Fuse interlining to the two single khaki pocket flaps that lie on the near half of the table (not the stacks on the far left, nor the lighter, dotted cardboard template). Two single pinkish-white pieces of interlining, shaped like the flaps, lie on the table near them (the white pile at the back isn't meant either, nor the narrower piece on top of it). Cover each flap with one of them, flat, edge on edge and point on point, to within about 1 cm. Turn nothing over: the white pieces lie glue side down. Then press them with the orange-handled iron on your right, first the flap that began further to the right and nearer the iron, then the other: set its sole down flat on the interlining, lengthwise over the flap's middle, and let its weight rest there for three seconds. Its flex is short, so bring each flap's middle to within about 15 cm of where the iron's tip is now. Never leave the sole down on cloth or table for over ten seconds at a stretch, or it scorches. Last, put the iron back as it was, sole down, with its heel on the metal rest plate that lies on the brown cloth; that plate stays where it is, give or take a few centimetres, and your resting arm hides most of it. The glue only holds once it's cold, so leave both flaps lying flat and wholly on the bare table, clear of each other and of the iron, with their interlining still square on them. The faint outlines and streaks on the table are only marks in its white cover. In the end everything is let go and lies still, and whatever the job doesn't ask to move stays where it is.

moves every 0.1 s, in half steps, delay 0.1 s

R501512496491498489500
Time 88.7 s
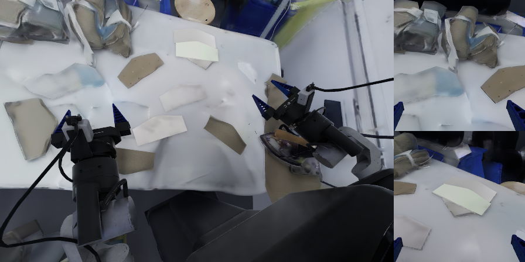C569 R596626325440527575577498563104e673575222 L465628293476527593597497526104e504621167

R500524494480494477500
R495528488476492474500
R495534482478492475500
R494538473478492477500
R492538464476492476500
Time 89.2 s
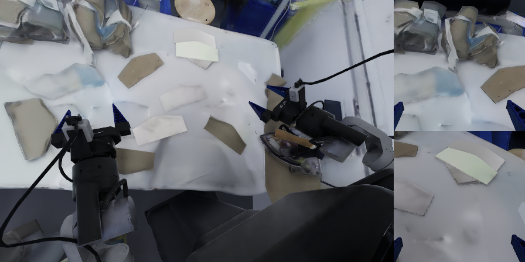C569 R596635321445554563573495568104e676567233 L465628293476527593597497526104e504621167

R490534455476492474500
R487530452476492474500
R486526450476492476500
R486524450478492477500
R486522448476492474495
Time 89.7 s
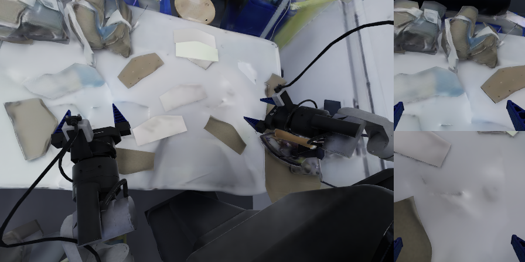C569 R595644308458578545568494573104e675561249 L465628293476527593597497526104e504621167

R486520448476492474495
R486518450478492475500
R485520447476492476500
R483516451476490476500
R486514456478492477500
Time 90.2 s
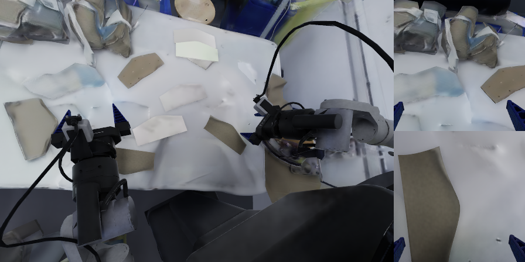C569 R593649294477595523562496579099e667567267 L465628293476527593597497526104e504621167

R488512465478492477500
R488510469478492477500
R491506483478492475500
R493504488476492474500
R497502497488496486500e462500537
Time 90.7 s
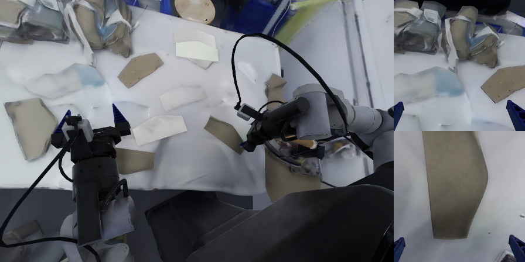C569 R591652286499600501556500583099e654580279 L465628293476527593597497526104e504621167

Re491484516
hold
hold
hold
R502524499
R505550497
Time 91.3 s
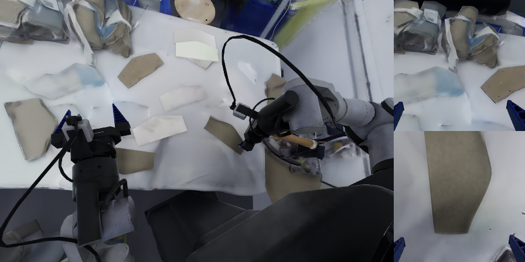C569 R591653287500600501555500583099e650581282 L465628293476527593597497526104e504621167

R508566494
R506564493e500512494
R506556495e499508498
R506542500
R502534499
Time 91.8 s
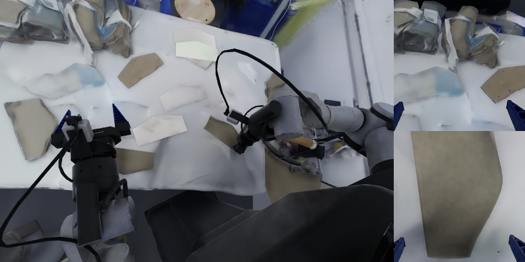C569 R592668286500600500555500583099e650584280 L465628293476527593597497526104e504621167

R501528496
R501524498
R501520498
R501516498
R501514498
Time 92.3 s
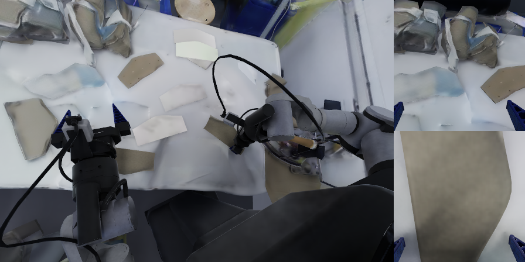C569 R592673286500600500556500583099e650587278 L465628293476527593597497526104e504621167

R500510500
R502510501
R500512500
R501512498
R501508498500500500468
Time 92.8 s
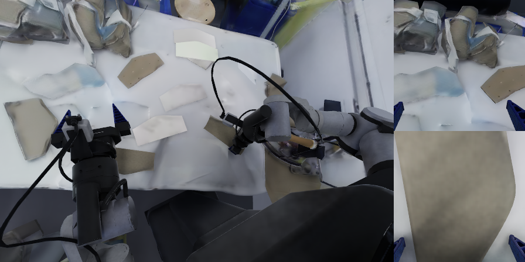C569 R592675286500600500555500583098e650588278 L465628293476527593597497526104e504621167

R502506499500500500469
R502502499500500500480
R504502499500500500490
R504500499500500500490
R502502499499500498490
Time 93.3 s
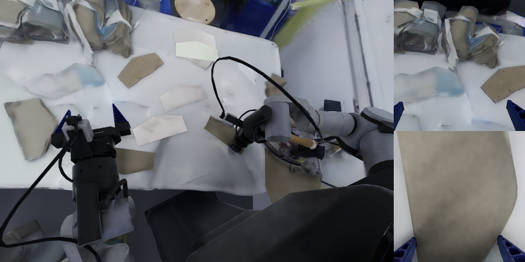C569 R592675286500600500555500583078e650588278 L465628293476527593597497526104e504621167

hold
hold
hold
hold
R501492498
R501482498
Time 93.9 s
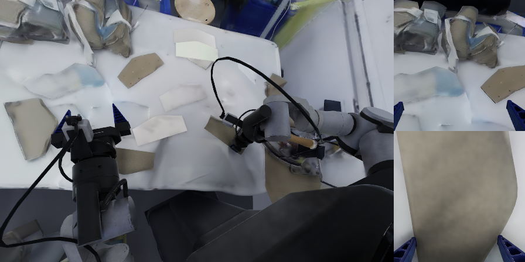C569 R592675286501600499555500583078e650587278 L465628293476527593597497526104e504621167

R507478512502494501490
R513480527501490502490
R525484543499486502490
R535488557502482501490
R548492575502478499490
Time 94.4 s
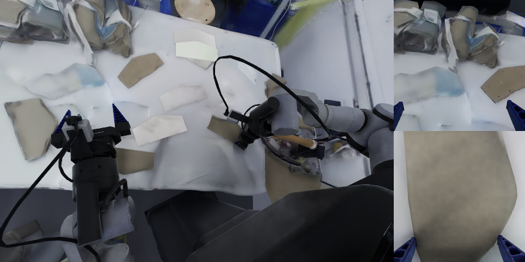C569 R597671293500600499545501589078e653581279 L465628293476527593597497526104e504621167

R556494584501474498490
R556498586502476499490
R548504577502480501490
R538508560502484501490
R531508549502488501490
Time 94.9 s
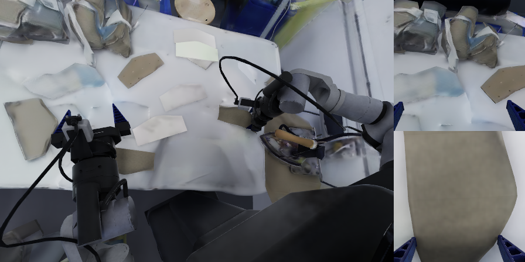C569 R610672311501600500524500597078e656574280 L465628293476527593597497526104e504621167

R519510529500492500490
R509510517500496500490
R500506506
hold
hold
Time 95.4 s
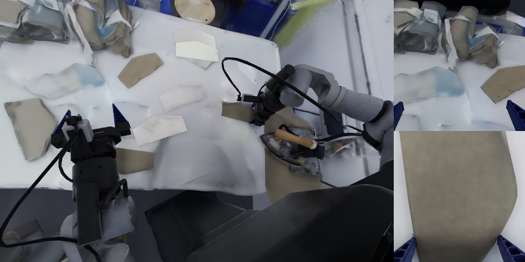C569 R613674315501600500520500598078e656574280 L465628293476527593597497526104e504620167

hold
R498500499500500500517 L496500499
R498498499500500500517 L492500500
R498490499500500500512 L484500499
R500482500 L479500500e452490488
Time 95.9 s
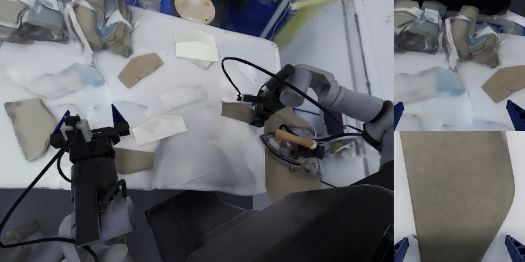C569 R613673315501600499520501598093e656573280 L463629293476527593597497525104e501620167

R490468497501498502500 L471500498e442486485
R481458494502498507500 L473500498
R455454482502498509500 L463500499
R438458471502498509500 L457500497
R416464460503496509500 L451500498
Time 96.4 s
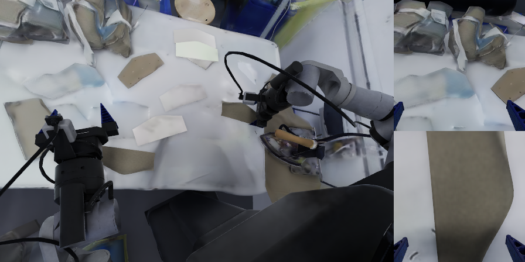C569 R603663310495600500519501598093e655571282 L454629292476527593597497525104e489617164

R406470453503496509500 L447500497
R400476451501496511500 L445498496
R402480450502496509500 L445500496
R402484450502496509500 L449500497
R400488449502496509500 L452500498
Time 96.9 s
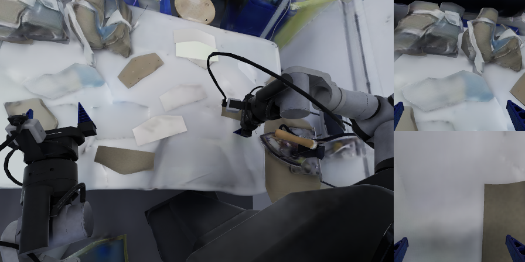C569 R580658299487599501517501598093e647578285 L442629291476527593597497525104e480613163

R402490450502496509500e432554517 L461500499
R400490449502496509500 L465498498
R400492449502496509500 L471500498
R402492450502496509500 L473498498
R402494450502498509500 L482500499
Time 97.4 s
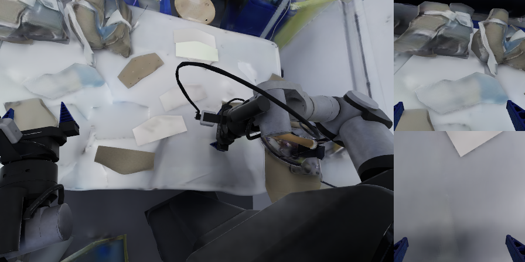C569 R554656285480598502515501599093e628590289 L434629291476527593597497526104e473609163

R404496452502498507500 L485498500
R404498450502496507500e407508510 L492500500
R404498450502496509500e410500508
R404500452502498507500
R402500452502498507500
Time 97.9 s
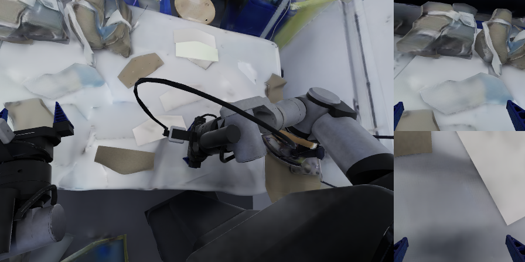C569 R529655272472596503513501599093e606594289 L432629290476527593597497526104e471607163

R409500456502498507496
R415502458502498509500
R429502464502498509500e440490490
R442502470502498507500e453484496
R459500483502498507500
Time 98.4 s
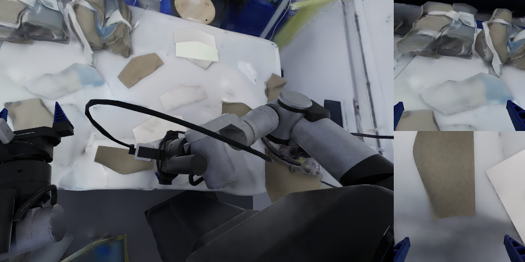C569 R508655262465594503511501599090e588595286 L432629290476527593597497526104e471607163

R471500487502498509500
R487502496
R499502498
hold
hold
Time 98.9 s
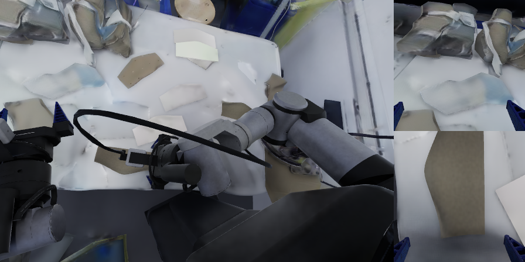C569 R504655260462592504510500600090e585595284 L432629290476527593597497526104e471607163

R489520503
R477540506
R474554505
R477552506
R482546505
R486534504e485494495
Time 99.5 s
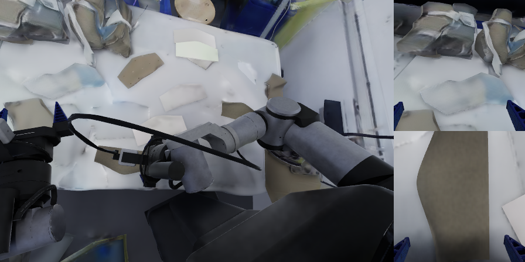C569 R498666261461592504510500600090e583597281 L432629290476527593597497526104e471607163

R491528503e487492500
R494524505
R498522501
R498518499
R498514499
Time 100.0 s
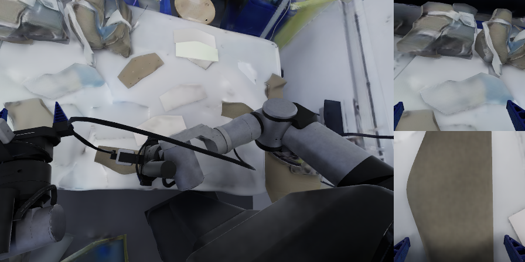C569 R496672261461592504510500599090e581597280 L432629290476527593597497526104e471607163

R498512501e491492502
R498508501e492488506
R499508504
R501512502
R502510501
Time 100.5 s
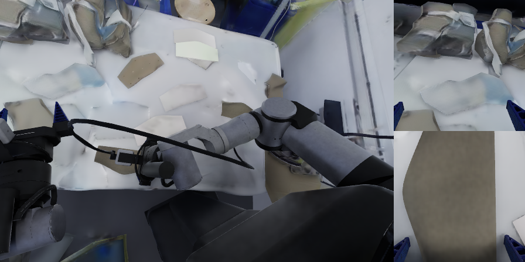C569 R496675262461592504510500599090e580596280 L432629290476527593597497526104e471607163

R501506498500502500476
R501504498500502500476
R502504499501500498486
R504504499501500498488
R504504499501500498488
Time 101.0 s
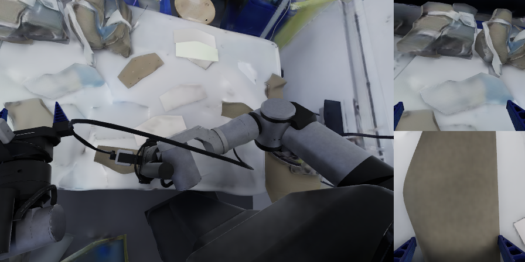C569 R495675261461592504511500599078e580597280 L432629290476527593597497526104e471607163

R504504499499500498488
R504504501
R504504501
R504504501
R504504499
R504504499
R504504501
R504504501
R504504499
R504504499
R504504501
R504504501
R504504499
R504504499
R504496501
R504490501
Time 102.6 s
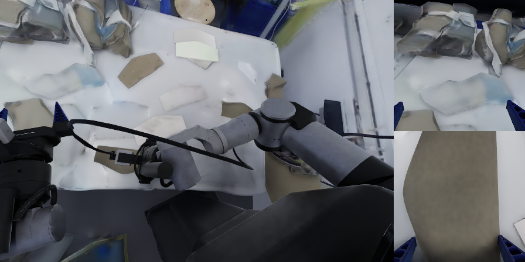C569 R495675261462592504510500599078e581596281 L432629290476527593597497526104e471607163

R516488501500498500490
R523486501501494502490
R548492500499488502490
R565494499500486500490
R588496499501488498490
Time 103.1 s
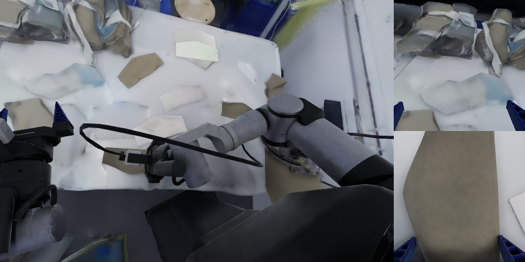C569 R506673262462593501504500600078e589595285 L432629290476527593597497526104e471607163

R599494496500488500490
R613494500499492496490
R615490499500496494490
R612488502500498492490
R612488502498498491490
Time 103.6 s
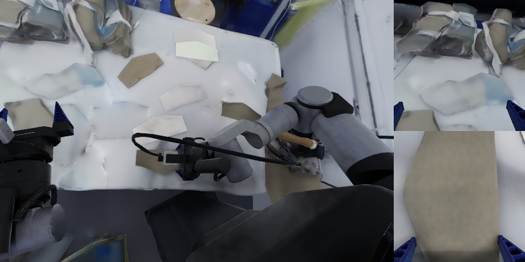C569 R535672263467594500498500600078e611592291 L432629290476527593597497526104e471607163

R603488506499500489490
R597488504500500487490
R579486503499506489490e557486492
R568488504499514489490e550494488
R551488505500524494490
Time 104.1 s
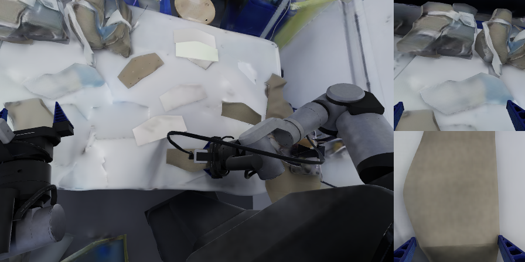C569 R560669265478598501506500600078e628587291 L432629290476527593597497526104e471607163

R541490508500532494490
R531492507499542496490
R523494507501550498490
R517494507500558500490
R513496506500564500490
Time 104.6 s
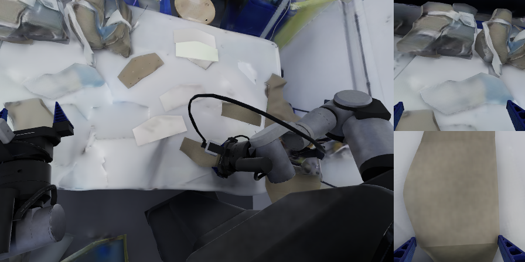C569 R569668266484598508545500589078e633590287 L432629290476527593597497526104e471607163

R508496507501568502490
R509496505501568502490
R509498505499568502490
R507498506499568502490
R508498509502568501490
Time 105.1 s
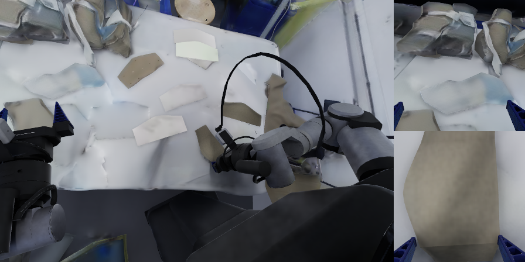C569 R572668267492598516590500544078e635596281 L432629290476527593597497526104e471607163

R507498511502568501490
R507498511499568502490
R508498515501568502490e494506498
R507498517502570501490e492500506
R508498521501568498490
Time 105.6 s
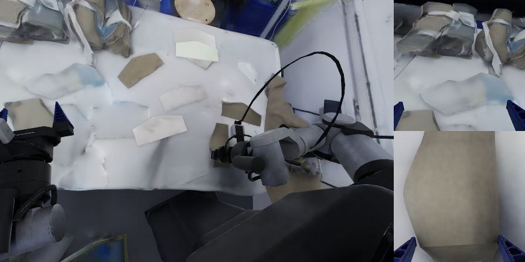C569 R576668269504598518598500481078e634602277 L432629290476527593597497526104e471607163

R506498523502568501490
R510500524504568501490
R507502525505570497490e488496511
R506504527506570495490e479480535
R507504533509566492490
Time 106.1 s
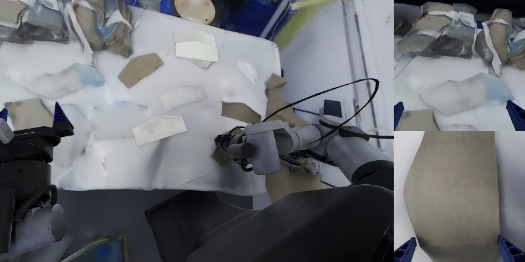C569 R578669274517598514566499425078e631602277 L432629290476527593597497526104e471607163

R509506534507566492490
R505508533507568490490
R502508534505570489490e467480532
R500508534503560489490
R500510534503552489490
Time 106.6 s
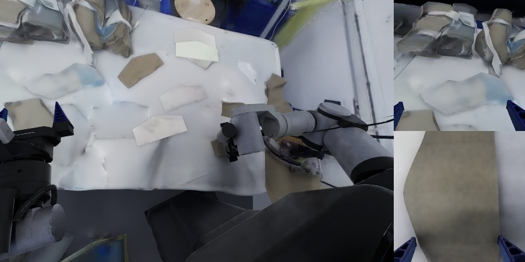C569 R580671281533594503511500401078e625599284 L432629290476527593597497526104e471607163

R498510527500544492490
R499510525500538492490e482484518
R499508518502530494490e485478523
R499504518501520496490
R500502508501510498490
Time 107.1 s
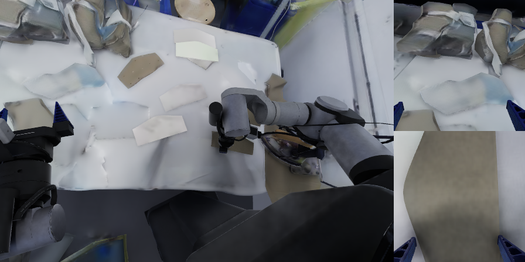C569 R581674285539592492480500402078e621597287 L432629290476527593597497526104e471607163

R496500505
R495498503
R495498503
R495498503
R495498503
R495498503
R497498503
hold
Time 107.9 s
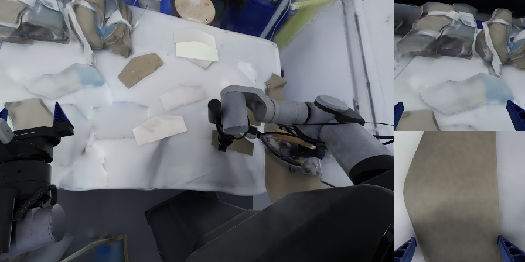C569 R580674286538592492478500402078e620597287 L432629290476527593597497526104e471607163

hold
hold
R500498500500500500517
R500498500500500500517
R500490500500500500512
R500484500e501464525
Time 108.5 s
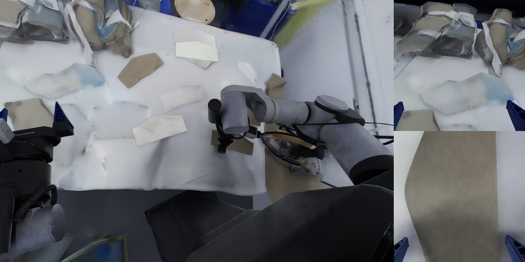C569 R580673286538592492479501402094e620595288 L432629290476527593597497526104e471607163

R499472502499488502495e498452535
R502462509500474500495
R495462509500458500492
R493464517499446502495
R489470522501432504492e493444529
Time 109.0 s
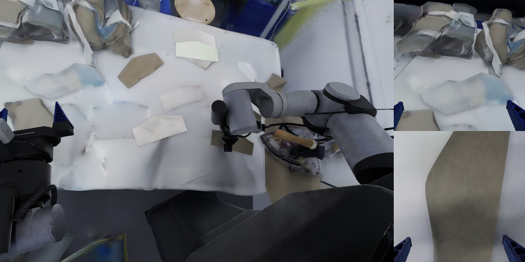C569 R579665288538593502507499400085e620586294 L432629290476527593597497526104e471607163

R488472528500420506494e499434531
R487476529498414508492
R486482531496416507495
R484486531494418507492
R484488533491418508494
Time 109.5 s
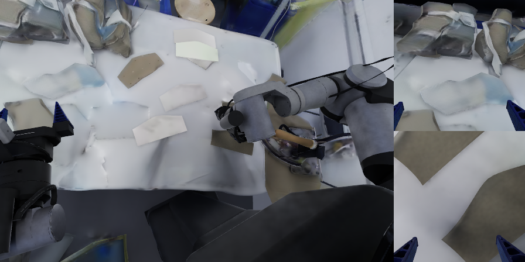C569 R575659297520595522575500434073e623574298 L432629290476527593597497526104e471607163

R483490535489418507492
R485492535488418505495
R485494535489420501492
R485496537490420499494
R483498537490420499492
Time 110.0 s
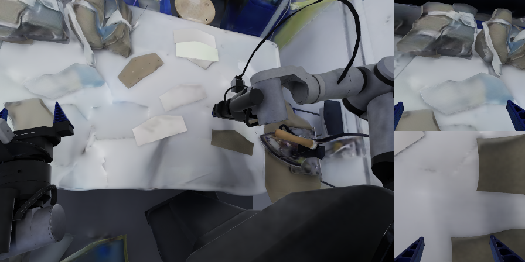C569 R569657306499598519600500508061e630565299 L432629290476527593597497526104e471607163

R486500540492422498494
R487500538496422499492e498502499
R485500537498420499495e496506501
R481502534498420499492
R481502536500420500494
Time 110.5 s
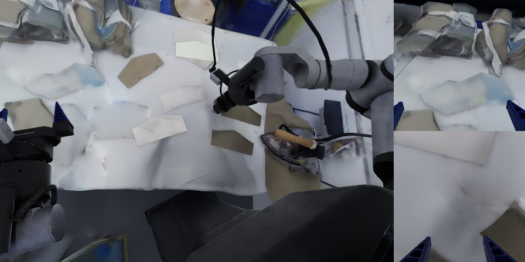C569 R564656316489599510565500576049e629563299 L432629290476527593597497526104e471607163

R483504537500420500492
R485504537498422499495
R485504537501422498492
R483506537501420498494e472520504
R483506535498432499492e468524503
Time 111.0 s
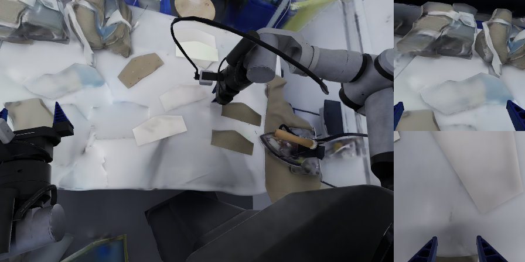C569 R560657325486599499492500600036e623564301 L432629290476527593597497526104e471607163

R483506537498446501494
R489504530500460500494
R489502522500472500500
R493502510500486500500
R497502503
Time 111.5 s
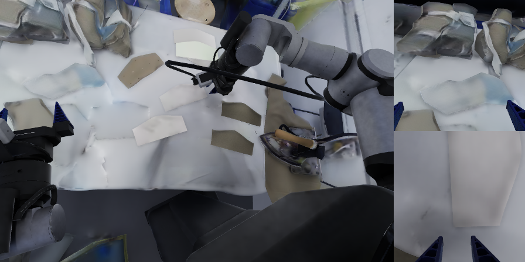C569 R556658331487599494459500591028e616567301 L432629290476527593597497526104e471607163

hold
hold
R499518498
R499534496
R504546493
R506546495
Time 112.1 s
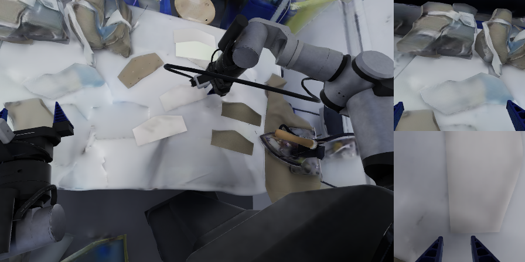C569 R556663331486599494459500591028e615569301 L432629290476527593597497526104e471607163

R504540495
R503530497
R503526497498498499500
R502522499
R503520497
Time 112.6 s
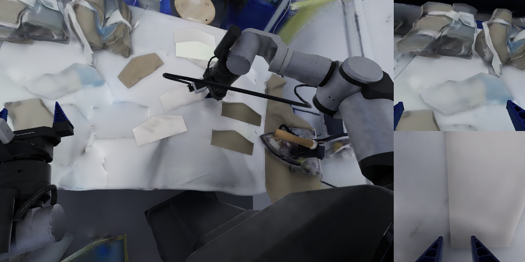C569 R556670331486599494458500591028e613573300 L432629290476527593597497526104e471607163

R503516497
R505516497
R502512499
R502512499
R502514499501498498500
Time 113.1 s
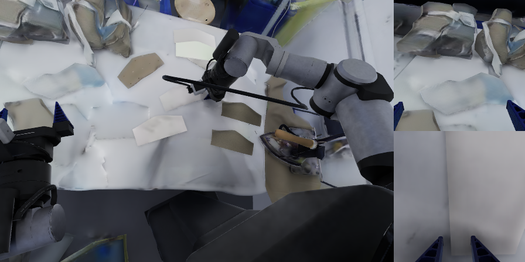C569 R556673331486599493458500591028e612575300 L432629290476527593597497526104e471607163

R505512497501498498472
R503506497500498500472
R502502499500500500486
R502502499500500500492
R502502499500500500492
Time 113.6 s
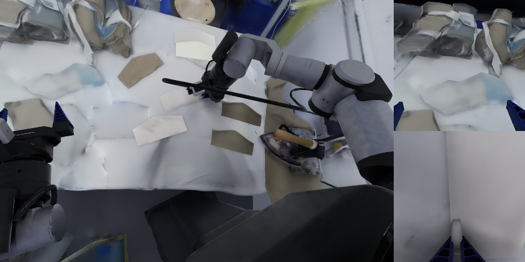C569 R556674330487599494458500591008e612575300 L432629290476527593597497526104e471607163

R502502499500500500492
hold
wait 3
R510490501500504500492
R520478502500508500492
R539468497498512499492
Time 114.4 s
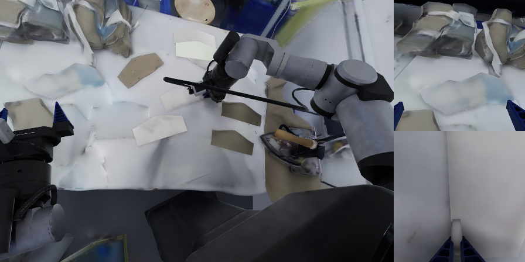C569 R559672331487599494460500592008e617574299 L432629290476527593597497526104e471607163

R547464489498514499492
R568468476500520500492
R582474464499522502492
R594484453500524500492
R597490450500526500492
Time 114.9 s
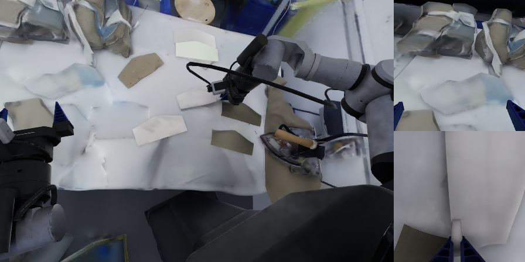C569 R578665325486599497480500598008e635566296 L432629290476527593597497526104e471607163

R600500445499524502492
R602506445500526500492
R602514445498526499492e574476447
R599520448498526499492e564476446
R586524457498524499492
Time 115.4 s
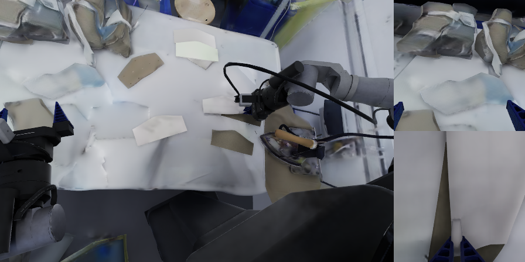C569 R605667312486599501505500600008e655557285 L432629290476527593597497526104e471607163

R574524464499520502492
R561522472500516500492
R551520478499514498492
R527514487500508500492
R519510493500506500492
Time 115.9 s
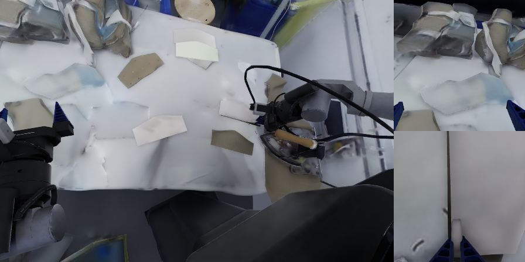C569 R619673306486599503518500598008e662553278 L432629290476527593597497526104e471607163

R509504498
R504502499
hold
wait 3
R500500500500500500520
R500498500500500500520
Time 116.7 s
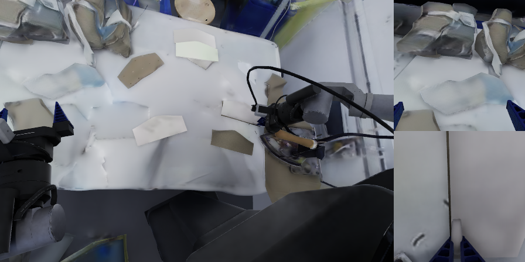C569 R620673306486599503520500598012e662553277 L432629290476527593597497526104e471607163

R500490500500500500515
R500484500
R489468501500492500500
R479454500500486500500
R451450498501484502500
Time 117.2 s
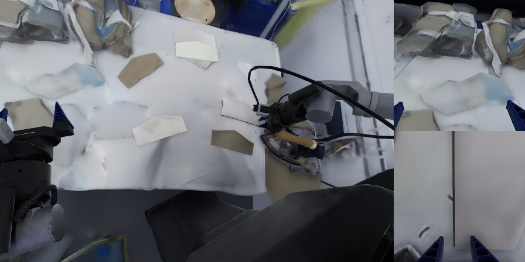C569 R619667305486599502515500599027e662551278 L432629290476527593597497526104e471607163

R429454493499484502500
R403462490499484502500
R389468487501484502500
R384476484501482502500
R386482484502482501500
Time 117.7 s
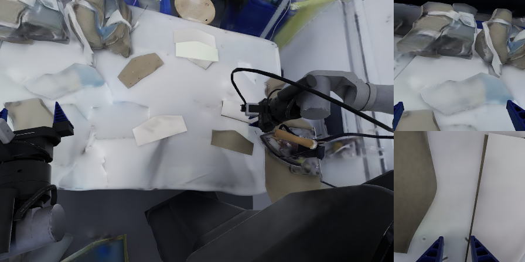C569 R596659301486599499502501600027e655556284 L432629290476527593597497526104e471607163

R385486486502482501500e439566544
R385488486501482502500e429566541
R385494486501486502500
R387494487501486502500
R388496485500484500500
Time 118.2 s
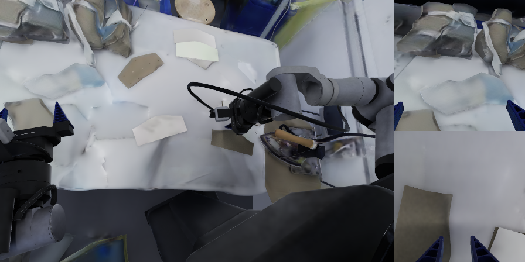C569 R567657297485599498487500599027e636570294 L432629290476527593597497526104e471607163

R391500486500484500500
R395502487500484500500
R403502490500484500500
R419500490502484501500e420524501
R436502491500486500500e435520495
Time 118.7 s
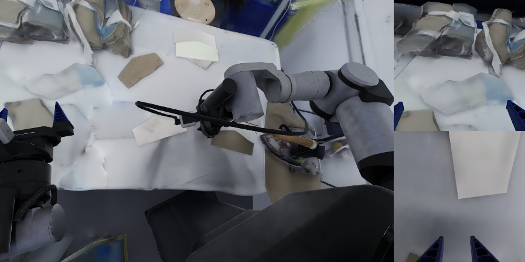C569 R541658293486599496473500596027e613577299 L432629290476527593597497526104e471607163

R452500494500486500500
R465498498500486500500
R485500500500492500500
hold
hold
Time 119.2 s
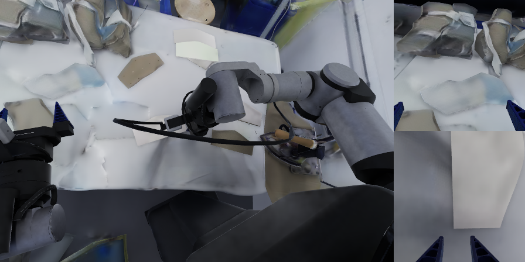C569 R534658292486599494465501594027e605580298 L432629290476527593597497526104e471607163

hold
R500524500
R500546500
R502546494
R501536498
R500530500
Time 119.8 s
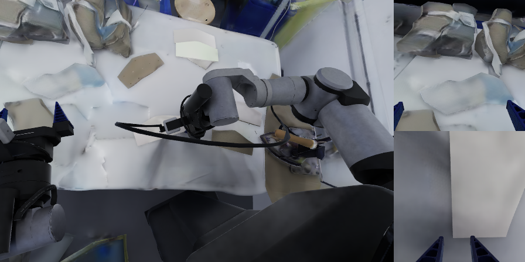C569 R534666292486599494464500593027e604583297 L432629290476527593597497526104e471607163

R501526498
R499522498
R501518498
R501516498
R501510498
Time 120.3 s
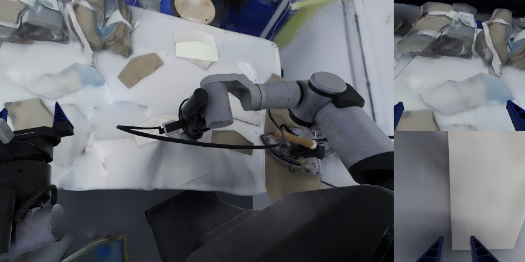C569 R534672292486599494465500594027e604585295 L432629290476527593597497526104e471607163

R500510500
R500512500
R499514498
R499508498
R500502500500500500473
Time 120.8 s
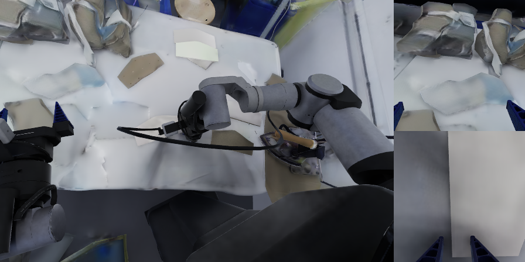C569 R534674292486599494465501594027e603586295 L432629290476527593597497526104e471607163

R500500500500500500473
R500500500500500500486
R500500500500500500492
R500500500500500500492
R500500500500500500492
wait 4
R508490500500502500492
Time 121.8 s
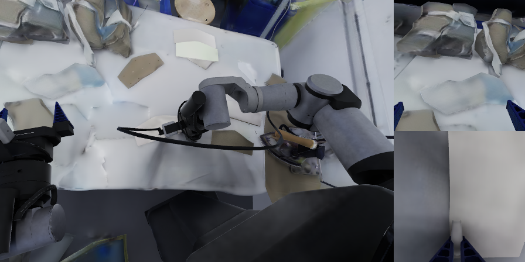C569 R534674292486599494465501594009e605586295 L432629290476527593597497526104e471607163

R518478503500506500492
R536470498500510500492
R549468490500512500492
R568472481500514500492
R582474477499516502492
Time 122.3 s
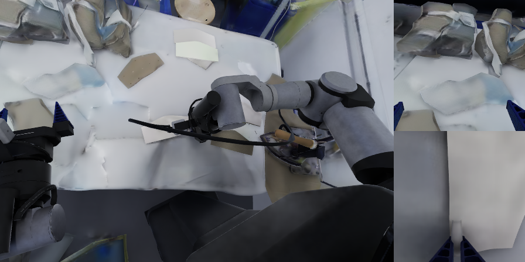C569 R548667290486599496476500597009e618582295 L432629290476527593597497526104e471607163

R595480468500518500492
R598484465500518500492
R599492461498518501492
R601498462498520501492e600484459
R602504460498520499492e598480452
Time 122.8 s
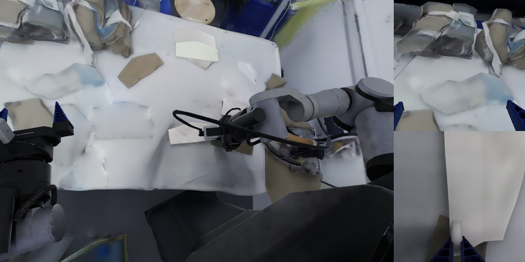C569 R571665283486599499492500600009e639576290 L432629290476527593597497526104e471607163

R602508460500520500492
R599514461499520502492
R602518460498520499492
R591522467496518499492
R578522471496516499492
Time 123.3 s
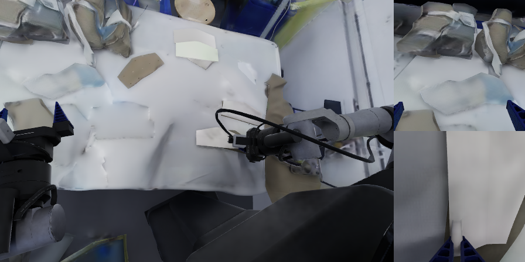C569 R596669275485599501510500600009e659568279 L432629290476527593597497526104e471607163

R561522479498514499492
R548520481498510499492
R533514489499506498492
R523510494501504498492
R509504498
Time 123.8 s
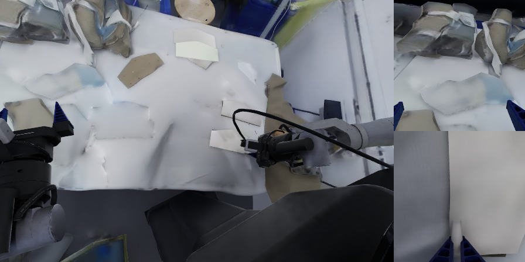C569 R607673272486599503518500598009e665562273 L432629290476527593597497526103e471607163

R505502497
hold
hold
R501500498498502499520
R501498498498502499520
R499490502500500500515
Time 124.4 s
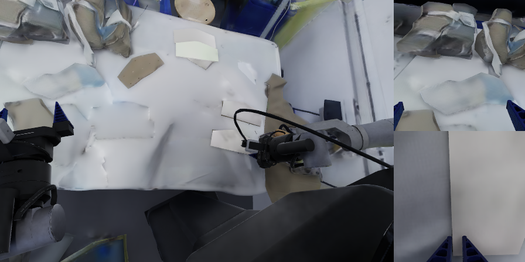C569 R608673272486599502518501598026e665561273 L432629290476527593597497526103e471607163

R500482500
R498470514499502498500
R498462527499506496500
R496448549501506496508
R498436554499506496508
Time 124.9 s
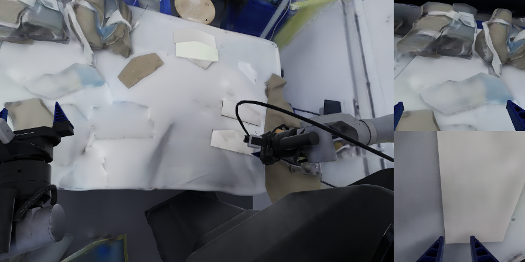C569 R608665276489599500522502598030e665554274 L432629290476527593597497526103e471607163

R505424568502504494510
R512418572500504494506
R522418573502506494508
R531418572502506494506
R552426555500506494509
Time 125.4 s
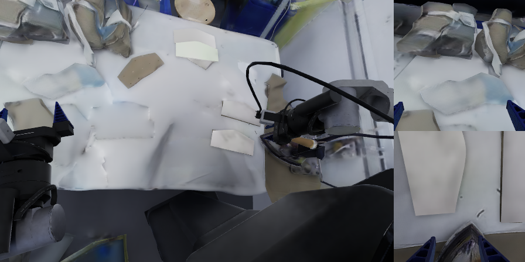C569 R613645291495600499526502597045e664538271 L432629290476527593597497526103e471607163

R566432543502508494506
R579452509502508492508
R580468482500506494505
R567486458496506493506
R551494457498508493500e483450468
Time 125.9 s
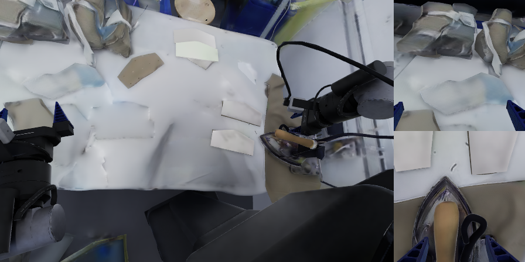C569 R632634293502600500531500595056e663521260 L432629290476527593597497526103e471607163

R530500463495506494500e486466485
R521500473496506493500
R508500486
R502498494
hold
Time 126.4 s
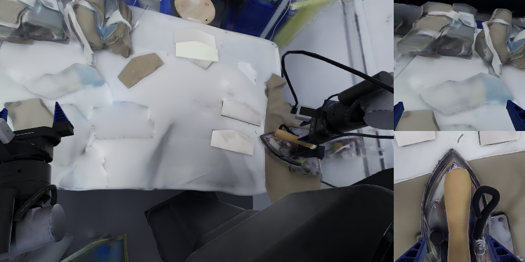C569 R637634287506600498535500594058e661515256 L432629290476527593597497526103e471607163

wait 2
R521508492
R546514485
R562526481
R558532482
R547542483
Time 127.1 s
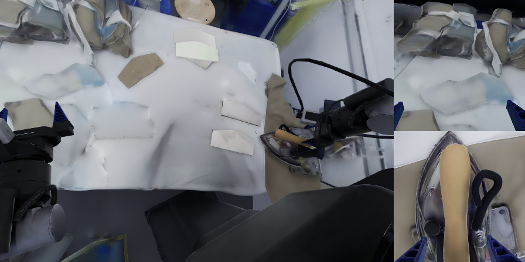C569 R647638285505600498534500594058e661514255 L432629290476527593597497526103e471607163

R538544486
R522532490
R514528494500500500495
R509530498500500500495
R506528495
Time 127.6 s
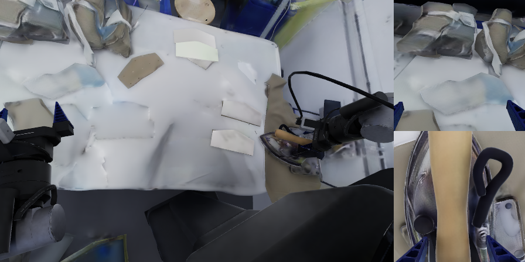C569 R653647283505600498534500594054e662518258 L432629290476527593597497526103e471607163

R505520497
R505516497
R505514497
R502514499
R501514498
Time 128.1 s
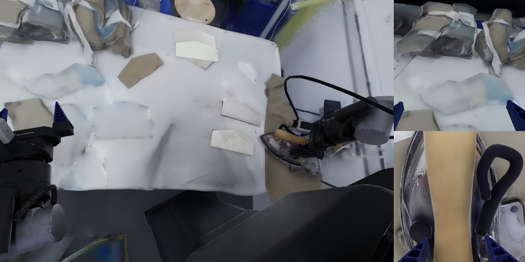C569 R654651283505600498534500594054e664521260 L432629290476527593597497526103e471607163

R501514498
R502512499
R502506501499500502460
R500502500500500500460
R502500499500502500460
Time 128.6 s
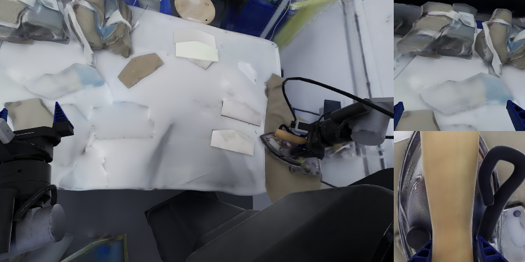C569 R653654282505600498534500594034e664523261 L432629290476527593597497526103e471607163

R502500501500500500467
R502500501500500500467
R502500501500500500467
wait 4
R503498503
R505496504
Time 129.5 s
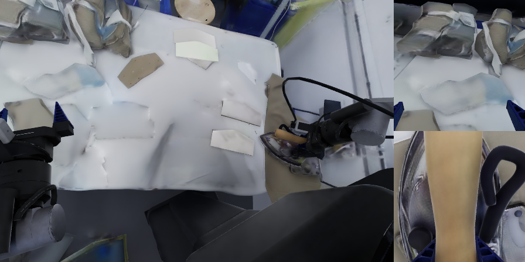C569 R653654282504600497534501594034e664523261 L432629290476527593597497526103e471607163

R505494504
R507492506
R507492506
R504492507
R505490510
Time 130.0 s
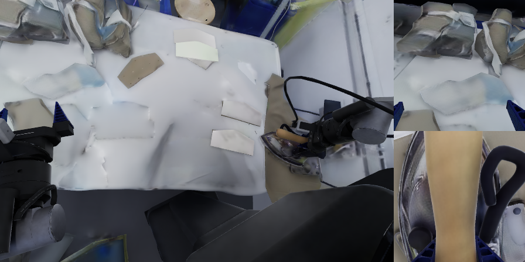C569 R655653282504600497535501594034e664522261 L432629290476527593597497526103e471607163

R505488512
R500484515
R495480515
R488478519
R483480522502496501490
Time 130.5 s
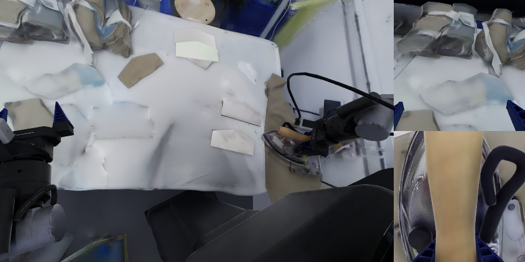C569 R655650284505600497535501594034e663521260 L432629290476527593597497526103e471607163

R470480529503494503490
R465482533503496503490
R457484539503494503490
R449486543503494505490
R446488547505494506490
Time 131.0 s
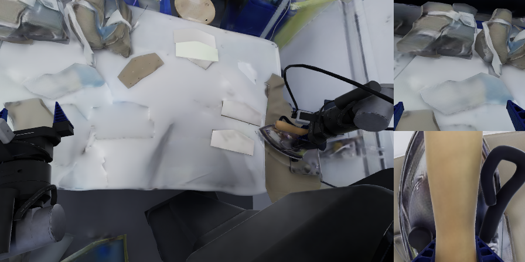C569 R647646291503600497531502595034e664523262 L432629290476527593597497526103e471607163

R443490550505494506490
R444492548503494505490
R441492549503494505490
R441494549505494506490
R439494549505494506490
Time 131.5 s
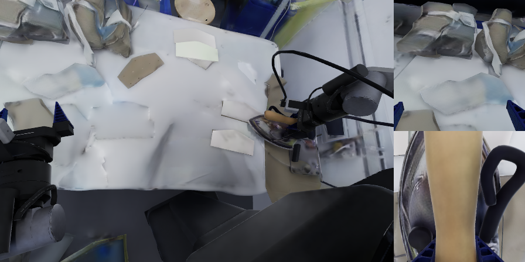C569 R634646301499600498527502596034e665532268 L432629290476527593597497526103e471607163

R439496549505494506490
R439498551505494506490
R439500551505494506490
R439502551505494506490
R442504547505494506490
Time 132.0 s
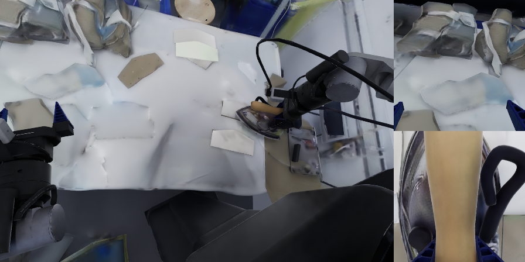C569 R621649311497600498522502597034e663544275 L432629290476527593597497526103e471607163

R445506544504494507490
R452508540505496506490
R458508535505496506490
R470500524505496506490e493526508
R476504516503496503490e496524505
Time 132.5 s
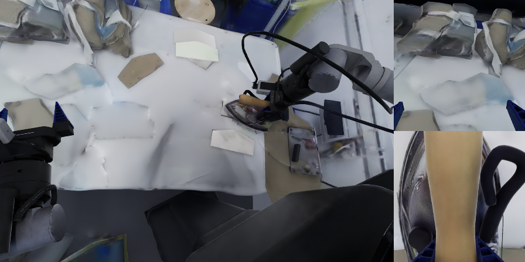C569 R612653318494600499519502598034e659554281 L432629290476527593597497526103e471607163

R478508516
R479502515503498505490
R484500512505498506490
R486502512505498504490
R489504509
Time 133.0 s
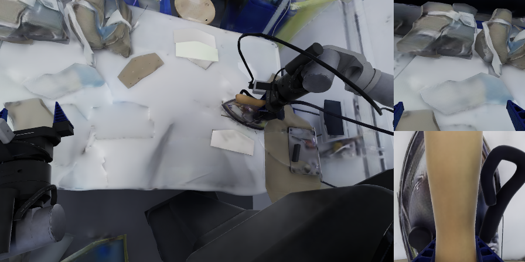C569 R611656319494600500518501598034e658557282 L432629290476527593597497526103e471607163

R488502507
R488500507
R488500507
R488500505
R486502504
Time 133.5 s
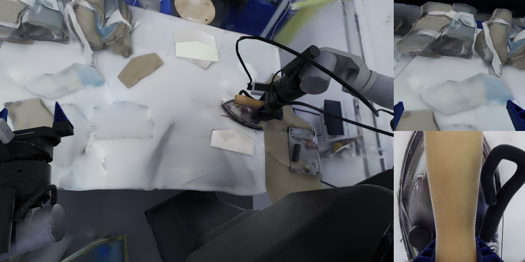C569 R611657319494600500518501598034e658558282 L432629290476527593597497526103e471607163

R486504504
R487504502
R485504502
R485502502
R485502502
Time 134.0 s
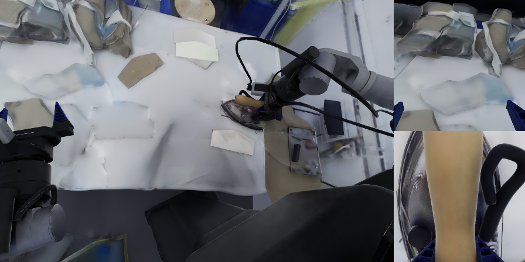C569 R611658319494600501518500598034e658558282 L432629290476527593597497526103e471607163

R485502502
R485502502
R485502502
R485502502
R485502502
R485502502
R485502502
R485502502
R485502502
R485502502
R485502502
R485502502
R485502502
R485502502
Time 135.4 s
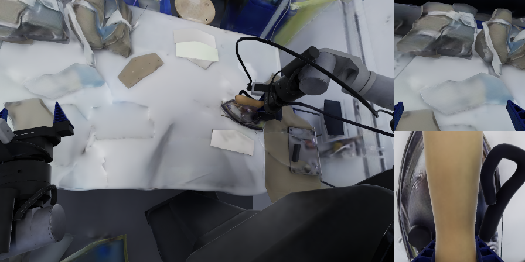C569 R611658319494600501518500598034e658558282 L432629290476527593597497526103e471607163

R485502502
R485502502
R485502502
R485502502
R485502502
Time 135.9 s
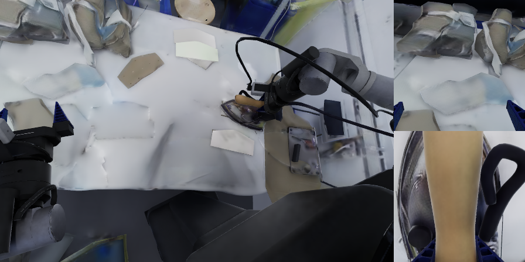C569 R611658319494600501518500598034e658558282 L432629290476527593597497526103e471607163

R485502502
R485502502
R485502502
R485502502
R485502502
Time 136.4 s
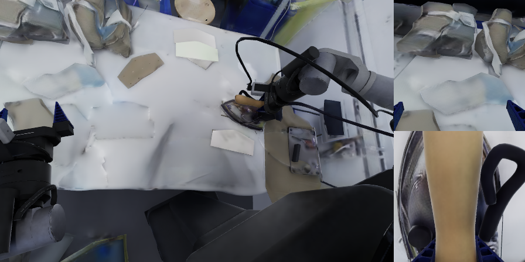C569 R611658319494600501518500598034e658558282 L432629290476527593597497526103e471607163

R485502502
R485502502
R485502502
R485502502
R485502502
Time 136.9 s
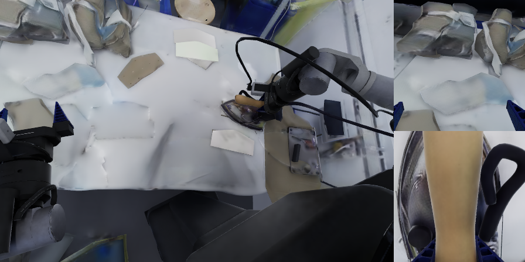C569 R611658319494600501518500598034e658558282 L432629290476527593597497526103e471607163

R485502502
R485502502
R485502502
R485502502
R485502502
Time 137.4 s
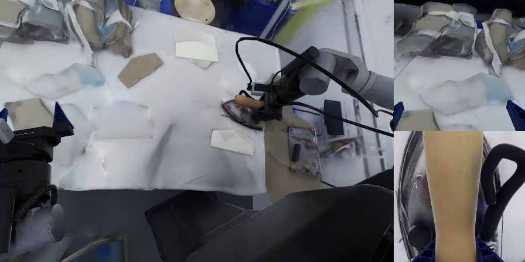C569 R611658319494600501518500598034e658558282 L432629290476527593597497526103e471607163

R485502502
R485502502
R485502502
R485502502
R485502502
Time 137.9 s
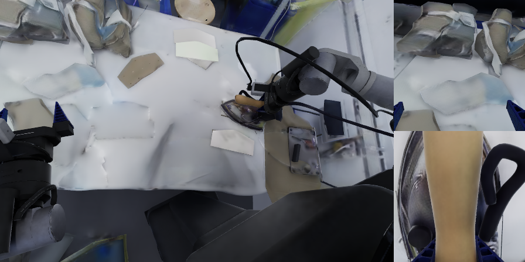C569 R611658319494600501518500598034e658559282 L432629290476527593597497526103e471607163

R485502502
R484500504
R485496508
R485496508
R484494510
R486492512
R485490514
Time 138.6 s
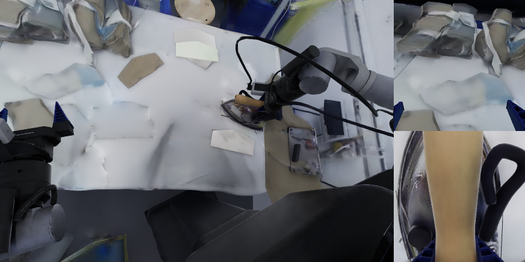C569 R611658319494600500518501598034e658559282 L432629290476527593597497526103e471607163

R485486516
R486484519
R485480516
R482474511
R477470501
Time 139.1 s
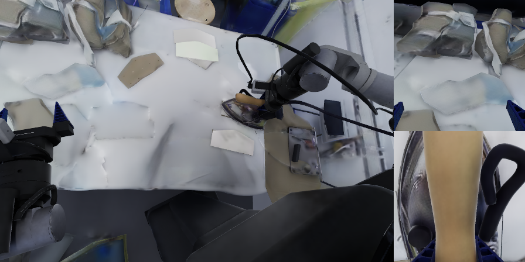C569 R611656320494600499518502598034e658558282 L432629290476527593597497526103e471607163

R475470494
R472474481
R472476475
R469478465
R468480459
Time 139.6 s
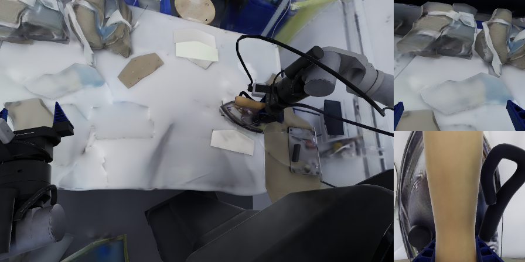C569 R608652313494600500519501598034e659555281 L432629290476527593597497526103e471607163

R466484452
R467488450
R467492448
R469494445
R472498446
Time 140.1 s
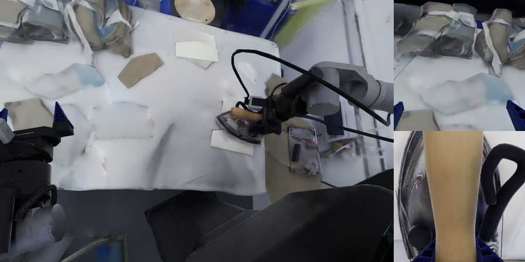C569 R602651299494600501519500598034e660555280 L432629290476527593597497526103e471607163

R470500447
R474504455
R476504463
R483500480
R484502485
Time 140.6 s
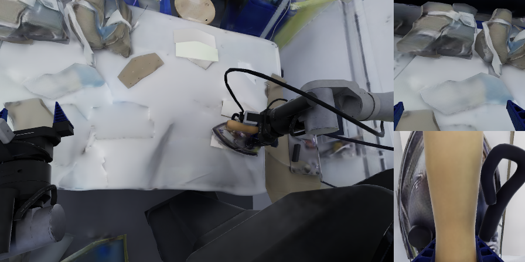C569 R598653289493600500518501598034e659558281 L432629290476527593597497526103e471607163

R484506485
R486504485
R488502490
R488504498
R488506498e501518496
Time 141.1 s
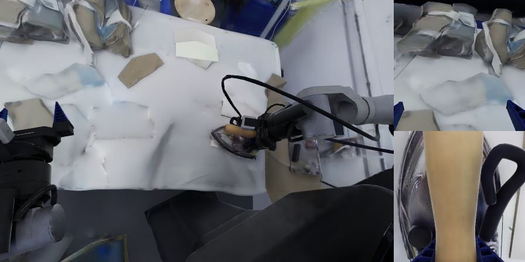C569 R597656287493600501518500598034e659561281 L432629290476527593597497526103e471607163

R490506499e501516496
R489502503
R488500505
R489502501
R489502501
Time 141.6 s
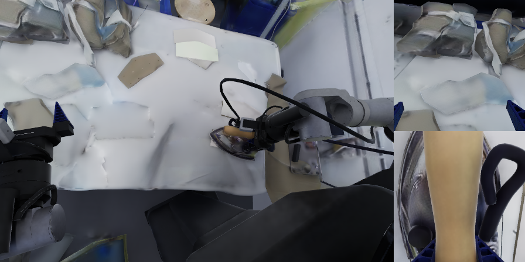C569 R598658286494600501518500598034e659563281 L432629290476527593597497526103e471607163

R490504499
R490506499
R490504499
R490502499
R490502499
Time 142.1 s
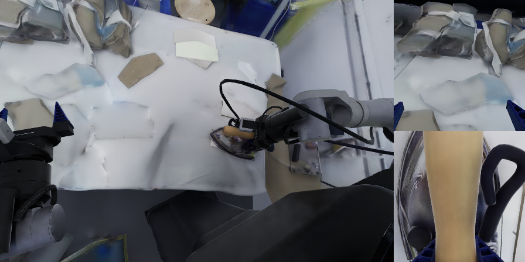C569 R598658286494600501518500598034e659564281 L432629290476527593597497526103e471607163

R490502499
R490502499
R490502499
R490502499
R490502499
R490502499
R490502499
R490502499
R490502499
R490502499
R490502499
R490502499
R490502499
R490502499
R490502499
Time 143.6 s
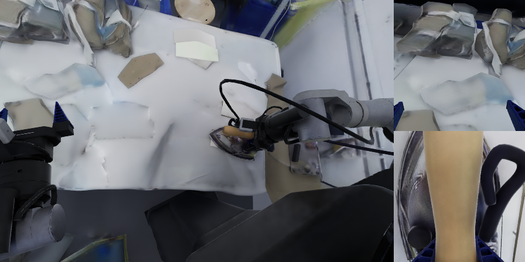C569 R598658286494600501518500598034e659564281 L432629290476527593597497526103e471607163

R490502499
R490502499
R490502499
R490502499
R490502499
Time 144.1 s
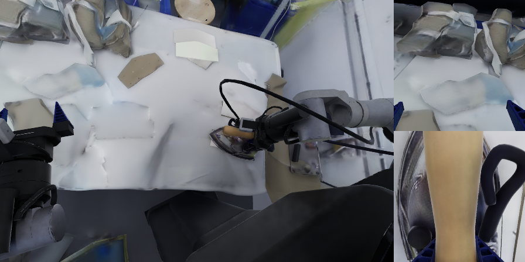C569 R598658286494600501518500598034e659564281 L432629290476527593597497526103e471607163

R490502499
R490502499
R490502499
R490502499
R490502499
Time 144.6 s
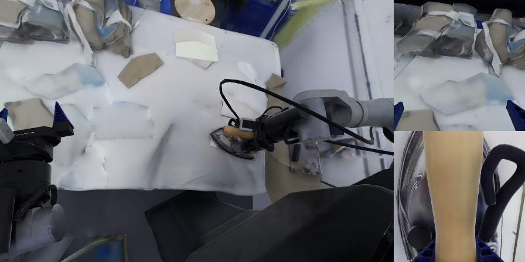C569 R598658286494600501518500598034e659564281 L432629290476527593597497526103e471607163

R490502499
R490502499
R490502499
R490502499
R490502499
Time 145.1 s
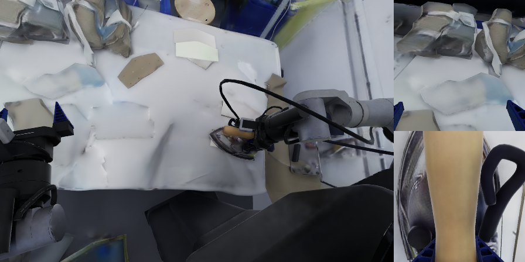C569 R598658286494600501518500598034e659564281 L432629290476527593597497526103e471607163

R490502499
R490502499
R490502499
R490502499
R490502499
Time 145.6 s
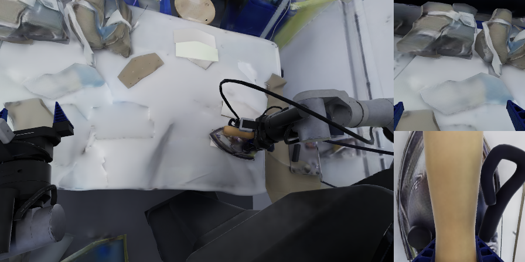C569 R598658286494600501518500598034e659564281 L432629290476527593597497526103e471607163

R490502499
R490502499
R490502499
R490502499
R490502499
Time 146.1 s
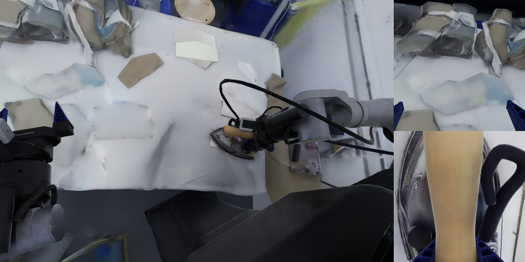C569 R598658286494600501518500598034e659564281 L432629290476527593597497526103e471607163

R491500502
R491498503
R490496505
R489494507
R489492509
R488490511
R488488513
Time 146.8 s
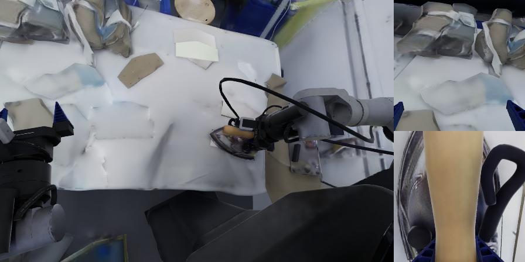C569 R597658286494600500518501598034e658563281 L432629290476527593597497526103e471607163

R487484515
R487480515501500502490
R488476511
R495472511
R499468510503500503490
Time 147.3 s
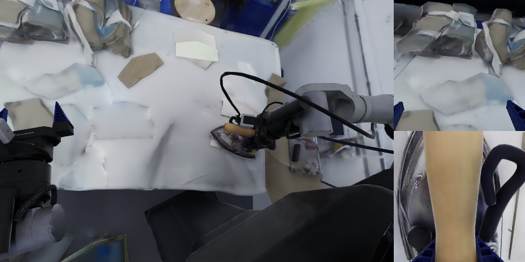C569 R598654288494600499519502598034e659560281 L432629290476527593597497526103e471607163

R508464507504502501490
R515464507
R530466505502502501490
R539468503500502500490
R546474499501502498490
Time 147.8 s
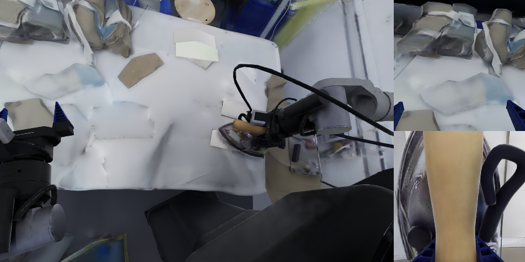C569 R606647288495600499522502597034e662548276 L432629290476527593597497526103e471607163

R548478500501504498490
R551480499
R553484497501502498490
R556488494501504496490
R557492490499504496490
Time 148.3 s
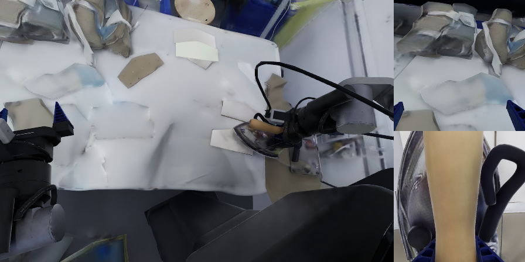C569 R621644288498600500526501597034e664531268 L432629290476527593597497526103e471607163

R557494490499504498490
R559496493499504498490
R561496493499506496490
R559498491499506496490
R557502490499504496490
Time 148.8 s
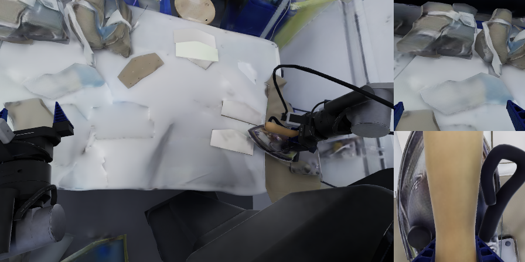C569 R636643286501600499529501596034e662520262 L432629290476527593597497526103e471607163

R559504491499504496490e483470495
R557508490501506496490e484476497
R555510491499504496490
R544512492499504498490
R537512494
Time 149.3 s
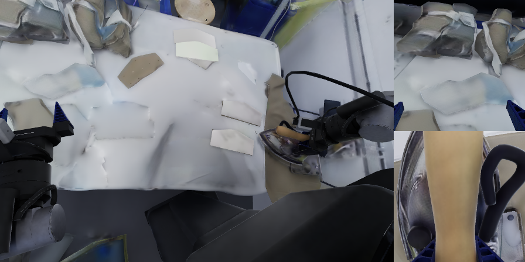C569 R650646283503600498533501594034e660516260 L432629290476527593597497526103e471607163

R521506498
R516508496501502498490
R513514498
R511510499
R506508500
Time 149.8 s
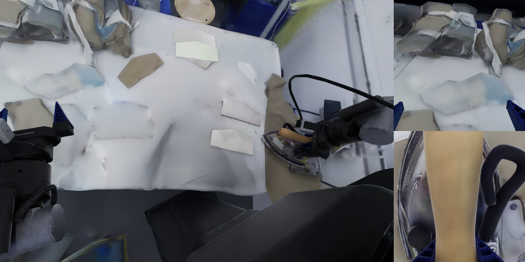C569 R655649282504600498534500594034e661517261 L432629290476527593597497526103e471607163

R501510502501500498490
R500510500
R498508501
R497506503
R497506503
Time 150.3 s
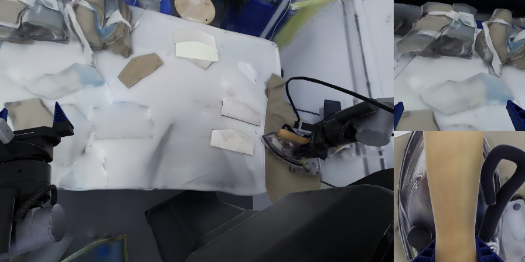C569 R655652282505600498535500594034e662520262 L432629290476527593597497526103e471607163

R497506503
R495504503
R497502503
R496502505
R497502503
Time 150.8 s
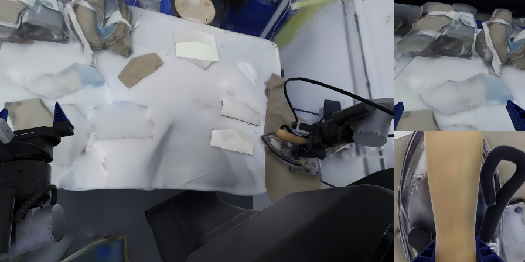C569 R654653282505600498535500594034e662521263 L432629290476527593597497526103e471607163

hold
hold
R501498504
R501498504
hold
hold
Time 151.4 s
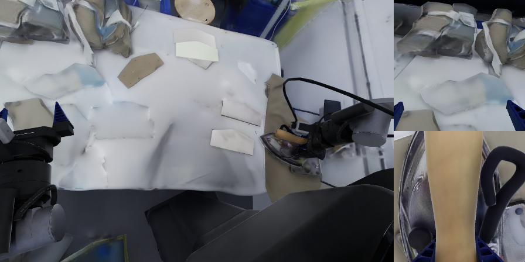C569 R654653282505600498534500594034e662521263 L432629290476527593597497526103e471607163

hold
hold
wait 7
R498500499500500500522
R498500499500500500522
R500502500500500500518
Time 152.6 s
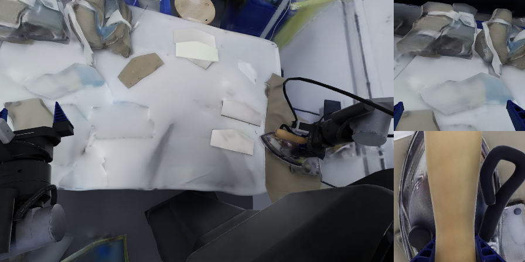C569 R654653283506600499534499594053e662521263 L432629290476527593597497526103e471607163

R499504496
R499504496
R499502496
R499502496
R494482500502500509500
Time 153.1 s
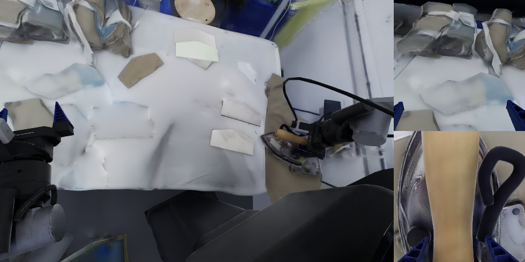C569 R654652283504600498534500594054e661518261 L432629290476527593597497526103e471607163

R486462504504500516500
R472446517507502517500
R451440525507502517500
R435442535507500517500
R428446537507500517500
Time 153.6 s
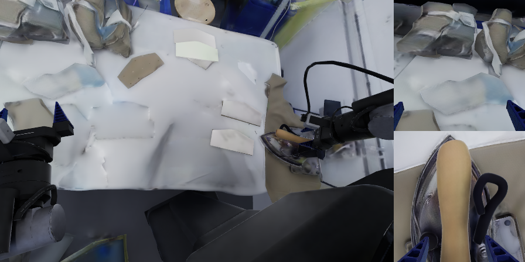C569 R644641287490599503535501594054e658511256 L432629290476527593597497526103e471607163

R423448540509498519500
R421448539509498519500
R424446538509500519500
R424444538507498519500
R429438535507498517500
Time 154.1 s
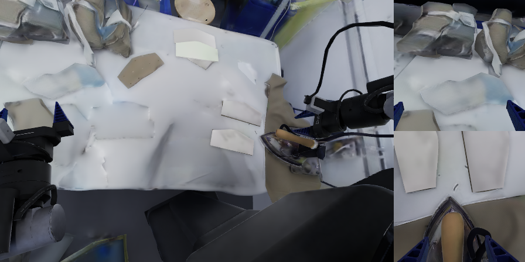C569 R625627295473596508535502594054e659509249 L432629290476527593597497526103e471607163

R433432534509500517500
R463458520507500511500
R488486507e509506492
Re507508496
hold
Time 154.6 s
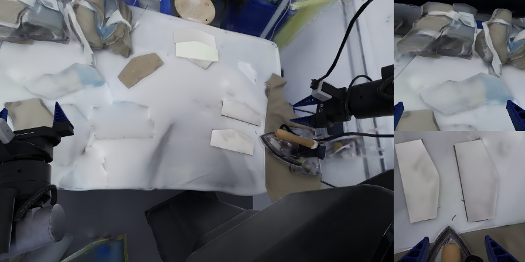C569 R616619300465593513535500594054e660509245 L432629290476527593597497526103e471607163

hold
hold
hold
hold
hold
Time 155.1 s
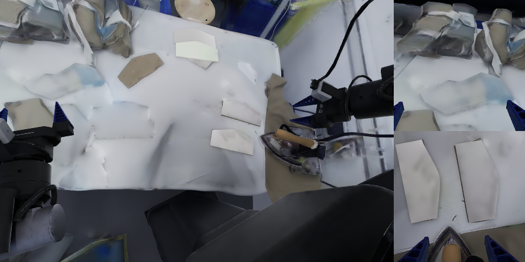C569 R616619300465593513535500594054e660509245 L432629290476527593597497526103e471607163

hold
hold
hold
hold
hold
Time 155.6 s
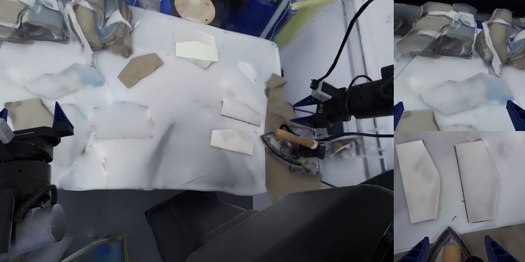C569 R616619300465593513535500594054e660509245 L432629290476527593597497526103e471607163

hold
hold
hold
hold
hold
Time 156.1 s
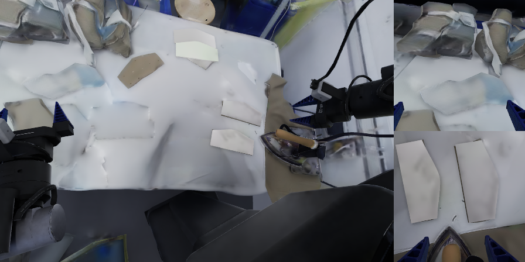C569 R616619300465593513535500594054e660509245 L432629290476527593597497526103e471607163

done
